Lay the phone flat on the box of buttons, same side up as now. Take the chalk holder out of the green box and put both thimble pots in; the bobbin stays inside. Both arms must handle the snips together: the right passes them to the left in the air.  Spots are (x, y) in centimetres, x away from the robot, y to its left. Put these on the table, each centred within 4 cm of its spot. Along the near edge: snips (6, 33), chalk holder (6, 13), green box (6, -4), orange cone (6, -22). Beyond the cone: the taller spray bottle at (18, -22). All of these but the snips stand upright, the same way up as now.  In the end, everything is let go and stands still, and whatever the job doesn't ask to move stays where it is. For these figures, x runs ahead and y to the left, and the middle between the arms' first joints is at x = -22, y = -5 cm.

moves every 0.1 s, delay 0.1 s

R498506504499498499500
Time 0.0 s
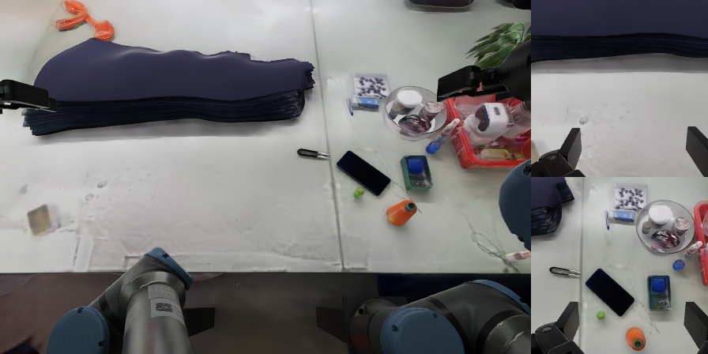C565 R581589332503589546600499496087 L396589331499588548600501502088

R493522515496494497500
R487546530492488495500
R482572541489482493500
R480594544486477491500
R480612539484474491500
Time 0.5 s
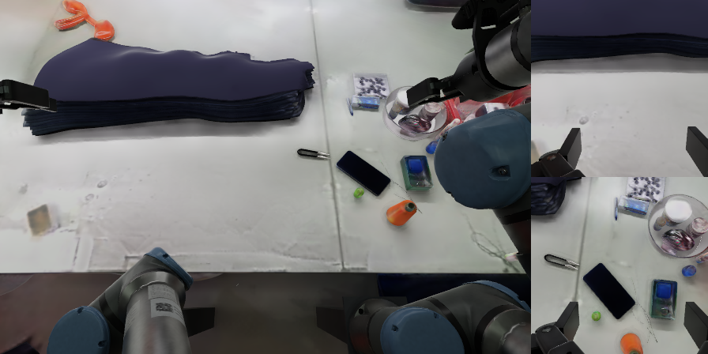C565 R577608342502593538599493513087 L396589331499588548600501502088

R482623529482472492500
R486628516482471494500
R491624503483471496500
R495614491484473497500
R498596484486477499500
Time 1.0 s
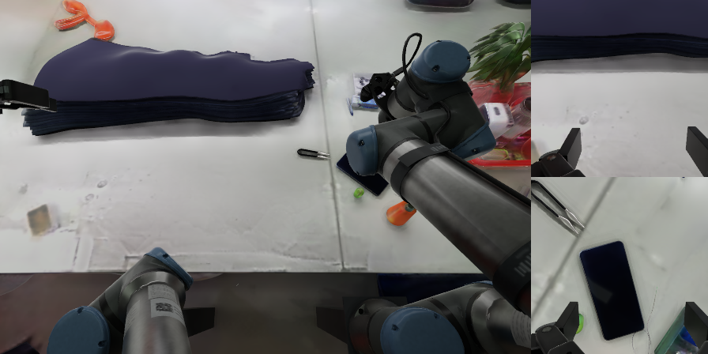C565 R570662351501599512583492556087 L396589331499588548600501502088

R499574482489482500500
R500546487494489500500
R500520494497495500500
R500504499
hold
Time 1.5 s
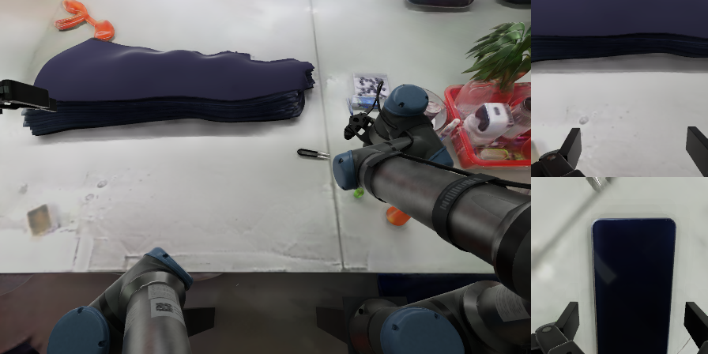C565 R570687346500600500569500572087 L396589331499588548600501502088

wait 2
R500503503
R499505505
R499510504
R500513502
R500514500
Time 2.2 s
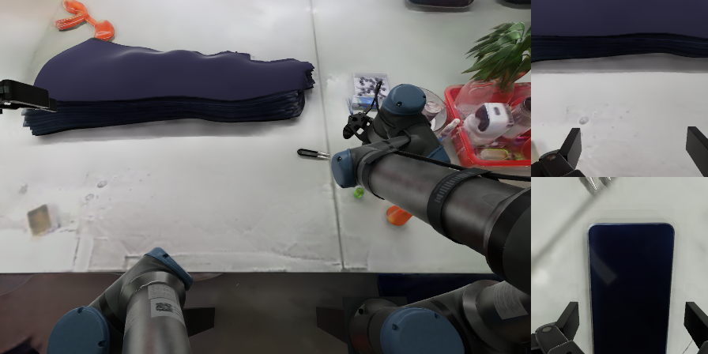C565 R570689347500600500569500572087 L396589331499588548600501502088

R500512500
R500507499
R500505500
R500502499500500500475
R500502500500500500475
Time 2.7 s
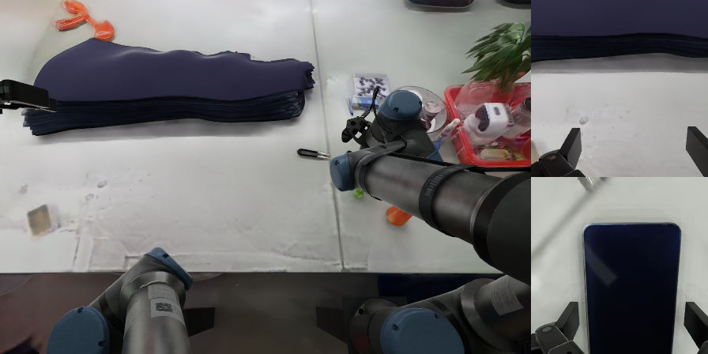C565 R570693347500600500569500572087 L396589331499588548600501502088

R500500500500500500475
R500500500500500500488
R500500500500500500488
R500500500500500500488
R500487500
R500475500
R503461513501508500490
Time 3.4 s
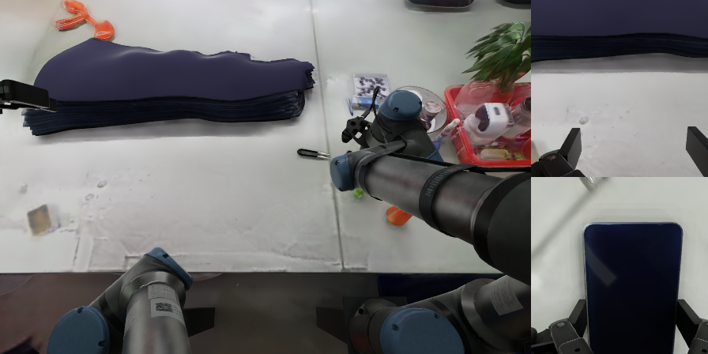C565 R570693347500600499569501572075 L396589331499588548600501502088

R507458525501517500490
R510455535500524500490
R510455534500524500490
R509455534500523500490
R510456533500523500490
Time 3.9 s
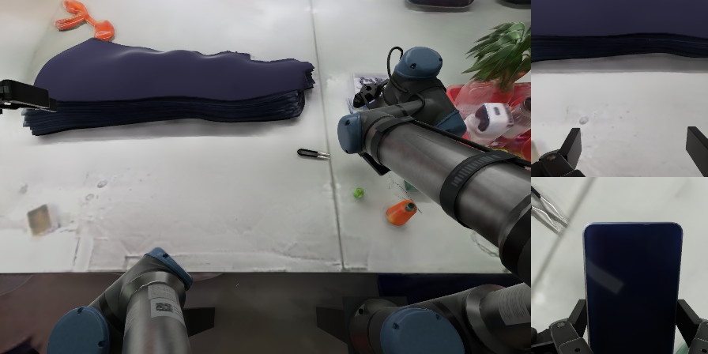C565 R573672358500600500586500551075 L396589331499588548600501502088

R507472522500515500490
R503488510500507500490
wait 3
R500500501
R500500505500503500490
R501500510500507500490
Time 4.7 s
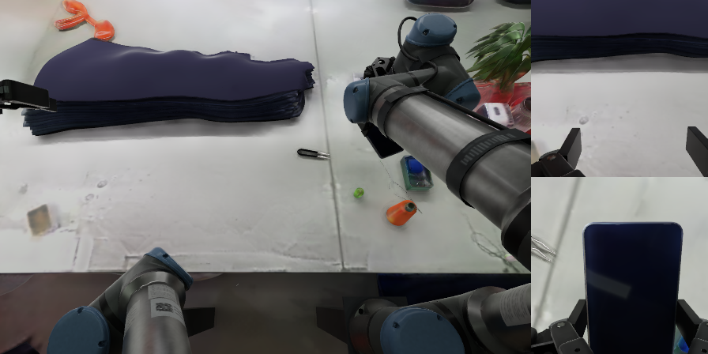C565 R575663366500600500593500536075 L396589331499588548600501502088

R502499516500512500490
R503499521500516500490
R503499526500519500490
R504501530500522500490
R505501533500525500490
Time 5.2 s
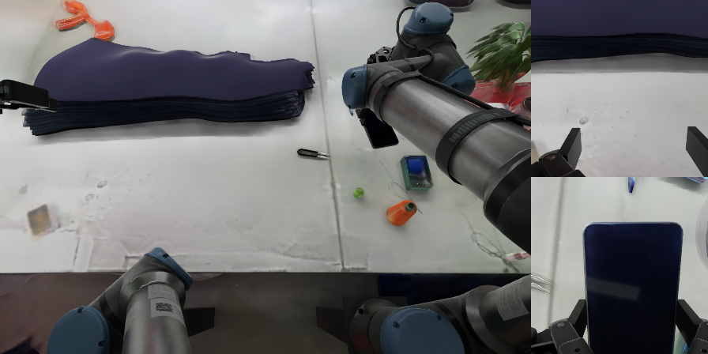C565 R575663374500600500599500515075 L396589331499588548600501502088

R506503536500527500490
R507503539500529500490
R509505541500531500490
R510506542500533500490
R511509542500534500490
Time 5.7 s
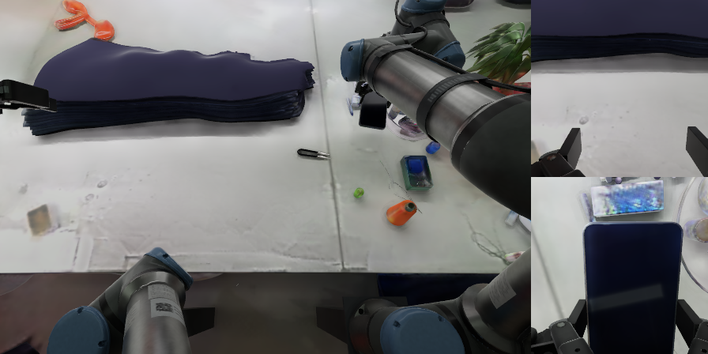C565 R578664391500600500596500471075 L396589331499588548600501502088

R511510543500534500490
R512511542499534500490
R513512542499534500490
R515514540500534500490
R515516538500533500490
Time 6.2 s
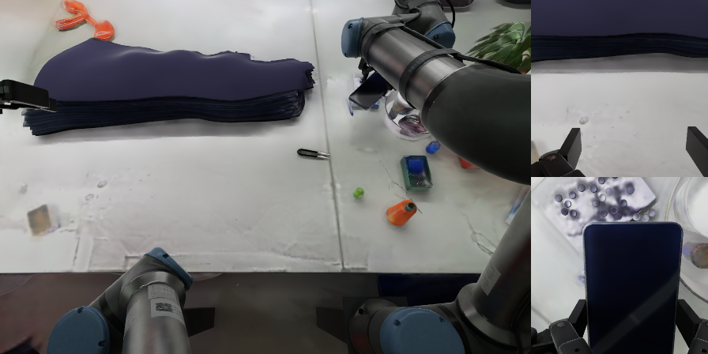C565 R583668411500600500568500427075 L396589331499588548600501502088

R515516535500532500490
R515516533500531500490
R515516530500529500490
R514516527500527500490
R513515523500524500490
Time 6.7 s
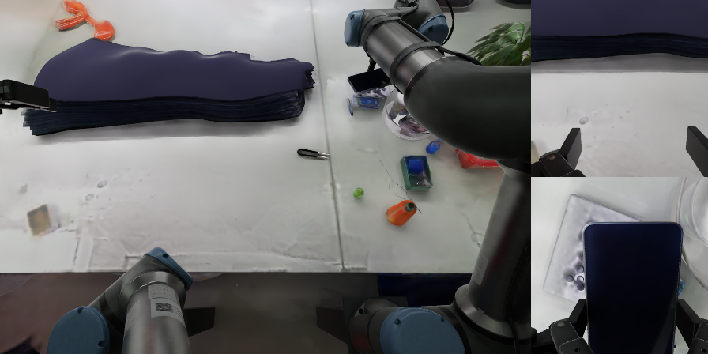C565 R590675426500600500526500403075 L396589331499588548600501502088

R512514520500521500490
R511512517500518500490
R509510514500515500490
R507507509500511500490
R505505505500507500490
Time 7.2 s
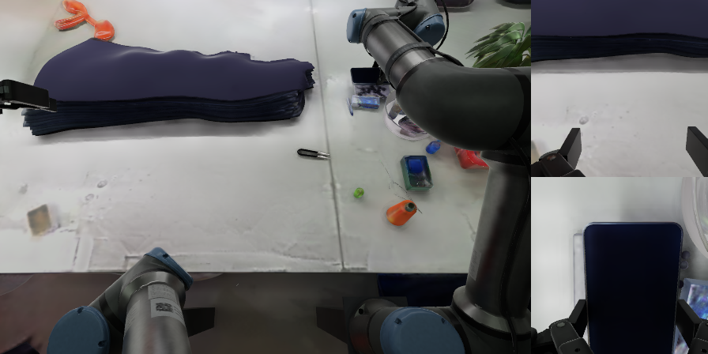C565 R594681434500600500496500400075 L396589331499588548600501502088

R503503502
R502501501
hold
hold
hold
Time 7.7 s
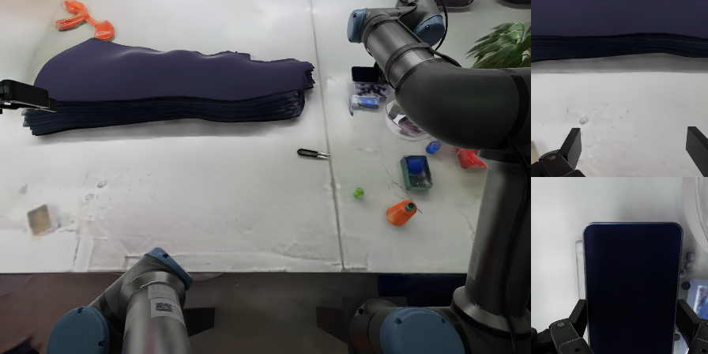C565 R595682435500600500492500400075 L396589331499588548600501502088

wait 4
R500506500
R500512500
R500517500
R500517499
R500514499
R500512499
R500507500
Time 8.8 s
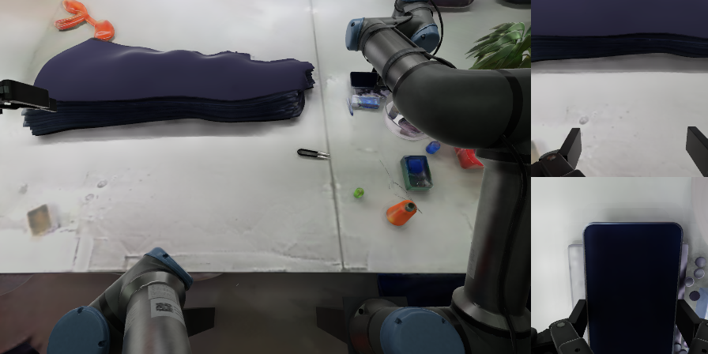C565 R595688435500600500492500400075 L396589331499588548600501502088

R500505500
R500502500500500500514
R500501500500500500514
R500501500500500500514
R500501500500500500505
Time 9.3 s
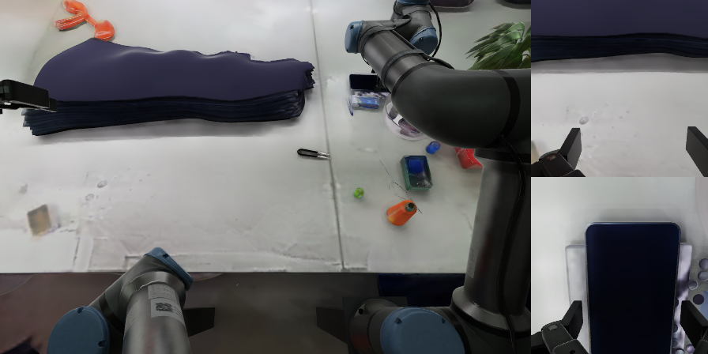C565 R595689435500600500492500400085 L396589331499588548600501502088

R500493500
R500485500
R490467488500505506460
R481454477502510513460
R483464479502509511460
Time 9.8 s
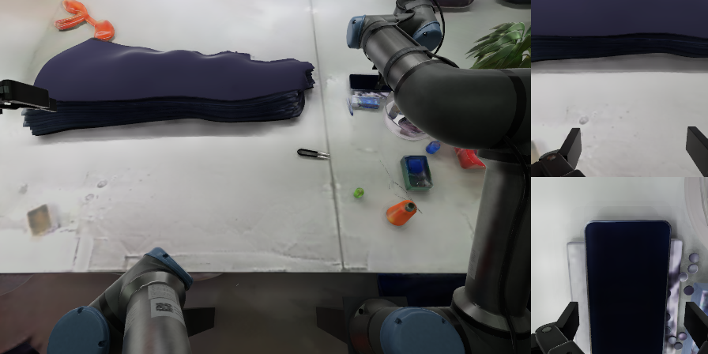C565 R593683433496600500489500401079 L396589331499588548600501502088

R492483492501504505475
R499498501500500500491
hold
hold
hold
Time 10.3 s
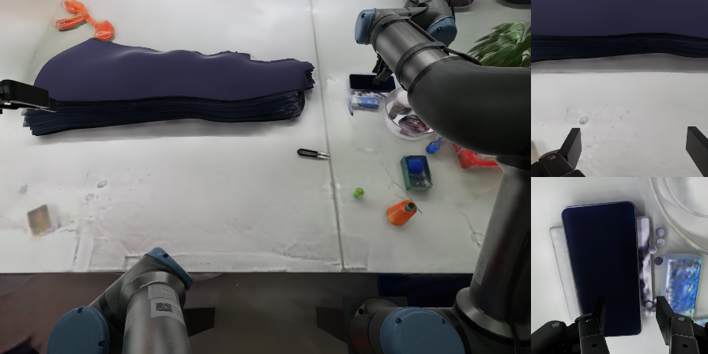C565 R591677429489599502483500401045 L396589331499588548600501502088

hold
R495499498
R484500492
R468500483501501501500
R453501472
R443501461501502501500
R436503449
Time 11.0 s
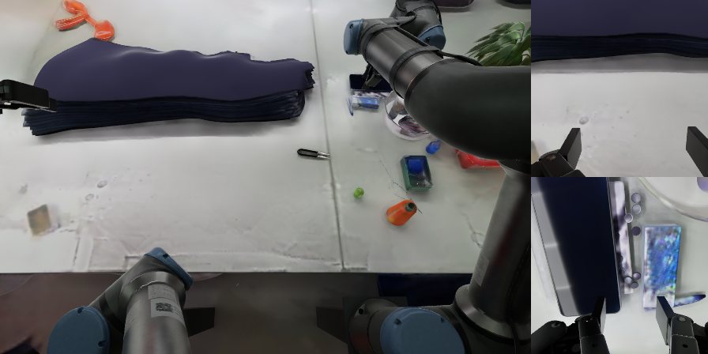C565 R578677422488599503482500402045 L396589331499588548600501502088

R434504439501502502500
R436506430
R441507424500502503500
R448508421
R457509423500502502500
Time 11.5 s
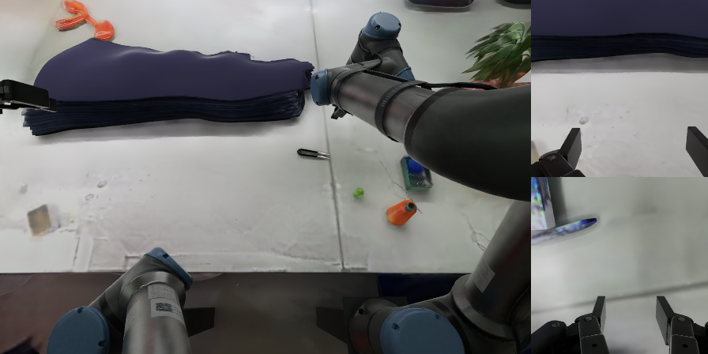C565 R550680393486599503480500402045 L396589331499588548600501502088

R467509428
R477508437500502502500
R484506451
R491504469
R496501487
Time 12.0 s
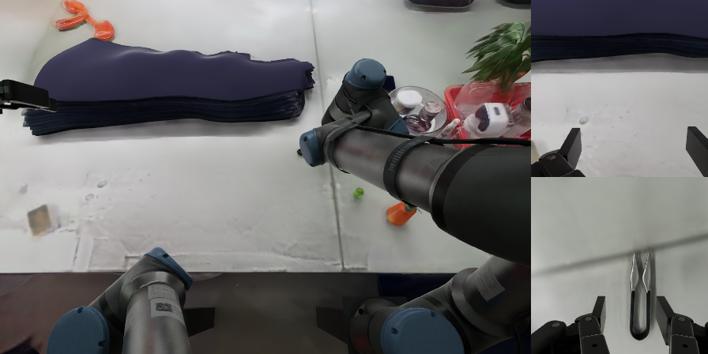C565 R538684364483599503478500402045 L396589331499588548600501502088

R499500497
hold
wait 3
R500505501
R499509502500499500500
R498513502
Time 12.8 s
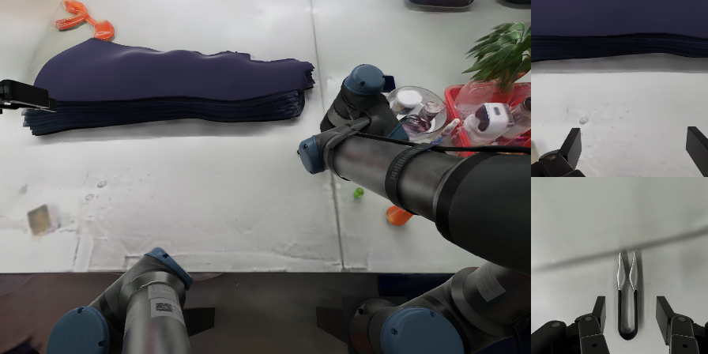C565 R537684362483599504478500402045 L396589331499588548600501502088

R498511501500498500500
R498510501
R499509500
R499507499
R499505499
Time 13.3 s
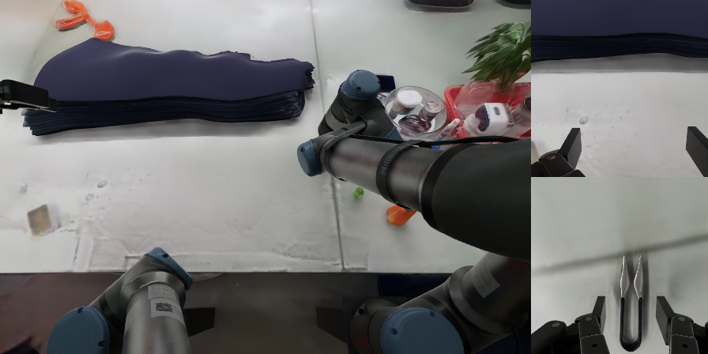C565 R536689363483598504479500402045 L396589331499588548600501502088

R499503499
R499503499500500500460
R500502499500500500460
R500502499500500500460
R500501500500500500473
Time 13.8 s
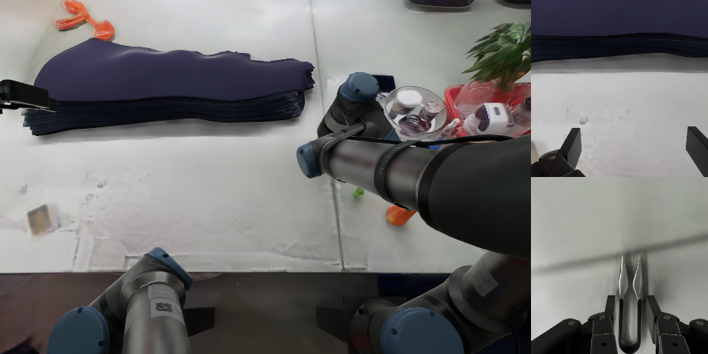C565 R536690363483598504480500402024 L396589331499588548600501502088

R500501500500500500480
R501501500499500500480
R501488499499500500480
R501476499
R500477500
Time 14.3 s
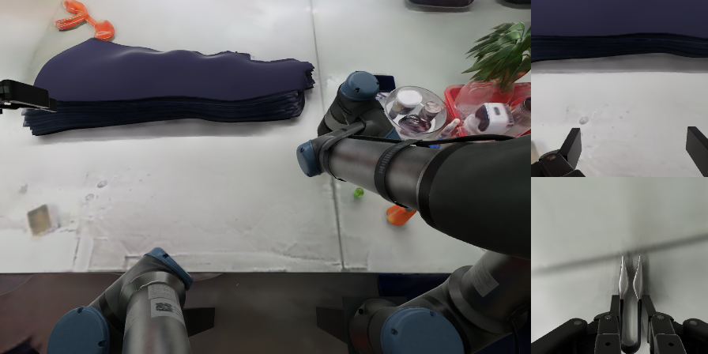C565 R536688363483599503480499402020 L396589331499588548600501502088

R499489501
hold
hold
R486492499501498500490
R450474492500494500490
R409452478500489500490
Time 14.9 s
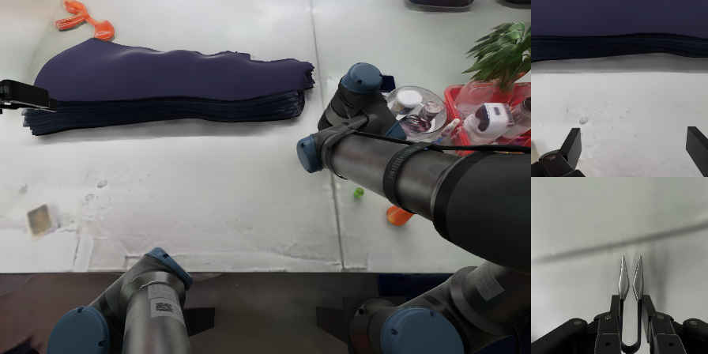C565 R533683363483599503481500402020 L396589331499588548600501502088

R385437462500486500490
R392438452501487500490
R424454460501490500490
R465477479500495500490
R492494495
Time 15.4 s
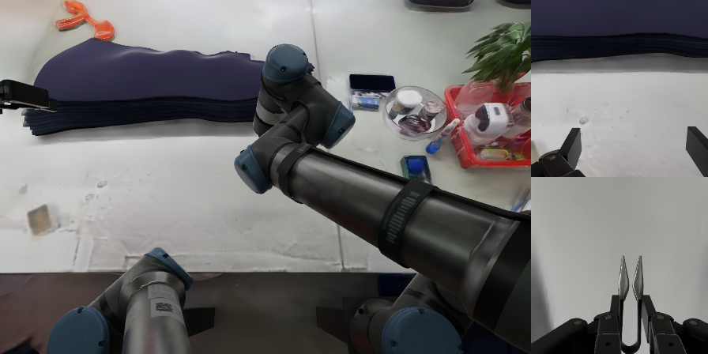C565 R492660347483598500498500400020 L396589331499588548600501502088

hold
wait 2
L502503504500502500500
L508511514500509499500
L519525528499520499500
L533539540499531498500
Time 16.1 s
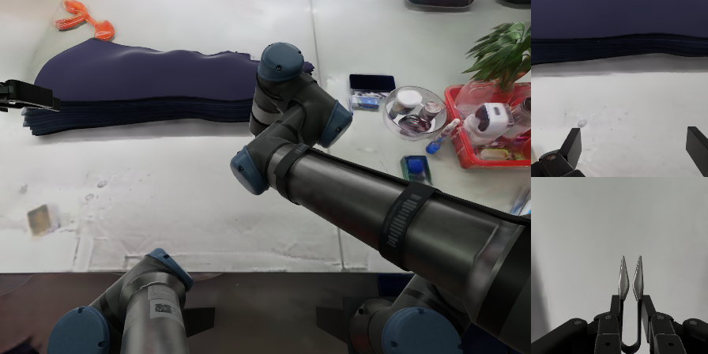C565 R491659347483598500499500400020 L397590332500588548600501499088

L549552548500539498500
L564563549501544497500
L580573545502548496500
L593579535502550495500
L603581521504550494500
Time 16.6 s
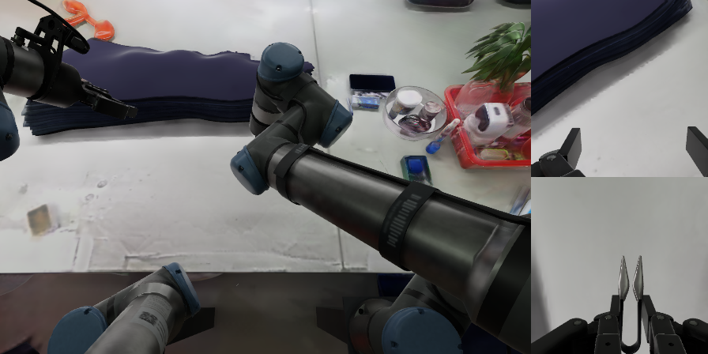C565 R491659347483598500499500400020 L424617353534587537577497437088

L607581506505548493500
L604576491505545492500
L594569480504540492500
L579557474504533493500
L560544475504525494500
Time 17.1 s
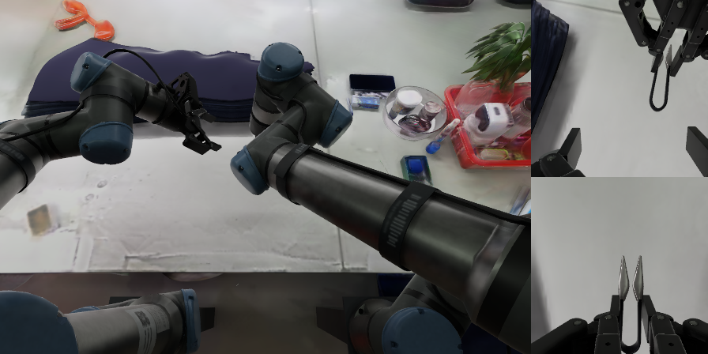C565 R491659347483599500499500400020 L469650353560580509517498402088

L537527482502515496500
L516513492501507498500
L504504498
hold
hold
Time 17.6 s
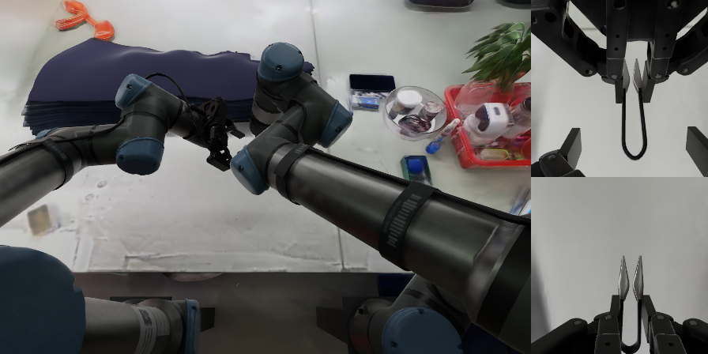C565 R491659347483599500499500400020 L482659347564577500499500400088

hold
L501501499500500500460
L500501499500500500460
L500500499500500500460
L500500500500500500460
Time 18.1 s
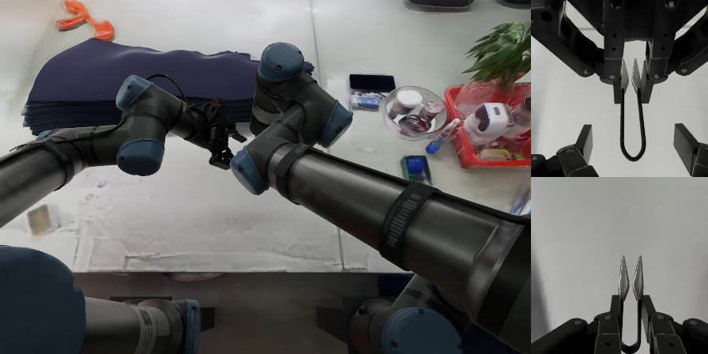C565 R491659347483599500499500400020 L482660347564577499499500400063

L500499500500500500460
L500499501500500500460
L500499501500500500466
L500500501500500500478
L500500500500500500478
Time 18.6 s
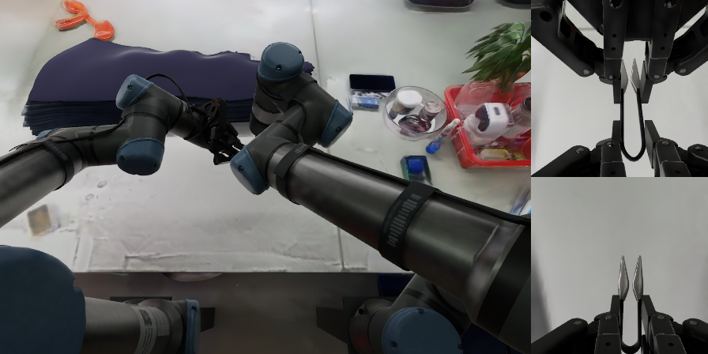C565 R491659347483598500499500400020 L482660347564577499499500400022

L500500500500500500478
R500500499500500500522
R500499499500500500522
R500499499500500500522
R500499500500500500514
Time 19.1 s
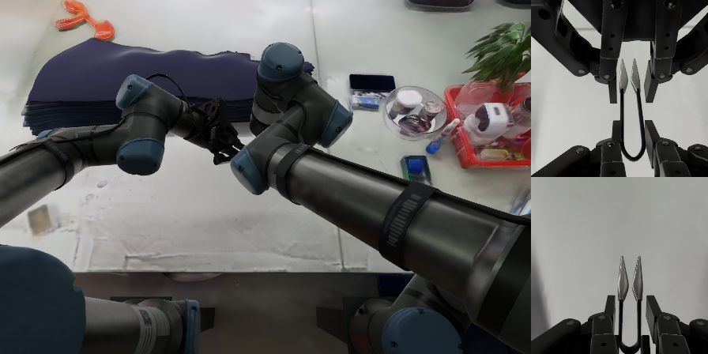C565 R491659347483599500499500400035 L482660347564577499499500400022

R512480500
R525460500
R522463501
R510483501
hold
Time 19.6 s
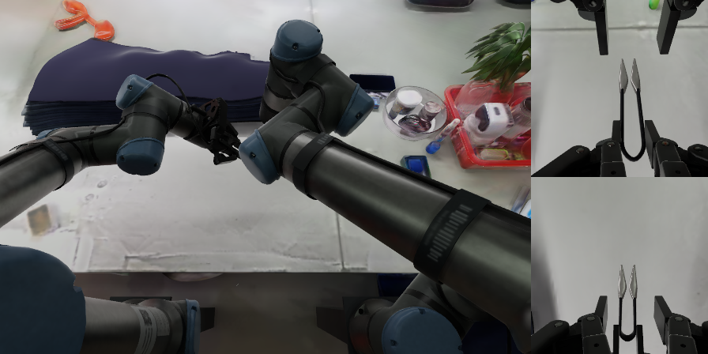C565 R497649347483599500499500400042 L482660347564577499499500400022

hold
L495502501
L481506504500499501490
L460513507501498503490
L439520507501498505490
L423525505501498505490
L410527499500499505490
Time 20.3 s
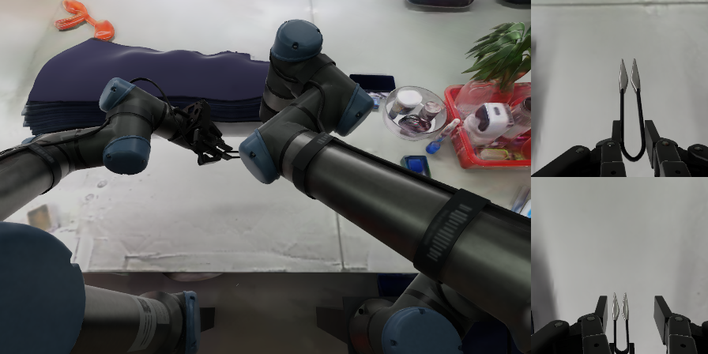C565 R497649347483599500499500400042 L467664349561579501501501400022

L402529490499499505490
L398530479498499504490
L400529468498499503490
L405527458498500501490
L414524450498501499490
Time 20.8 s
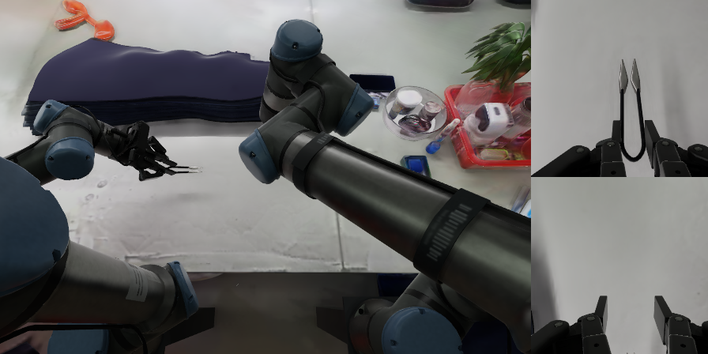C565 R497649347483599500499500400042 L423677342556583501502500400022

L425520446499502497490
L438516444499501495490
L451512445500501494490
L462509450501501494490
L473507458502501495490
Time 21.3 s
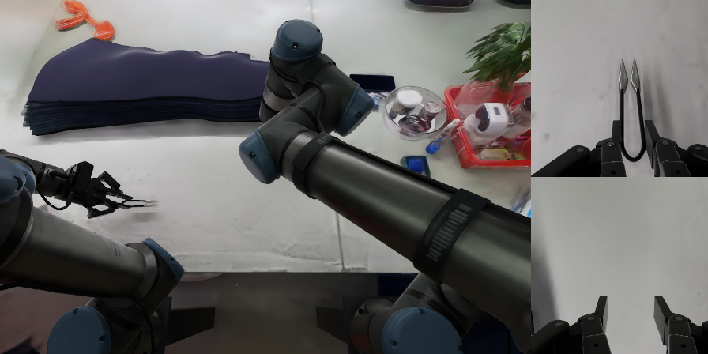C565 R497649347483599500499500400042 L394684321560580499501498400022

L482505468501501496490
L491503480500501497490
L496501491
L499501497
L500500499
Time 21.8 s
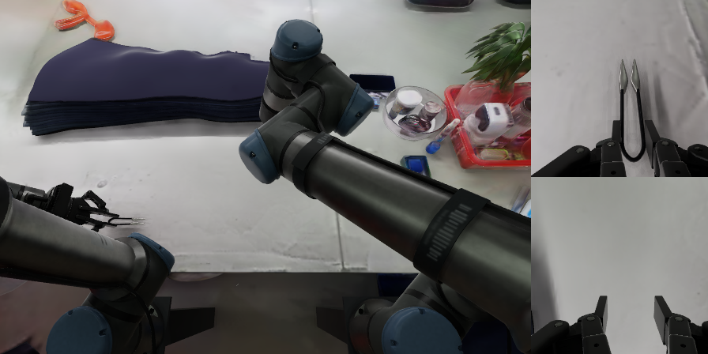C565 R497649347483599500499500400042 L386686308564577499499500400022

hold
hold
L500506500
L500511500
L500510500
L501505500
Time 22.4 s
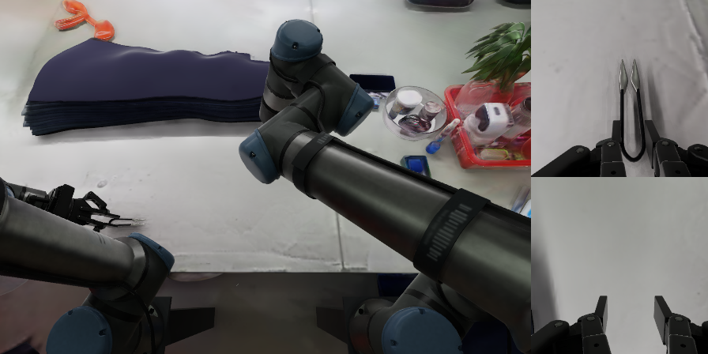C565 R497649347483599500499500400042 L386688308564577499499500400022

L501502500500500500520
L501502500500500500520
L501501500500500500520
L500500500500500500513
L487481500
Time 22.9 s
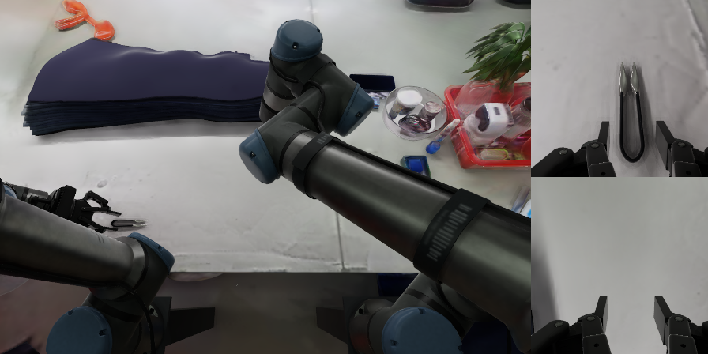C565 R497649347483599500499500400042 L386689308564577499499500400042

L473461500
L460445500
L461446500
L475465500
L489485500
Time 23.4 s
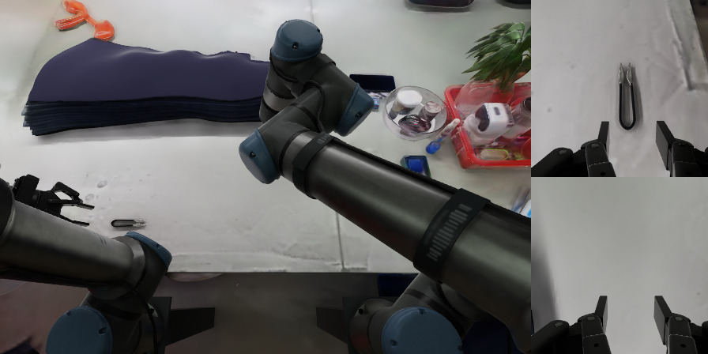C565 R497649347483599500499500400042 L374671308564577499499500400042

hold
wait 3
R513501501500503499500
R547502501500509498500
R595505497500517496500
R636508485499525494500
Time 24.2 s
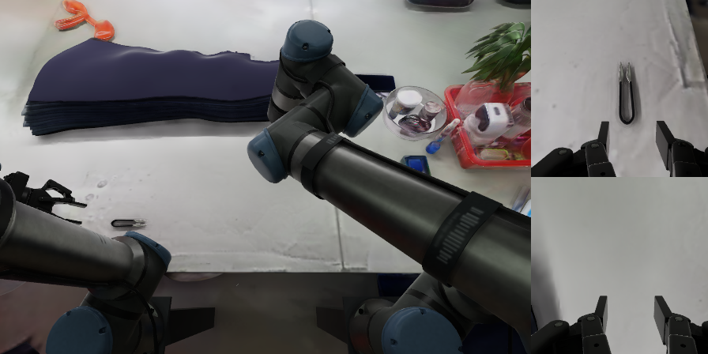C565 R507650347484599501493500400042 L373669308564577499499500400042

R657514466498530493500
R604510471498521495500
R600514458498521495500
R598518445498522494500
R588516450498520495500
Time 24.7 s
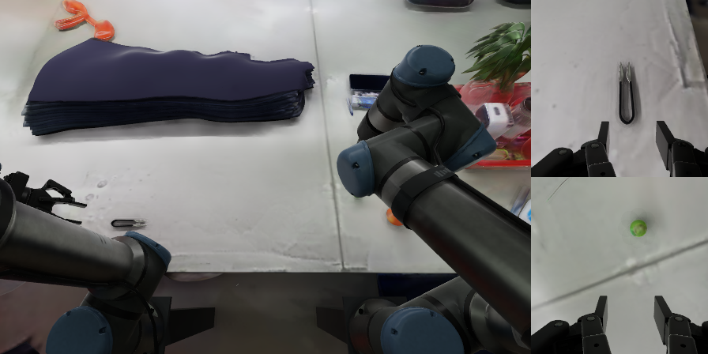C565 R560655333494600502458499409042 L373669308564577499499500400042

R567516450498517496500
R553516453498515497500
R554516450498516497500
R523507477499507499500
R505502494
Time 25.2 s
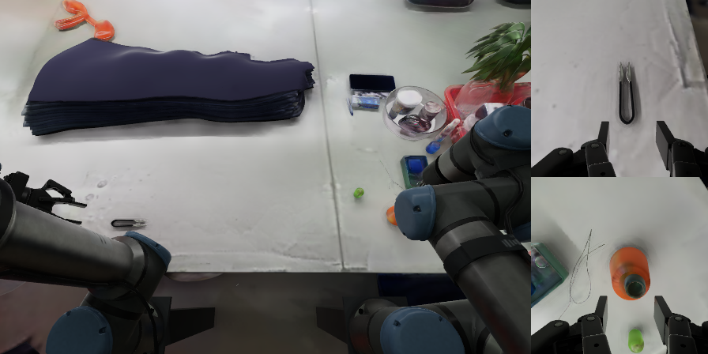C565 R590662311500600500435500424042 L373669308564577499499500400042

hold
hold
hold
R500506499
R501512498
R501515498
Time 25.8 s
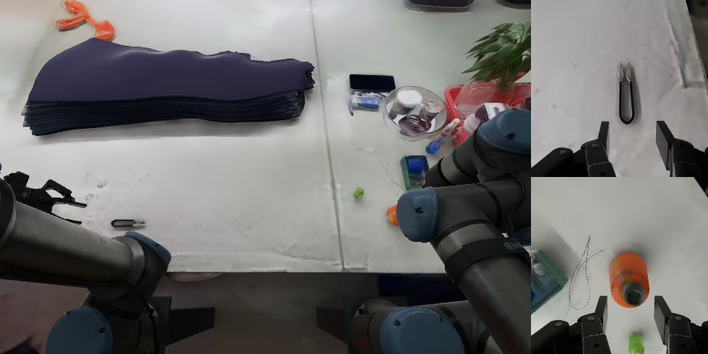C565 R590663310500600500435500424042 L373669308564577499499500400042

R501513498
R500511499
R500507499
R500504500
R500502500500500500460
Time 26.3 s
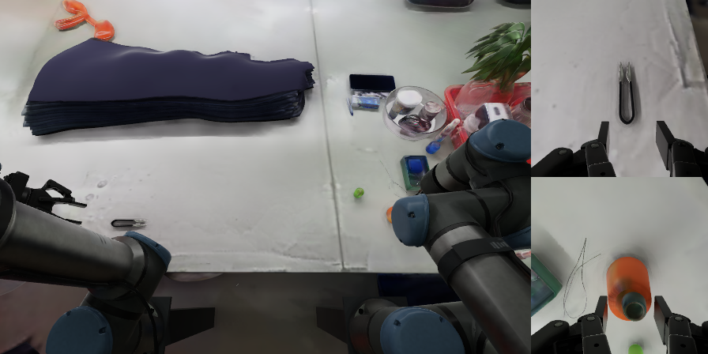C565 R590668310500600500435500424042 L373669308564577499499500400042

R500502500500500500460
R500501500500500500460
R500500500500500500476
R500500500500500500480
R500500500500500500480
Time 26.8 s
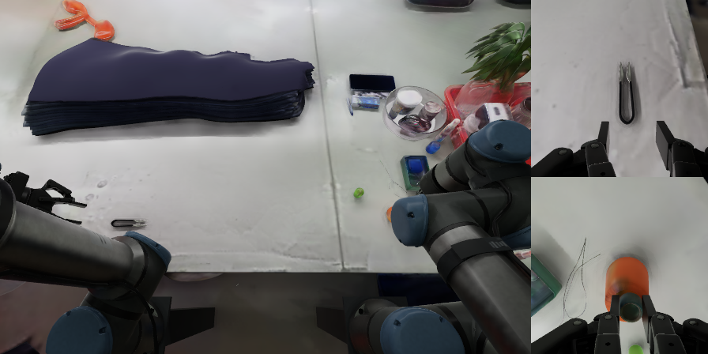C565 R590669310500600500435500424021 L373669308564577499499500400042

R500487500500500500480
R500475500
R489463500500492500490
R478462499500483500490
R468460498501476500490
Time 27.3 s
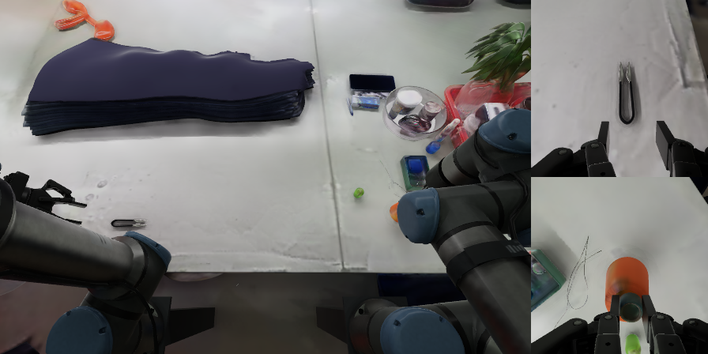C565 R589660309500600499439499421020 L373669308564577499499500400042

R468460498501476500490
R480475499501485500490
R492489501500494500490
R501500500
hold
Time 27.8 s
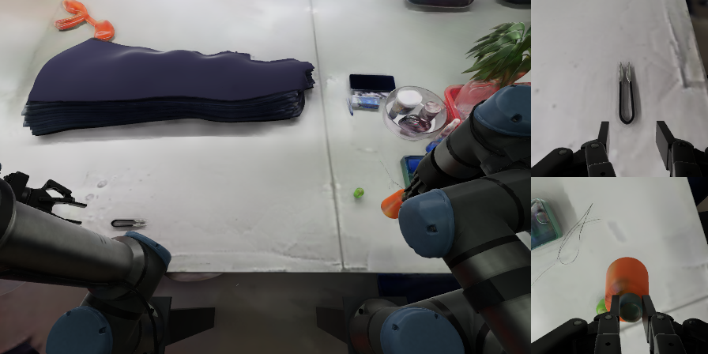C565 R579649309500600500460500408020 L373669308564577499499500400042

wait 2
R494501502500496500490
R480506506500485500490
R459514510500469500490
R440522509500454500490
R426526504500445500490
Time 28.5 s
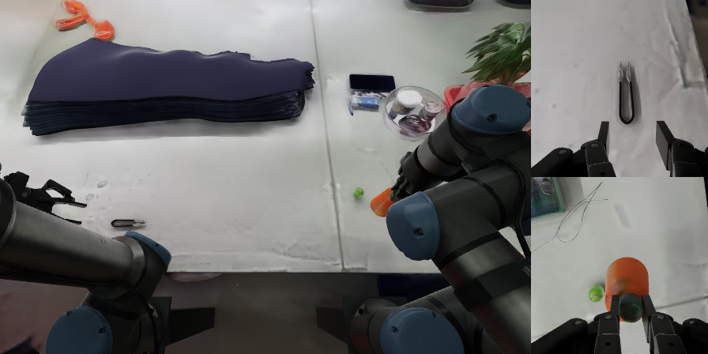C565 R570651311500600500482500402020 L373669308564577499499500400042

R421527496500441500490
R422527489500442499490
R431524483500447499490
R445520482500457499490
R466513486500472500490
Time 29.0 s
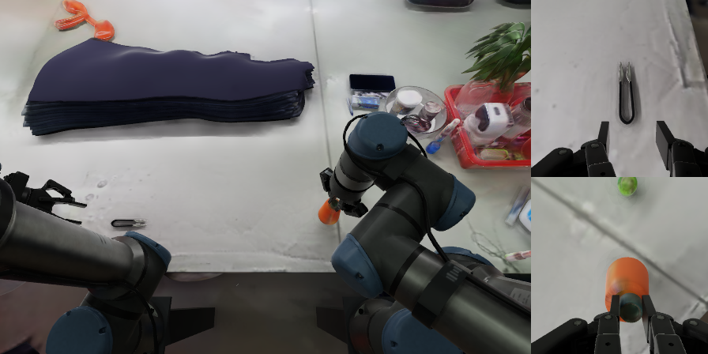C565 R537662309500600500563500422020 L373669308564577499499500400042

R485506493500487500490
R497502498500497500490
hold
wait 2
R500505500
R500510500
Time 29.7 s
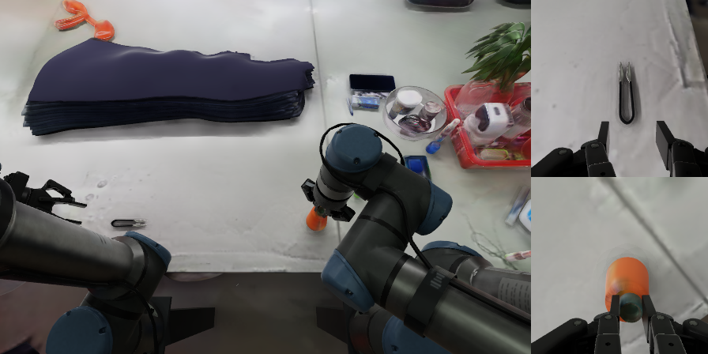C565 R531665306500600500576500435020 L373669308564577499499500400042

R500510500
R500506500
R500502500500500500517
R500502500500500500517
R501501500500500500517
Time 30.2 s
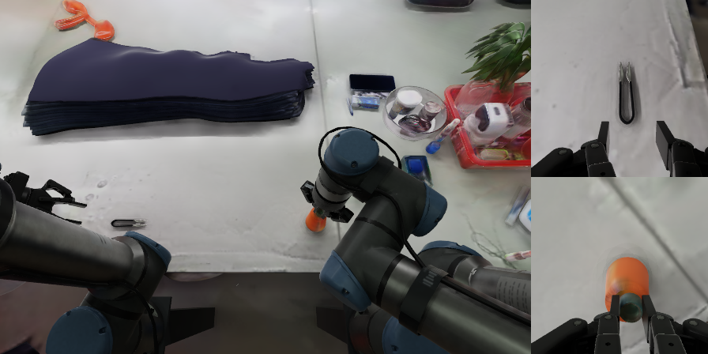C565 R531668306500600500576500435024 L373669308564577499499500400042

R501501500500500500510
R501490500
R500480500
R507471503500491500540
R514472507500483500540
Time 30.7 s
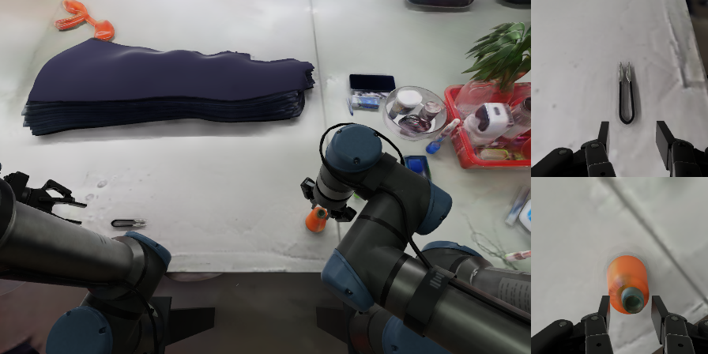C565 R531664306500600500576500435038 L373669308564577499499500400042

R513482506500485500540
R506492503500494500536
R500500500500500500523
R500500500500500500510
hold
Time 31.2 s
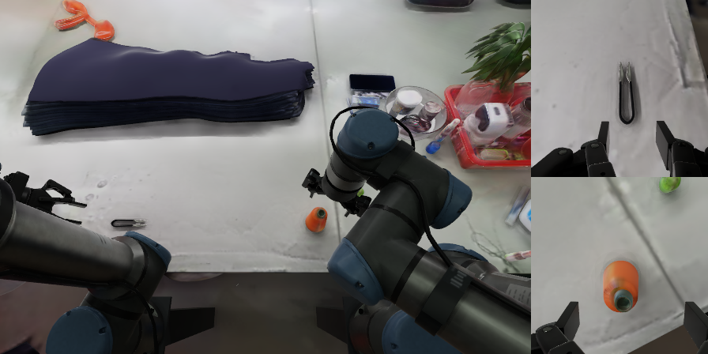C565 R534658308500600500584500447087 L373669308564577499499500400042

hold
R501500501
R504501505500498500500
R508502512500497500500
R512503519500495500500
R517505524500494500500
R522507528500492500500
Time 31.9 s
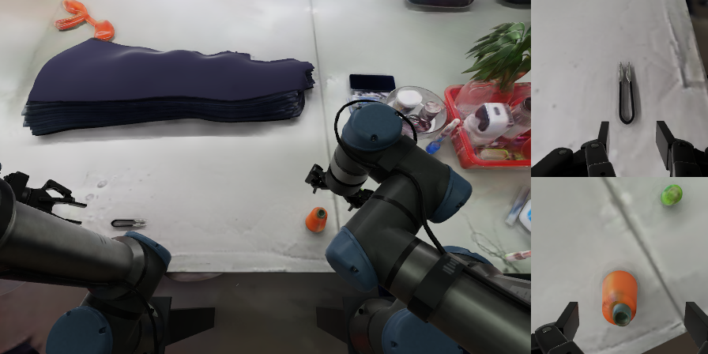C565 R537659311500600500586500449088 L373669308564577499499500400042

R528508532500492500500
R534510535500491500500
R541512536500490500500
R547515536500489500500
R552516535500489500500
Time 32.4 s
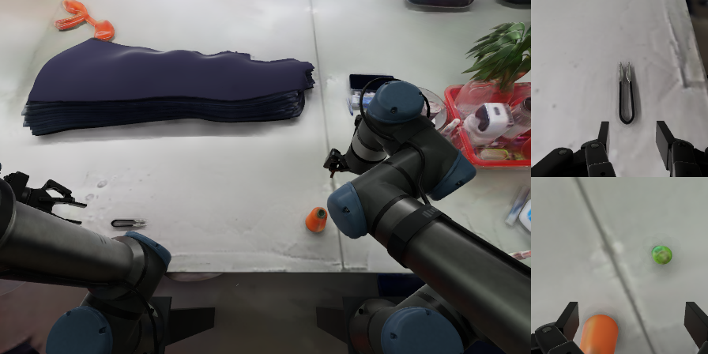C565 R552663327500600500593500463088 L373669308564577499499500400042

R557518532500489500500
R561520529500489500500
R564521524500489500500
R565522520500489500500
R563521515500490500500
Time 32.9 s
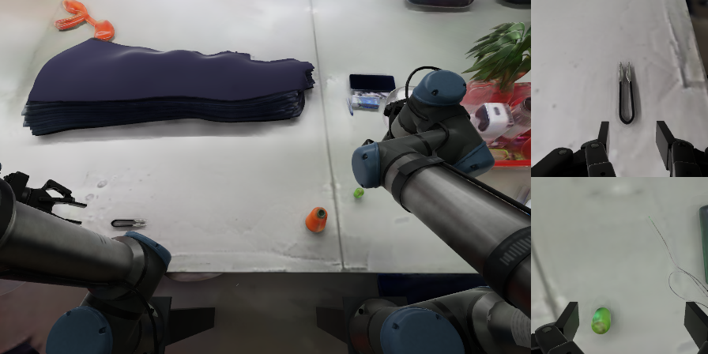C565 R579672339500600500598500480088 L373669308564577499499500400042

R561521510500491500500
R556520506500492500500
R550518503500493501500
R541515501500494501500
R531511500500495500500
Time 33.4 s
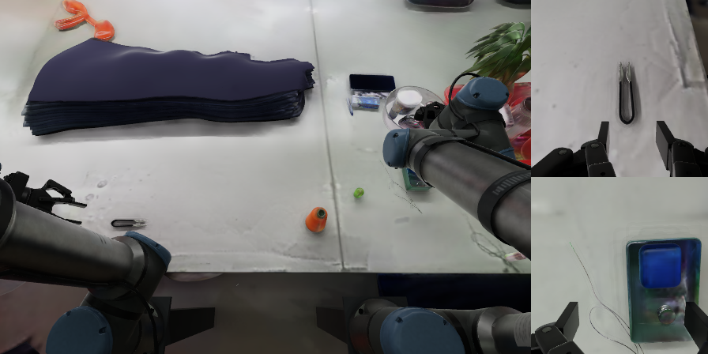C565 R604681343500600500600500493088 L373669308564577499499500400042

R518507499
R508503500
R502501500
hold
hold
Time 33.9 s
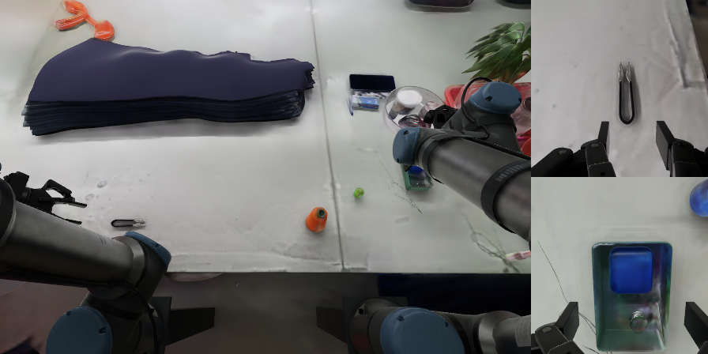C565 R610683342500600500600500496088 L373669308564577499499500400042

hold
R501506501
R500512502
R500515503500499500500
R499513501
R499510501
R499507499
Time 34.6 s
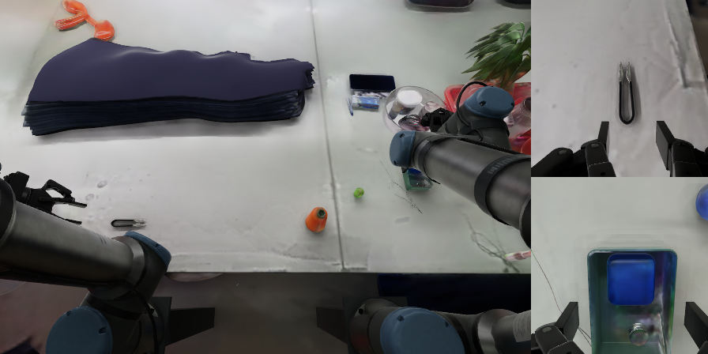C565 R611688343500600500600500497088 L373669308564577499499500400042

R500504500
R500502499500500500460
R500502500500500500460
R500501500500500500460
R500501500499500500460
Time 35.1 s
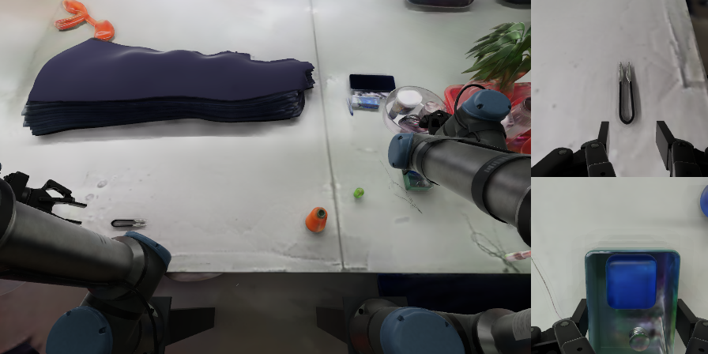C565 R610689343500600500600500497071 L373669308564577499499500400042

R499501499499500500460
R499501499499500500460
R499488499
R499476499
R495471500507500500490
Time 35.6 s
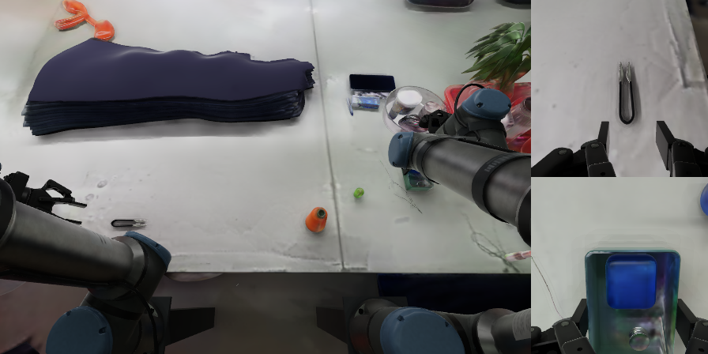C565 R610687343500600499600500497071 L373669308564577499499500400042

R490477499514500500490
R486481498519500500490
R486481498519500500490
R486481498519500500490
R485482497519500500490
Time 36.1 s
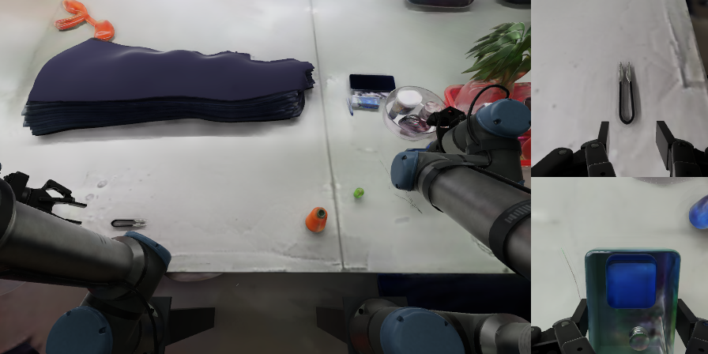C565 R606677343501598521600500497071 L373669308564577499499500400042

R485482497519500500490
R486482497519500500490
R477469494512500500490
R467457491505500500490
R473465493
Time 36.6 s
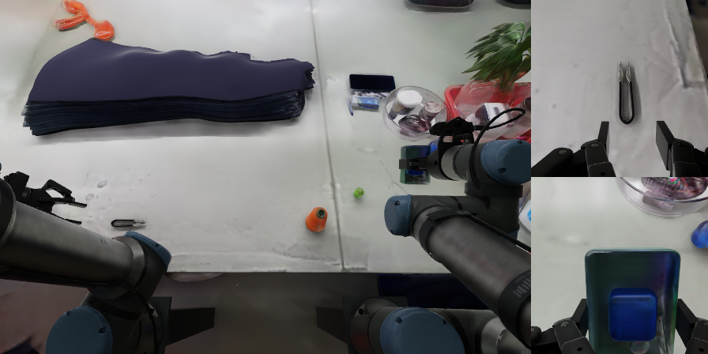C565 R598667341501589545600500497071 L373669308564577499499500400042

R489485497
R500500500
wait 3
R495501502500498500490
R483503505498494499490
R465507509496487498490
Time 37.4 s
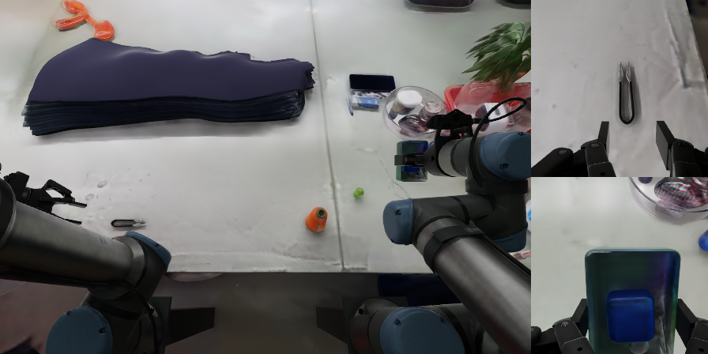C565 R593661340501589545600500498071 L373669308564577499499500400042

R447511511494480496490
R430515511493473495490
R416518507492468494490
R405520501491464494490
R398521492490461493490
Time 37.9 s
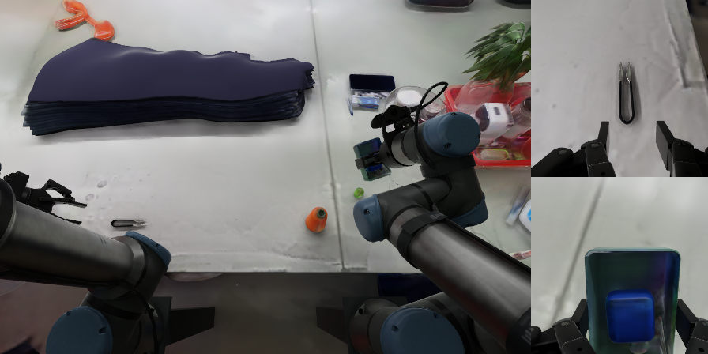C565 R565667344492594534594495535071 L373669308564577499499500400042

R394522482490459492490
R394522471491458491490
R398523461491458491490
R404522453492458490490
R414520448493461491490
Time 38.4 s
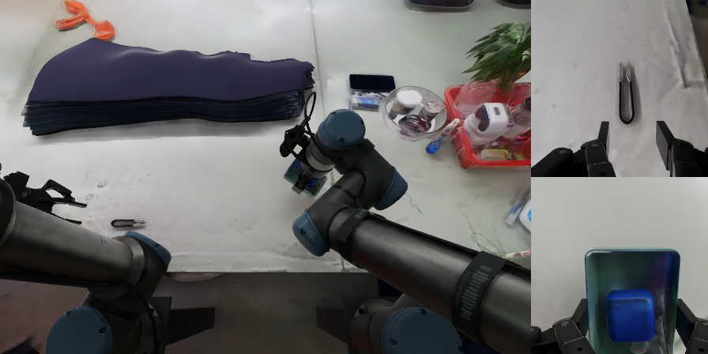C565 R519677333489599513553495584071 L373669308564577499499500400042

R426518446494464491490
R440516448495469492490
R453514454496474493490
R467510463497480495490
R480506477498488497490
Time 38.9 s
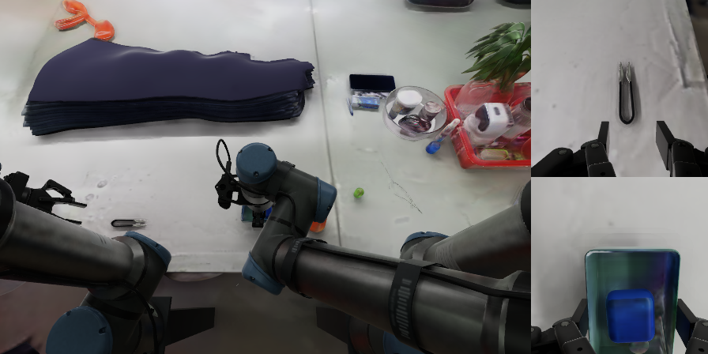C565 R490685311498600501505499600071 L373669308564577499499500400042

R491502489499494499490
R497501498
hold
hold
hold
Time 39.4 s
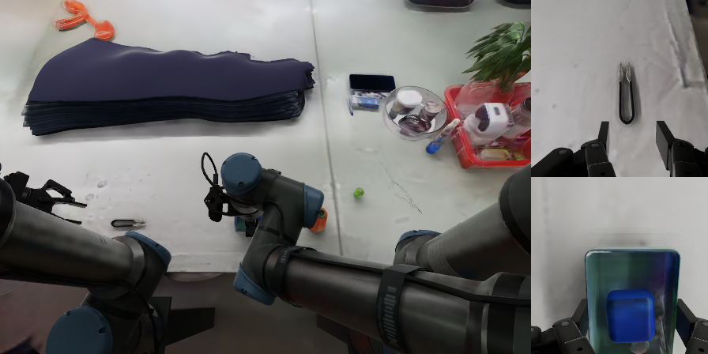C565 R486686307500600500497500600071 L373669308564577499499500400042

hold
R500504500
R500508500
R501509500
R501506500
R501504500
R501503499500500500517
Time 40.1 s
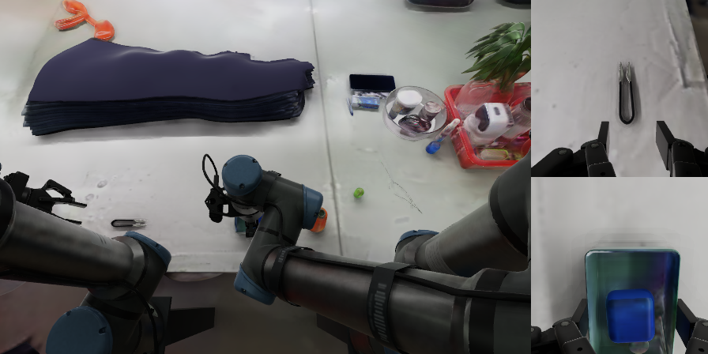C565 R486688307500600500497500600071 L373669308564577499499500400042

R501502499500500500517
R501501499500500500517
R500500500500500500513
R500490500
R500480500
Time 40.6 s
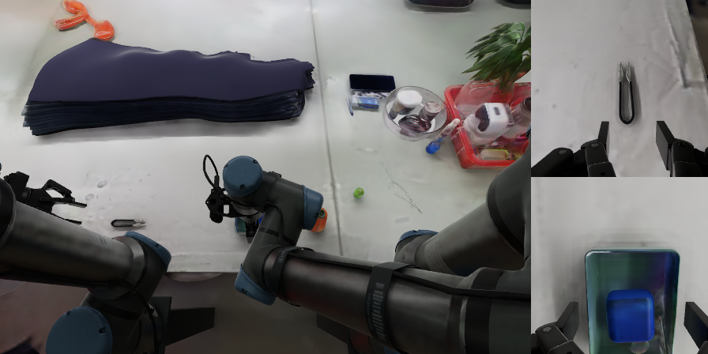C565 R486688307500600500497500600087 L373669308564577499499500400042

R501477500
R504483499
R504492499
R502496500
hold
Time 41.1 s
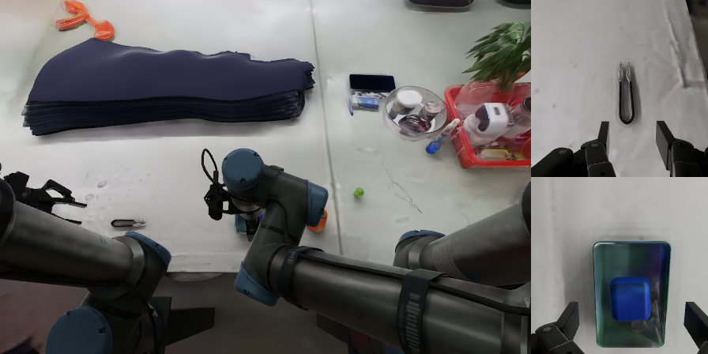C565 R487681307500600500497500600087 L373669308564577499499500400042

hold
R500500500500522499469
R500500500500544499469
R500500500500561500469
R499500500500560500486
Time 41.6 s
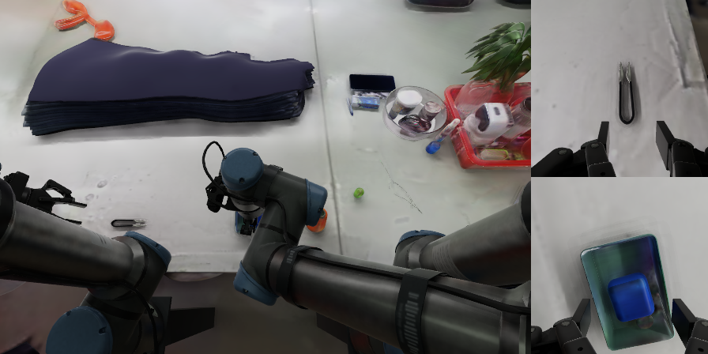C565 R487681307500600500530500595063 L373669308564577499499500400042

R499500500500560500500
R499500500500560500500
R500500500500560500500
R500500501500560500500
R501500501500538500500
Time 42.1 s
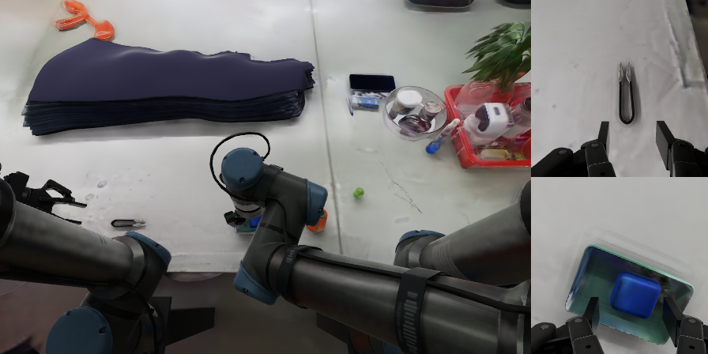C565 R487681306500600500591500541057 L373669308564577499499500400042

R500500500501517500500
hold
hold
hold
hold
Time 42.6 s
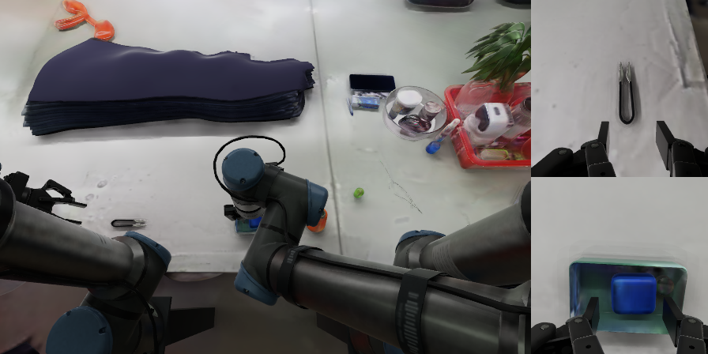C565 R487682307500600500600500508057 L373669308564577499499500400042

R501502501500499500500
R503505503
R503510503
R503514501
R501514500
R501512500
R500507500
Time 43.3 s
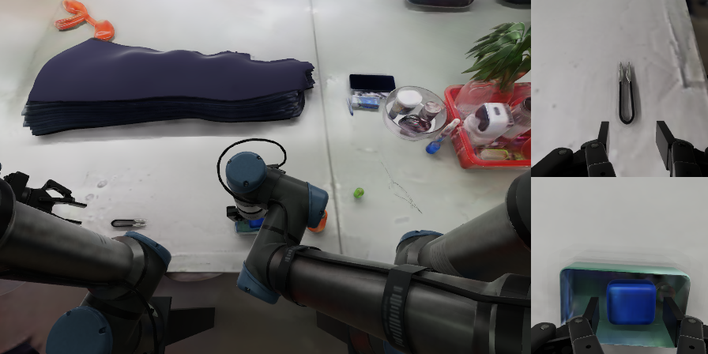C565 R488686307500600500600500509057 L373669308564577499499500400042

R501505500
R500502500500499500460
R500502500500499500460
R500501500500500500460
R501501500500500500460
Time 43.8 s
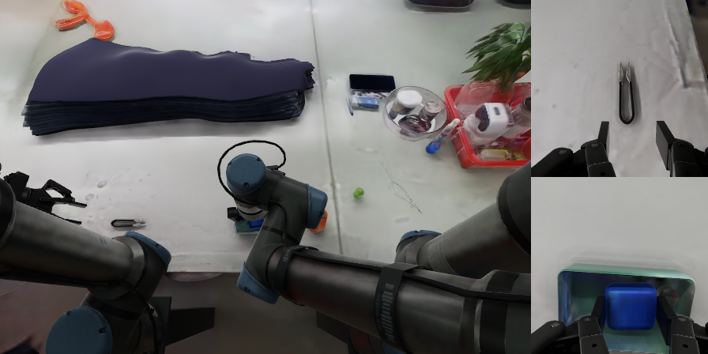C565 R487687307500600500600500510046 L373669308564577499499500400042

R501501500500500500460
R501501500500500500460
R493483500
R484464500
R470448500500506500490
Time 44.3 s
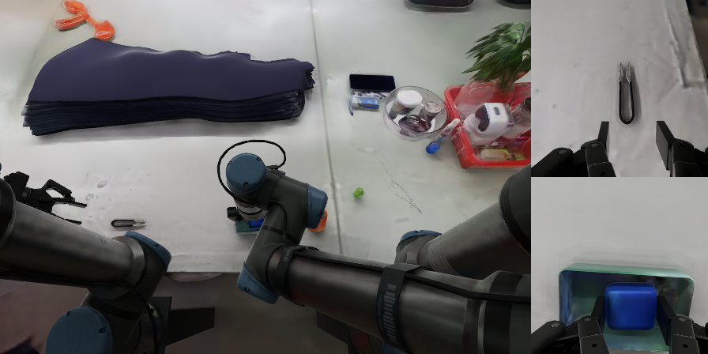C565 R486685307500600500600500510046 L373669308564577499499500400042

R463448499500512500490
R473467499500511500490
R488486500500505500490
hold
hold
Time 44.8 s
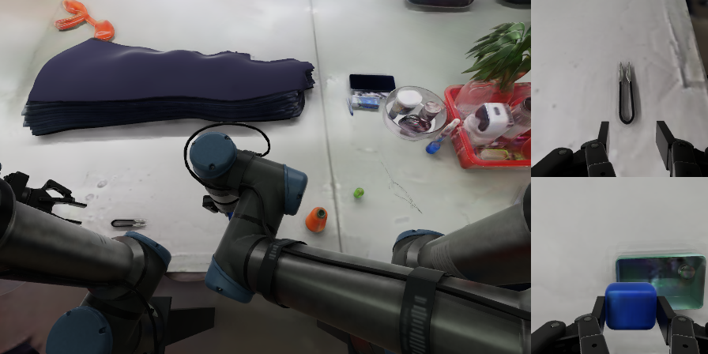C565 R476669307500600500600500499046 L373669308564577499499500400042

R490503501
R465512502
R435525502
R417537499
R420541496
R442533495
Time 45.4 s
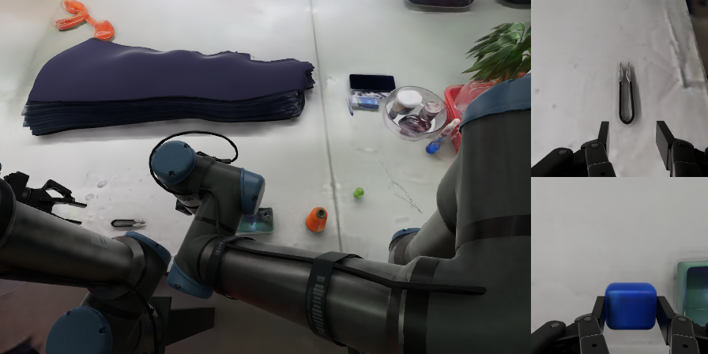C565 R454678308500600500600500499046 L373669308564577499499500400042

R472517497
R493505499
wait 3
R500505500
R500510500
R500510500
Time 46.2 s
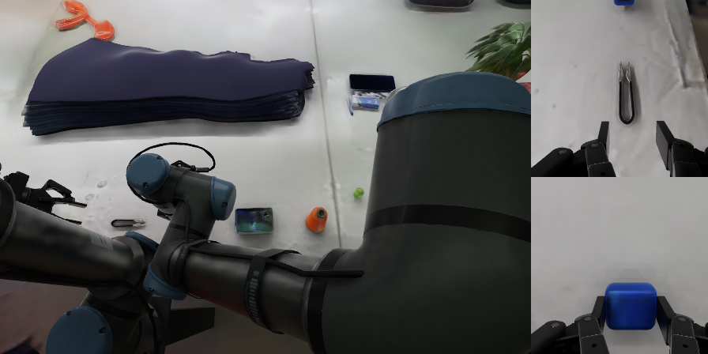C565 R443685307500600500600500499046 L373669308564577499499500400042

R500506499
R500502500
R500502500500500500517
R500502500500500500517
R500501500500500500517
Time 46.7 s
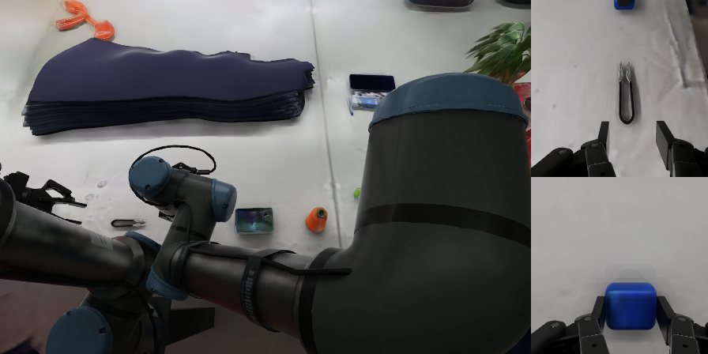C565 R443687307500600500600500499048 L373669308564577499499500400042

R501501500500500500512
R501493500
R500486500
R507476501500508500472
R514472503500516500472
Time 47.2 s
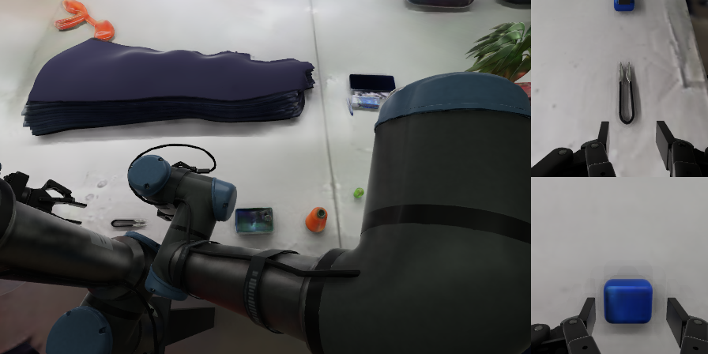C565 R444685307500600500600500498062 L373669308564577499499500400042

R514480503500515500473
R506491502500507500490
hold
hold
hold
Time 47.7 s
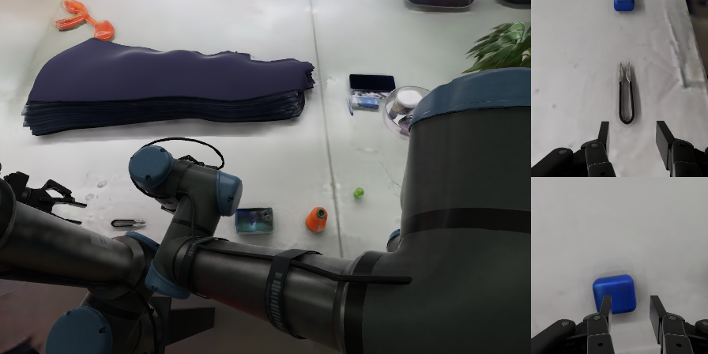C565 R447679308500600500599500484035 L373669308564577499499500400042

R505499505500501500500
R521498518500505500500
R546496535500510500500
R572494549500516500500
R593493555500521501500
R611494555500524501500
R625495547500527501500
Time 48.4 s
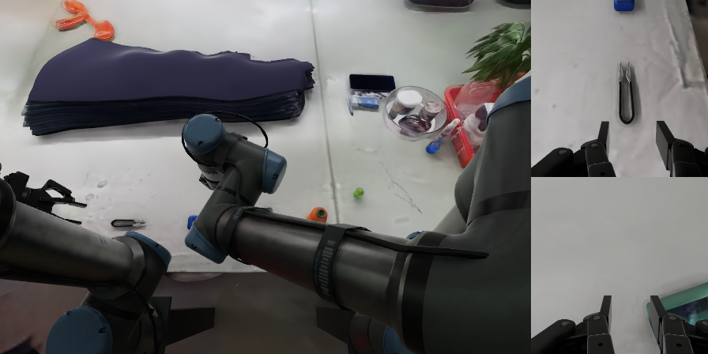C565 R475677325500600500593500464035 L373669308564577499499500400042

R633496535500528500500
R635498520500528500500
R630500505500527500500
R619502492500526500500
R603503483500524500500
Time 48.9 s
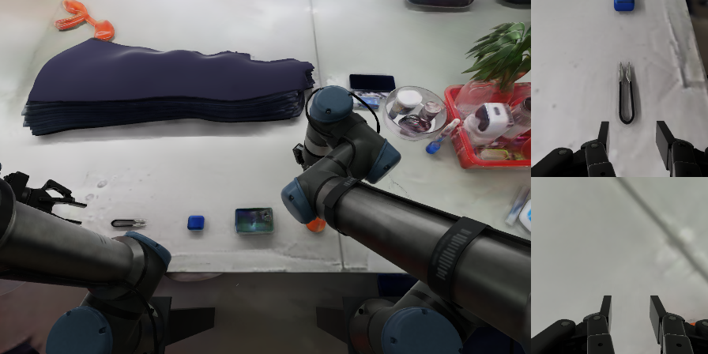C565 R533677336500600500570499428035 L373669308564577499499500400042

R584504479501520500500
R562503480501515500500
R537502486501509500500
R516501494500504500500
R504501498
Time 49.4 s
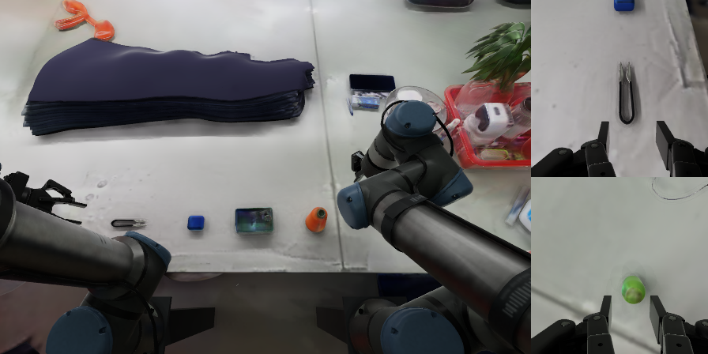C565 R564678328500600500550500413035 L373669308564577499499500400042

hold
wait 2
R500505500
R500511500
R501517499
R501518499
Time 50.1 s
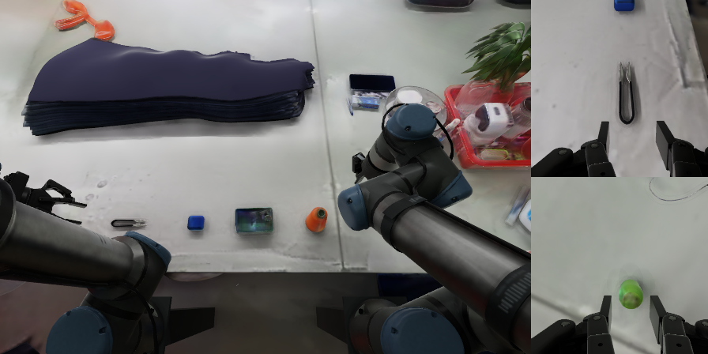C565 R564680328500600500549500413035 L373669308564577499499500400042

R501514499
R500511500
R500509500
R500507499
R500505499
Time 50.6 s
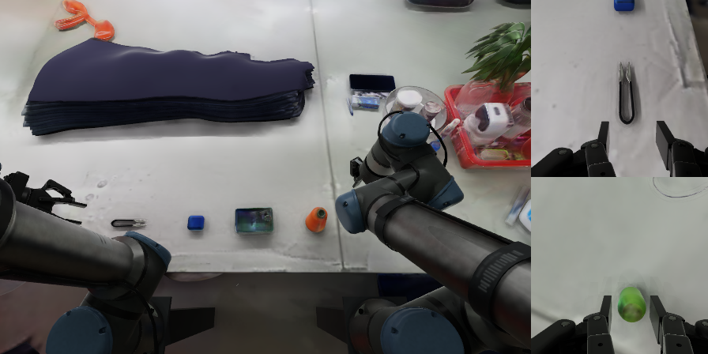C565 R565686328500600500549500413035 L373669308564577499499500400042

R500502499500500500466
R500502500500500500466
R500501500500500500466
R500500500500500500476
R500500499500500500476
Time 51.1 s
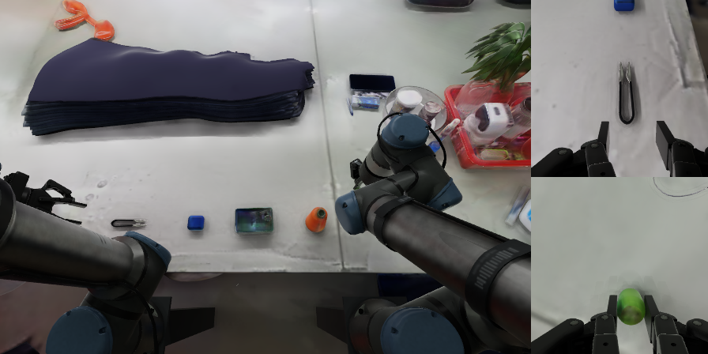C565 R565687328500600500549500413025 L373669308564577499499500400042

R500500499500500500476
R500488500
R500475500
R485458497500509500490
R471452493500517500490
R458447491500523500490
R459448491500523501490
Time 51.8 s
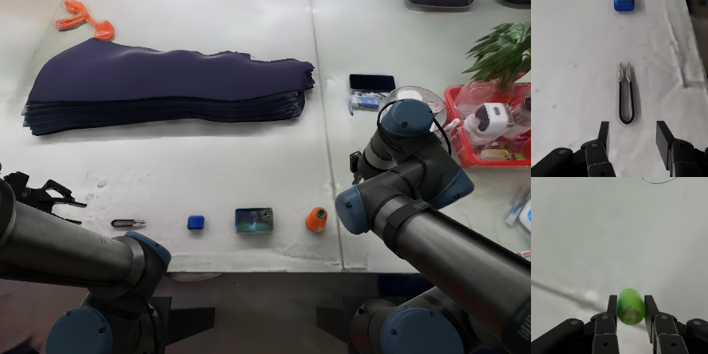C565 R559673326501600500538500407025 L373669308564577499499500400042

R473466494500515501490
R488485497500507501490
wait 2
R495501501
R482503502500501500490
R462506504500503500490
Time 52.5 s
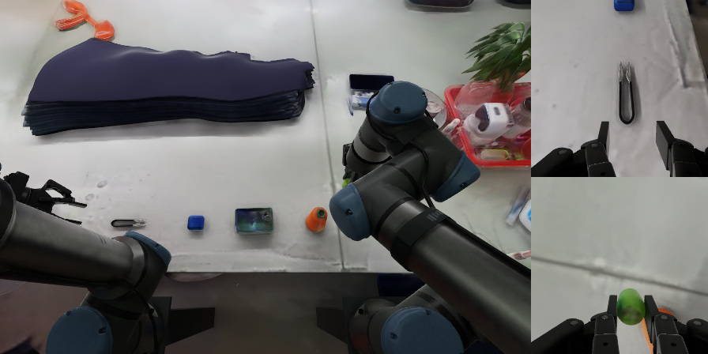C565 R549662324500600500521500402025 L373669308564577499499500400042

R442509504500505500490
R426512501500507500490
R415515494500508500490
R408517485500508500490
R407519476500508500490
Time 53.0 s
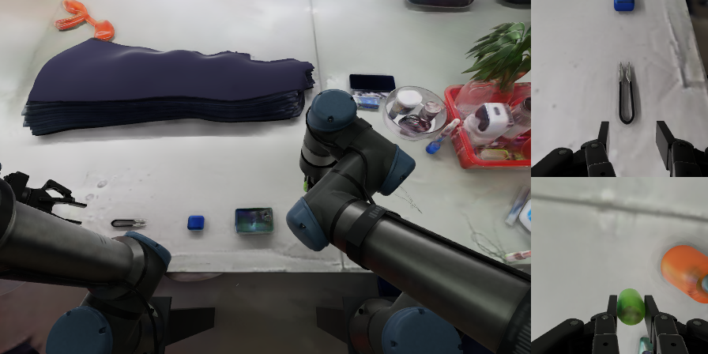C565 R520667324500600500512500401025 L373669308564577499499500400042

R411520469500508500490
R420520465500508500490
R432518464500507500490
R448514469501505500490
R468509479501503500490
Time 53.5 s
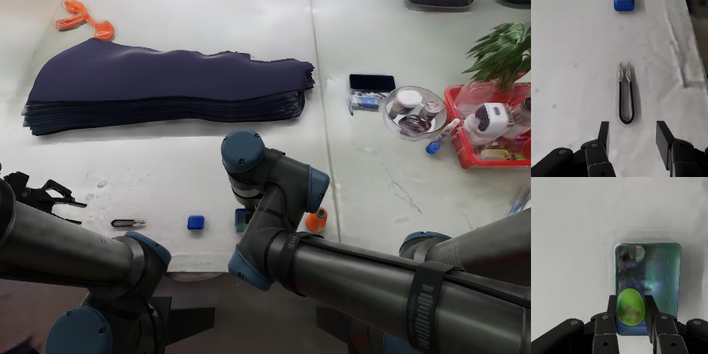C565 R484676311500600500501500400025 L373669308564577499499500400042

R486504490
R496501497
hold
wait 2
R500506500
R500512500
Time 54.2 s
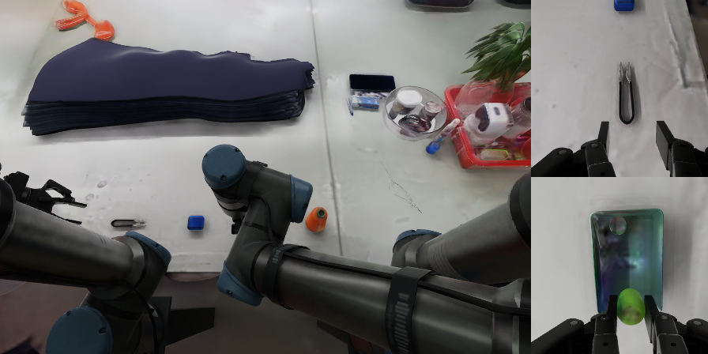C565 R479677307500600500499500400025 L373669308564577499499500400042

R501517500
R502516500
R502514500
R502511500
R501508501
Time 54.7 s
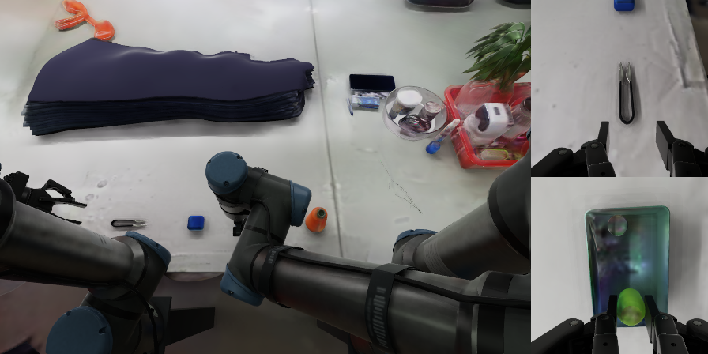C565 R479683307500600500499500400025 L373669308564577499499500400042

R501505501
R501503501499500499514
R501501500500500499507
R501500500500500500507
hold
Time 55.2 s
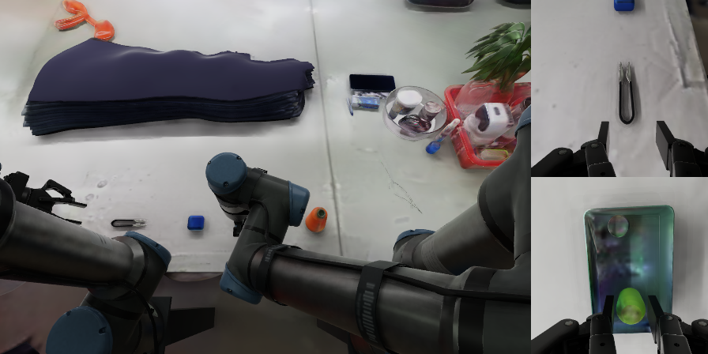C565 R479685307500600500499500400032 L373669308564577499499500400042

R501487500
R501475500
R514459506502508501511
R527453511504516502511
R524466510504515502511
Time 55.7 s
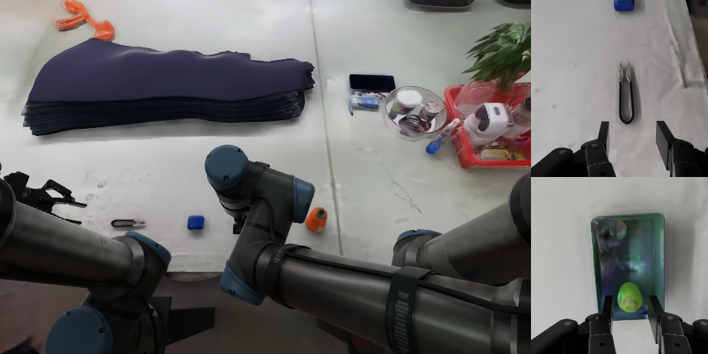C565 R480678307500600500498500400032 L373669308564577499499500400042

R511485504502506501500
hold
hold
R502501504500502501500
R508503516501507501500
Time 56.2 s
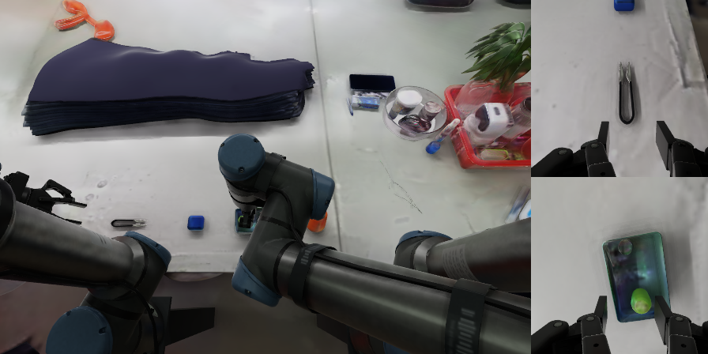C565 R486669310498600504485504401043 L373669308564577499499500400042

R518505533502515503500
R531506550504522504500
R544507564506529506500
R560508574507535506500
R576509580508540506500
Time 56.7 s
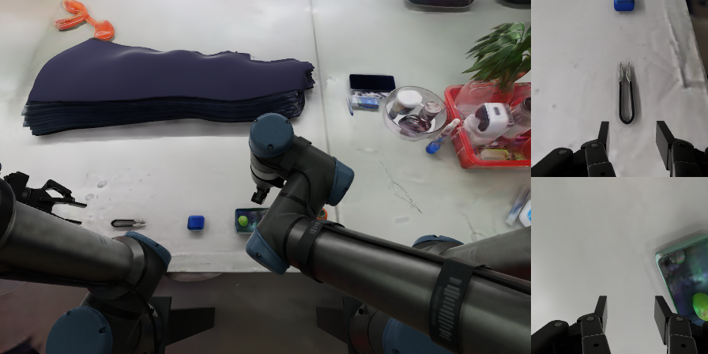C565 R498672329494599511456507410043 L373669308564577499499500400042

R594509580509544507500
R610509574510546507500
R624508565511548507500
R634506553511548506500
R640506538511547505500
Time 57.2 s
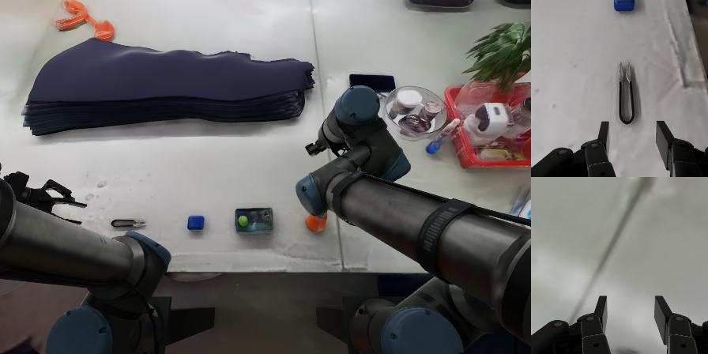C565 R544675361498596529408510461043 L373669308564577499499500400042

R641505522511545505500
R636504506511543504500
R626502494511539503500
R610502485510534502500
R591501481508528502500
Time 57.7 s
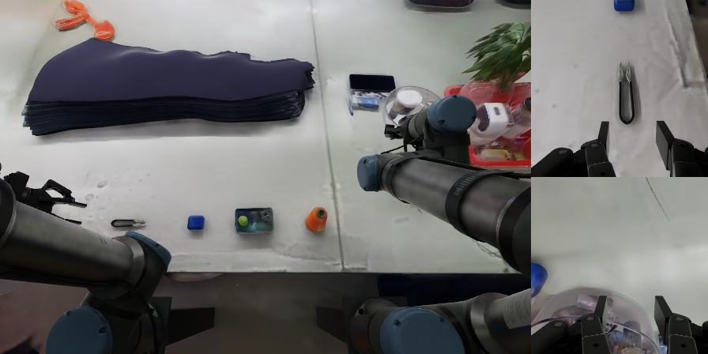C565 R604677367516590541404504528043 L373669308564577499499500400042

R568501482506521501500
R542500487504513500500
R519501494502506500500
R505501498
hold
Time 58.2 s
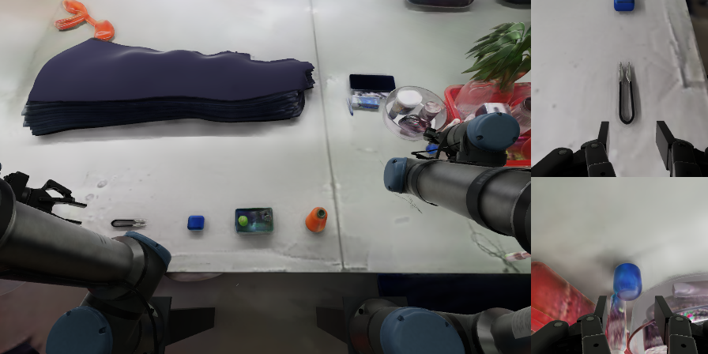C565 R627677361526587543414500551043 L373669308564577499499500400042

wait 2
R500503499
R500507498
R501511501
R503514504
R504515507
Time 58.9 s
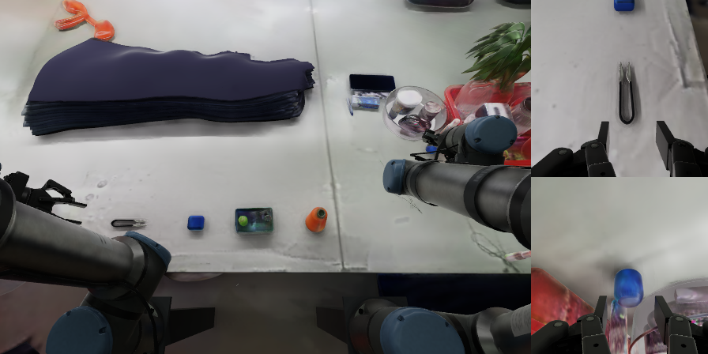C565 R627680361525587543414500551043 L373669308564577499499500400042

R504514507
R504512506
R503510505
R503509505
R502506504
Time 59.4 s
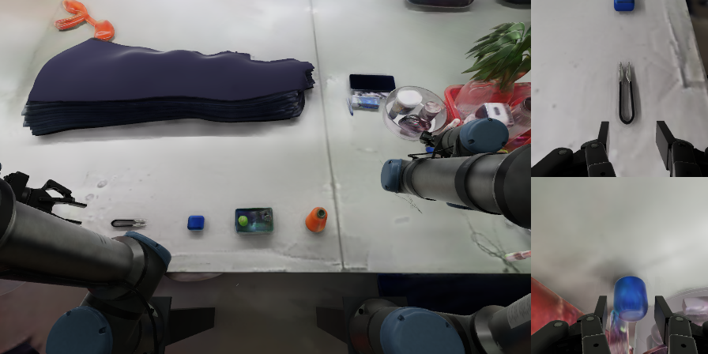C565 R629685364525587543414500551043 L373669308564577499499500400042

R501504502
R500501501500499500460
R500501500500499500460
R500501500500499500460
R500500500500500500472
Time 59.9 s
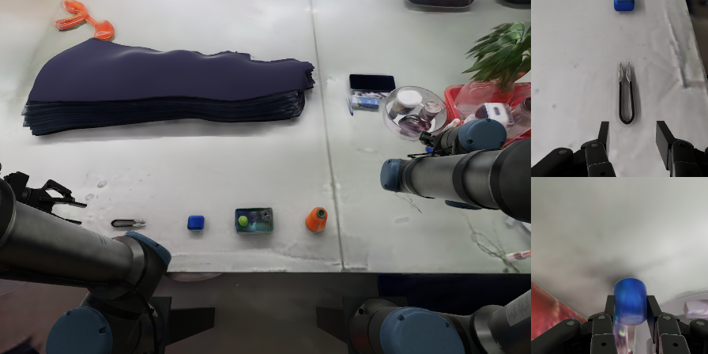C565 R629687365525587543414500551028 L373669308564577499499500400042

R500500500500500500472
R500500499500500500472
R497490494
R494479489
R482464486500492500490
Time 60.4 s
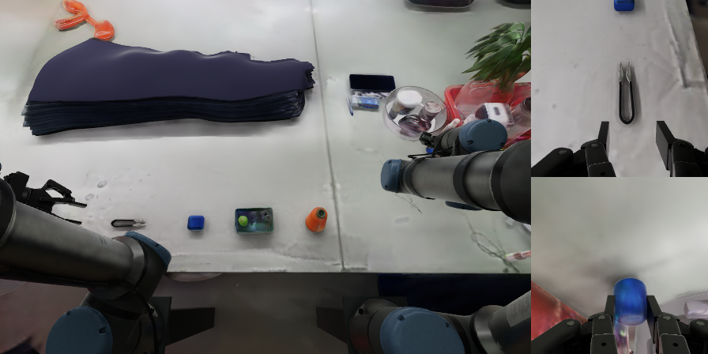C565 R629685363525587543414500551028 L373669308564577499499500400042

R473458488500483500490
R466454488500476500490
R466455488500476500490
R466455487501477500490
R465455488501477500490
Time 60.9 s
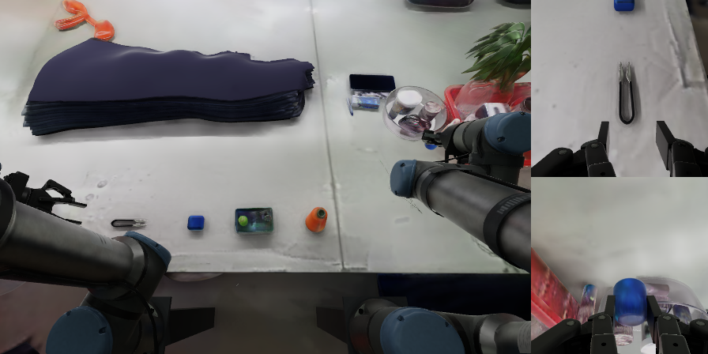C565 R617667358513587548403500526028 L373669308564577499499500400042

R478471492501485500490
R490487497500493500490
hold
hold
R497500501500498499490
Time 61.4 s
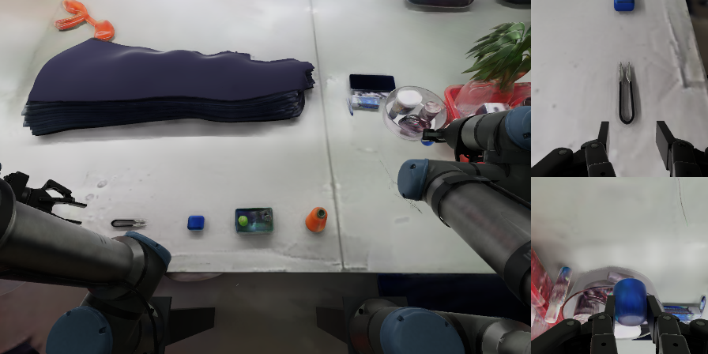C565 R610658355504587549400500509028 L373669308564577499499500400042

R489501503499495499490
R477504505498488498490
R464507506496482498490
R451510507495475497490
R440511506495471497490
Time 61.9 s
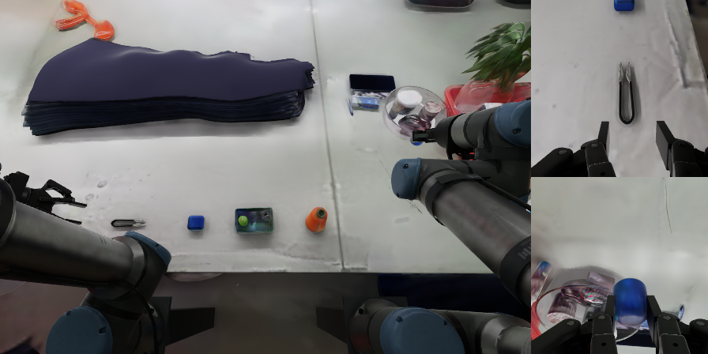C565 R601660357499588547400502494028 L373669308564577499499500400042

R431513503495466497490
R424514499495462497490
R419514494494458497490
R414514488495455497490
R412513482495453498490
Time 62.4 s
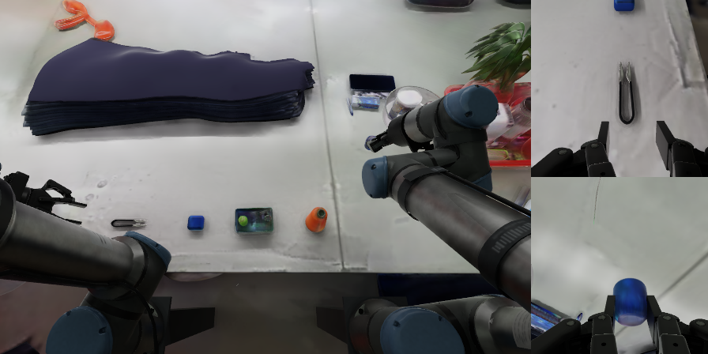C565 R569666357480592533420504441028 L373669308564577499499500400042

R411513475496452499490
R413511469496452501490
R416510462497451502490
R420508457498452503490
R425507453498453504490
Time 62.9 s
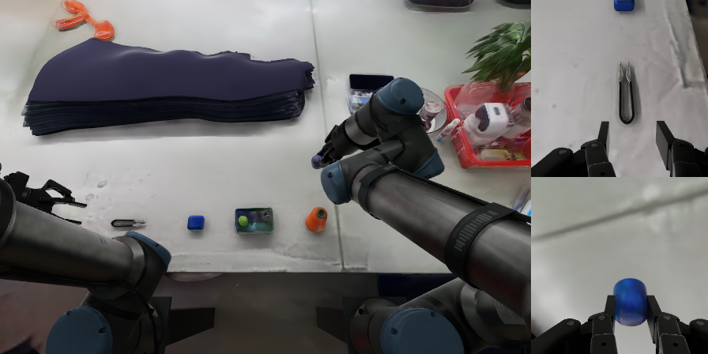C565 R530671344465593505482499402028 L373669308564577499499500400042

R431506451498456505490
R439504450498458505490
R446503450498461506490
R454501452498465506490
R461501456498469506490
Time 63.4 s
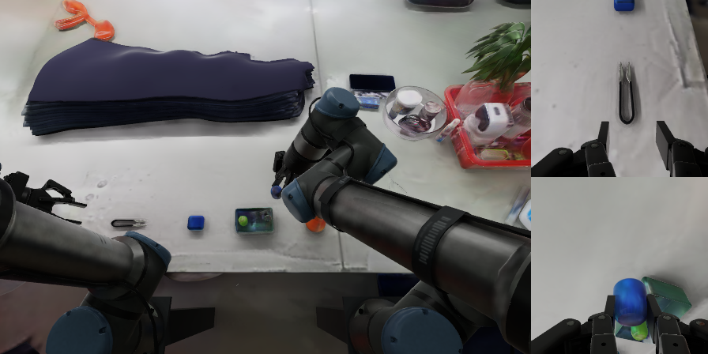C565 R501673322463590478547497412028 L373669308564577499499500400042

R468500462498474505490
R475500468498479505490
R482500476498485504490
R490500485499491502490
R496500493500496500490
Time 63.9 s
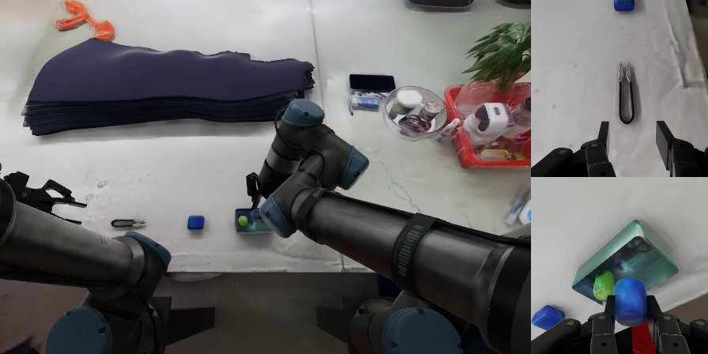C565 R489673308467587463574500433028 L373669308564577499499500400042

R498499499
hold
hold
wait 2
R500506500
R501512499
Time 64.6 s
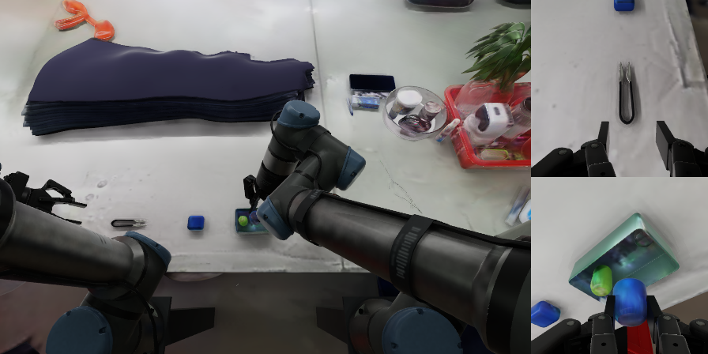C565 R488673307468587462576500435028 L373669308564577499499500400042

R502518499
R502517499
R501517499
R502517499
R501514499
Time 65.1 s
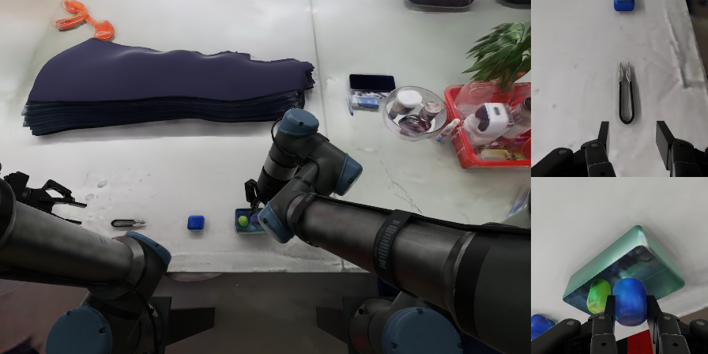C565 R489680306468587462576500435028 L373669308564577499499500400042

R501511499
R501509500
R501508500
R501505500
R501502500500500500514
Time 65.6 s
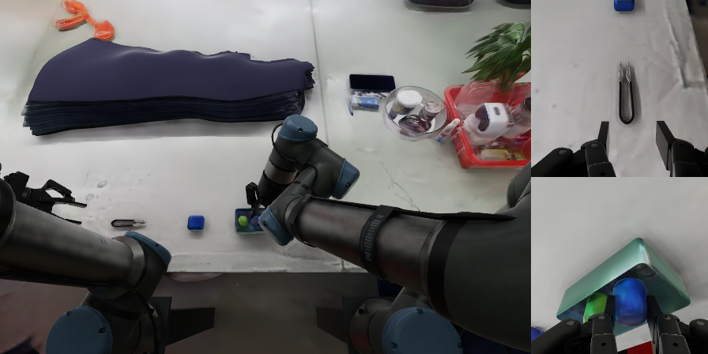C565 R489685306468587462576500435028 L373669308564577499499500400042

R501502499500500500508
R501501500500500500508
hold
R506485507
R512470513
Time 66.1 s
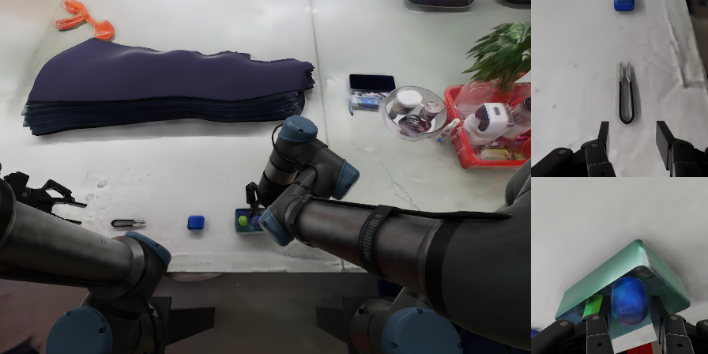C565 R489685306468587462576500435036 L373669308564577499499500400042

R517462516502507497500
R520468513504514492500
R513482507503512493500
R507493503501505497500
R500501499
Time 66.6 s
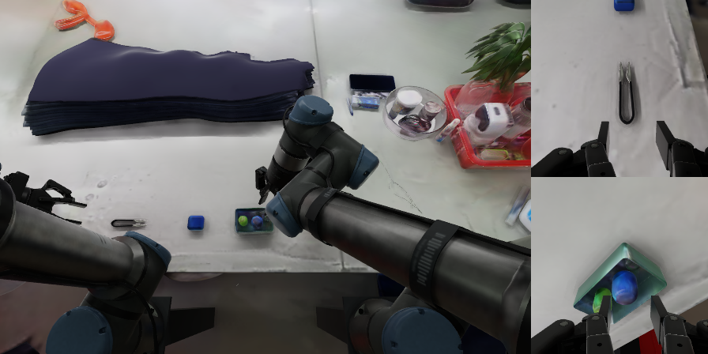C565 R495672312470590469567497426036 L373669308564577499499500400042

hold
hold
R503500505501501499500
R511499522502504499500
R525498547504508497500
R543497571506512496500
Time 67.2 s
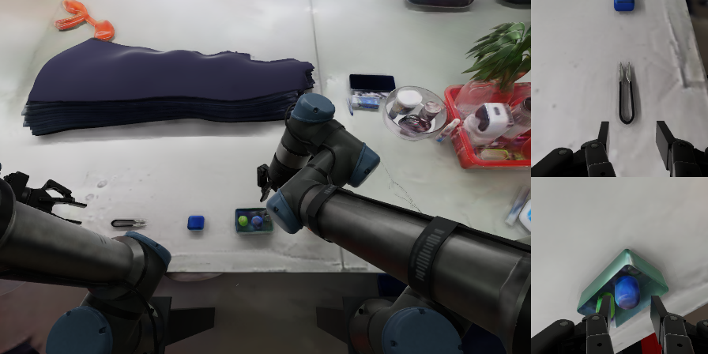C565 R498672316470591471565498424036 L373669308564577499499500400042

R563496587508516494500
R585494597508519492500
R608493600508520491500
R630492594507521489500
R591496557504514493500
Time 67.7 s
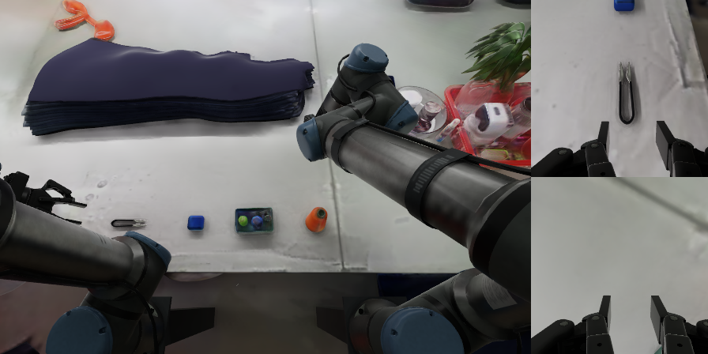C565 R533670355475596489543501410036 L373669308564577499499500400042

R601495548503515492500
R619494541503515491500
R609494536503514492500
R608494521501513492500
R614494512500514492500
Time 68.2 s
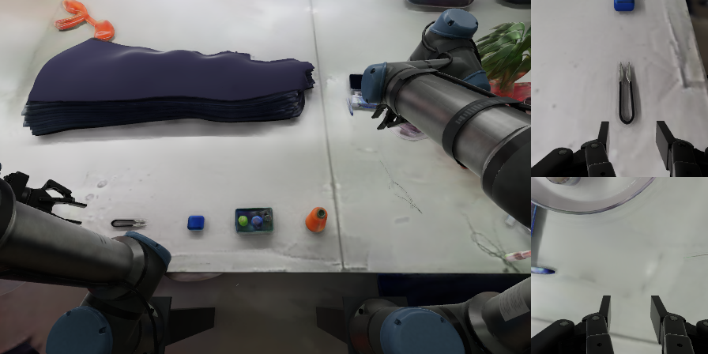C565 R581667376486599499521502402036 L373669308564577499499500400042

R603494510501512492500
R590495499500510493500
R584495493500509494500
R599493491499511494500
R562497491499507496500
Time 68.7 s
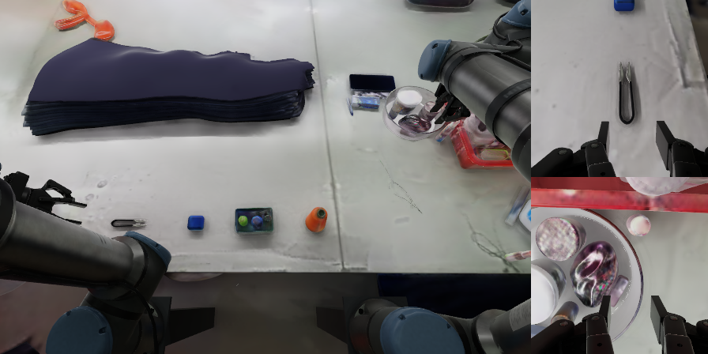C565 R626665377497600501503501400036 L373669308564577499499500400042

R527498495499503498500
R507500498
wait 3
R502503502
R504505504
R504510504
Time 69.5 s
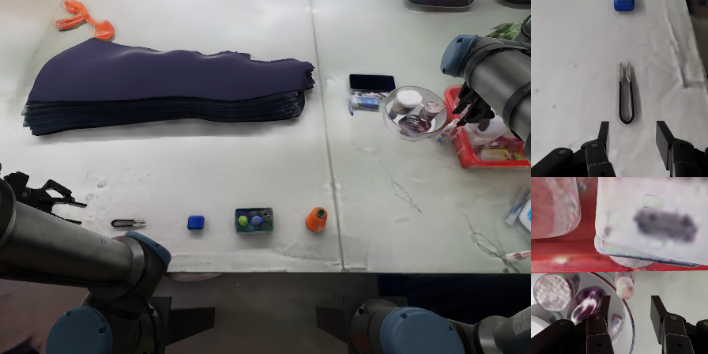C565 R638665375500600500499500400036 L373669308564577499499500400042

R502514502
R501517500
R500518499
R500517500
R500517499
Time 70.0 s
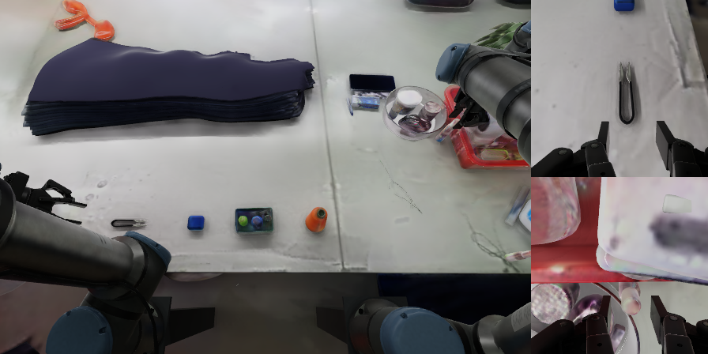C565 R638671376500600500499500400036 L373669308564577499499500400042

R500511500
R500509499
R500508500
R500508500
R500505500
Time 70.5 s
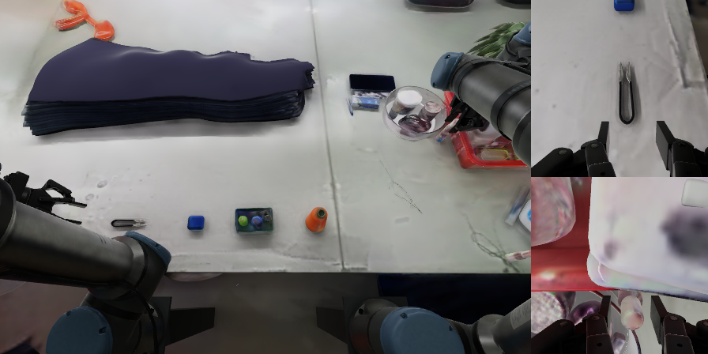C565 R638676376500600500499500400036 L373669308564577499499500400042

R500502499500500500464
R500502499500500500464
R500501499500500500465
R500500500500500500481
R500500500500500500482
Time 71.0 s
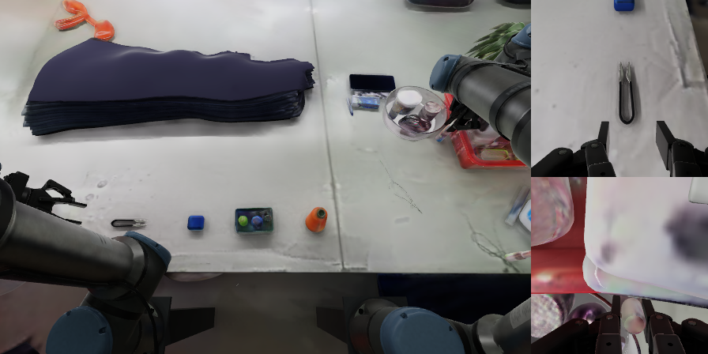C565 R638676376500600500499500400019 L373669308564577499499500400042

R500500500500500500482
R498489496
R495478491
R495460492
R497452497
R499446501
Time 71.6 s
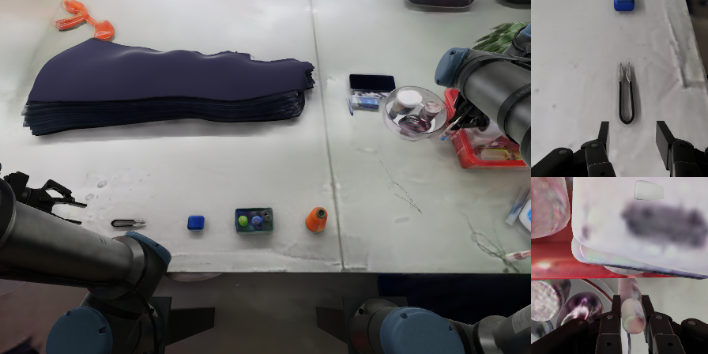C565 R637668373500600499499499400019 L373669308564577499499500400042

R499446501
R499446501
R500446501
R500465501
R499483501
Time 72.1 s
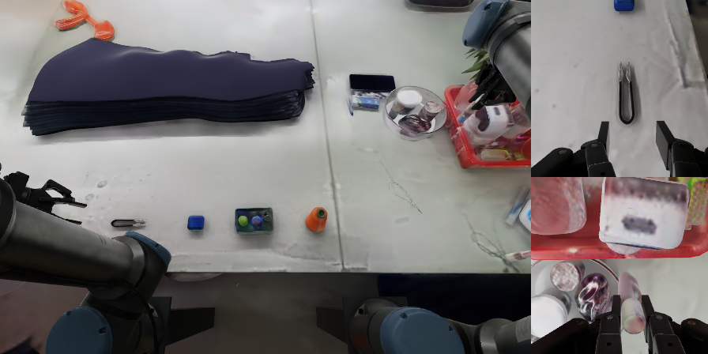C565 R637645373500600500499500400019 L373669308564577499499500400042

hold
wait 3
R492500502500499500490
R473505504500495500490
R444511506500490500490
R415518505500485500490
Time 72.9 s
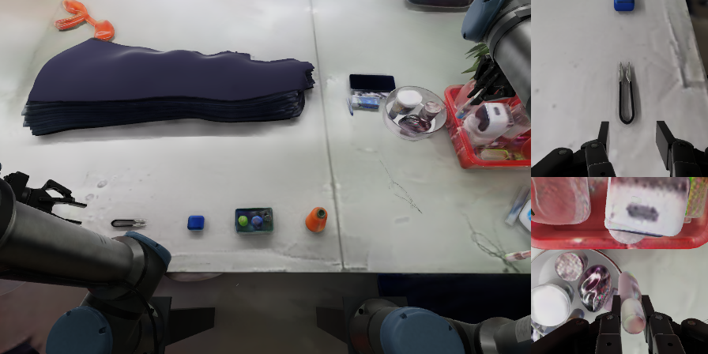C565 R632644375500600500503500400019 L373669308564577499499500400042

R392522500500480500490
R378527489500477500490
R371530476500474500490
R372532462500473500490
R379533450500473500490
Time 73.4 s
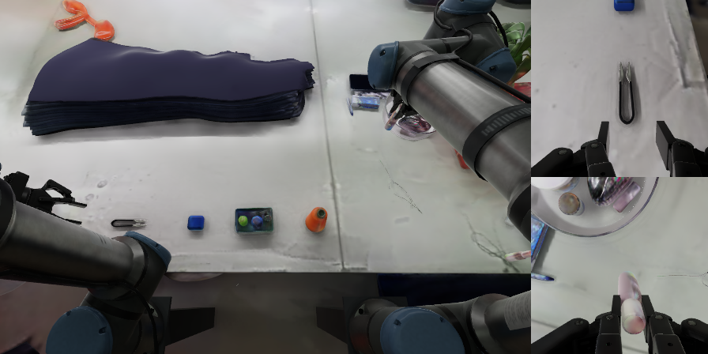C565 R581655371500600499535499406019 L373669308564577499499500400042

R393532440500474500490
R409531436500475500490
R426528436500477500490
R444524443501481500490
R462519455501485500490
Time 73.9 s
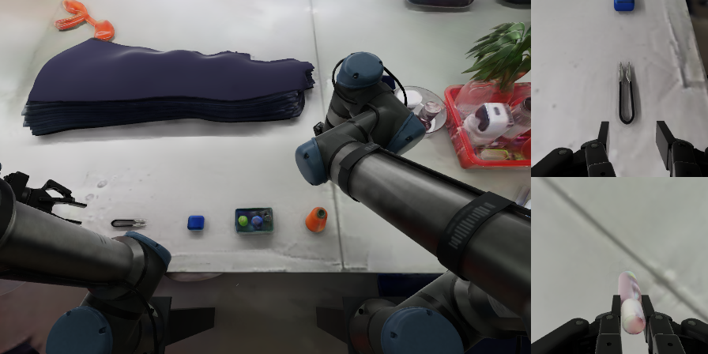C565 R538669345500600500568500427019 L373669308564577499499500400042

R479512472500491500490
R491506488500496500490
R498501497
hold
hold
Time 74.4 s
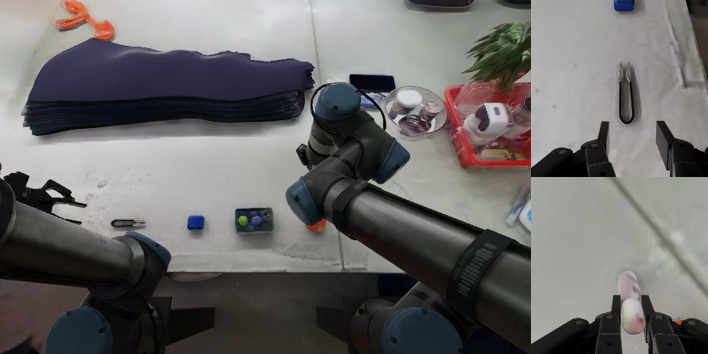C565 R530673335500600500576500435018 L373669308564577499499500400042

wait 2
R500506499
R500511499
R500510500
R500506500
R500502500500500500518
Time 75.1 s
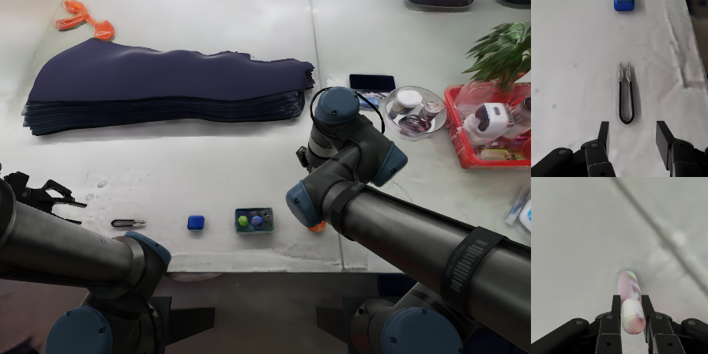C565 R530675335500600500576500435018 L373669308564577499499500400042

R500502500500500500518
R500501500500500500518
R500501500499500500510
R500488500
R500475500
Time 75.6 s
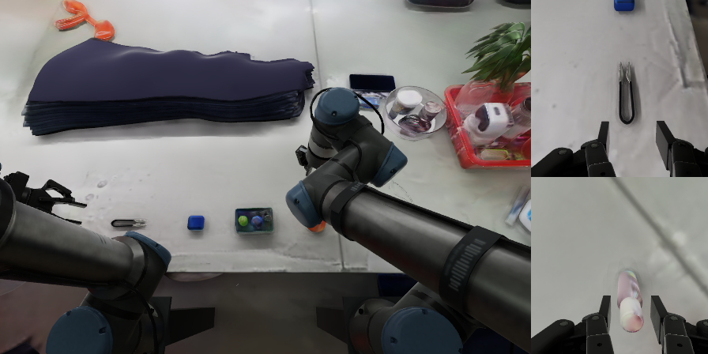C565 R530675335500600500576500435036 L373669308564577499499500400042

R500464501
R500464501
R500453501
R499442500
R499457501
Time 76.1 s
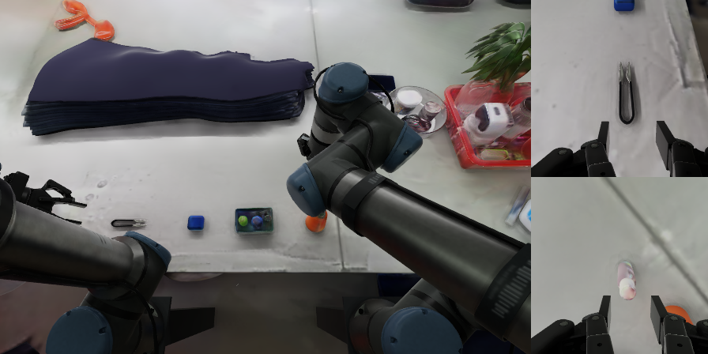C565 R530659335500600499576499435036 L373669308564577499499500400042

R499481500
hold
hold
hold
hold
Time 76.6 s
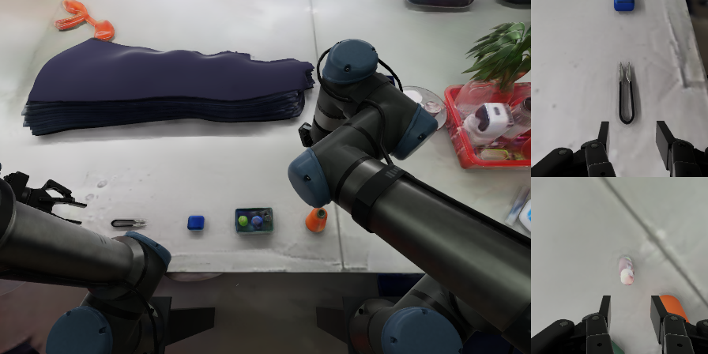C565 R530651335500600500576500435036 L373669308564577499499500400042

hold
hold
hold
hold
hold
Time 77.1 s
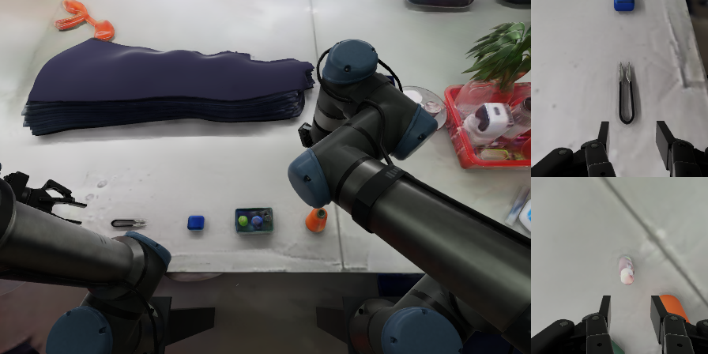C565 R530651335500600499576500435036 L373669308564577499499500400042

hold
hold
hold
hold
hold
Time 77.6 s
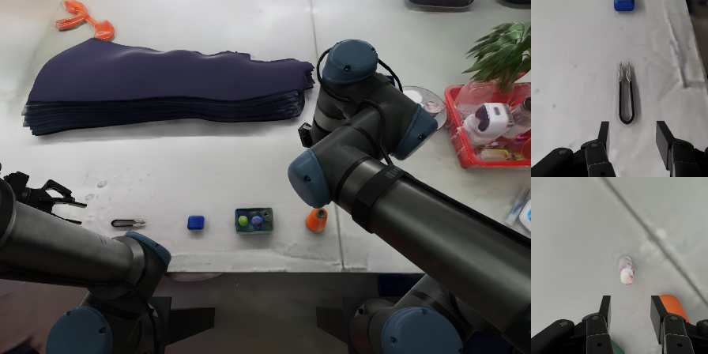C565 R530651335500600499576500435036 L373669308564577499499500400042

done
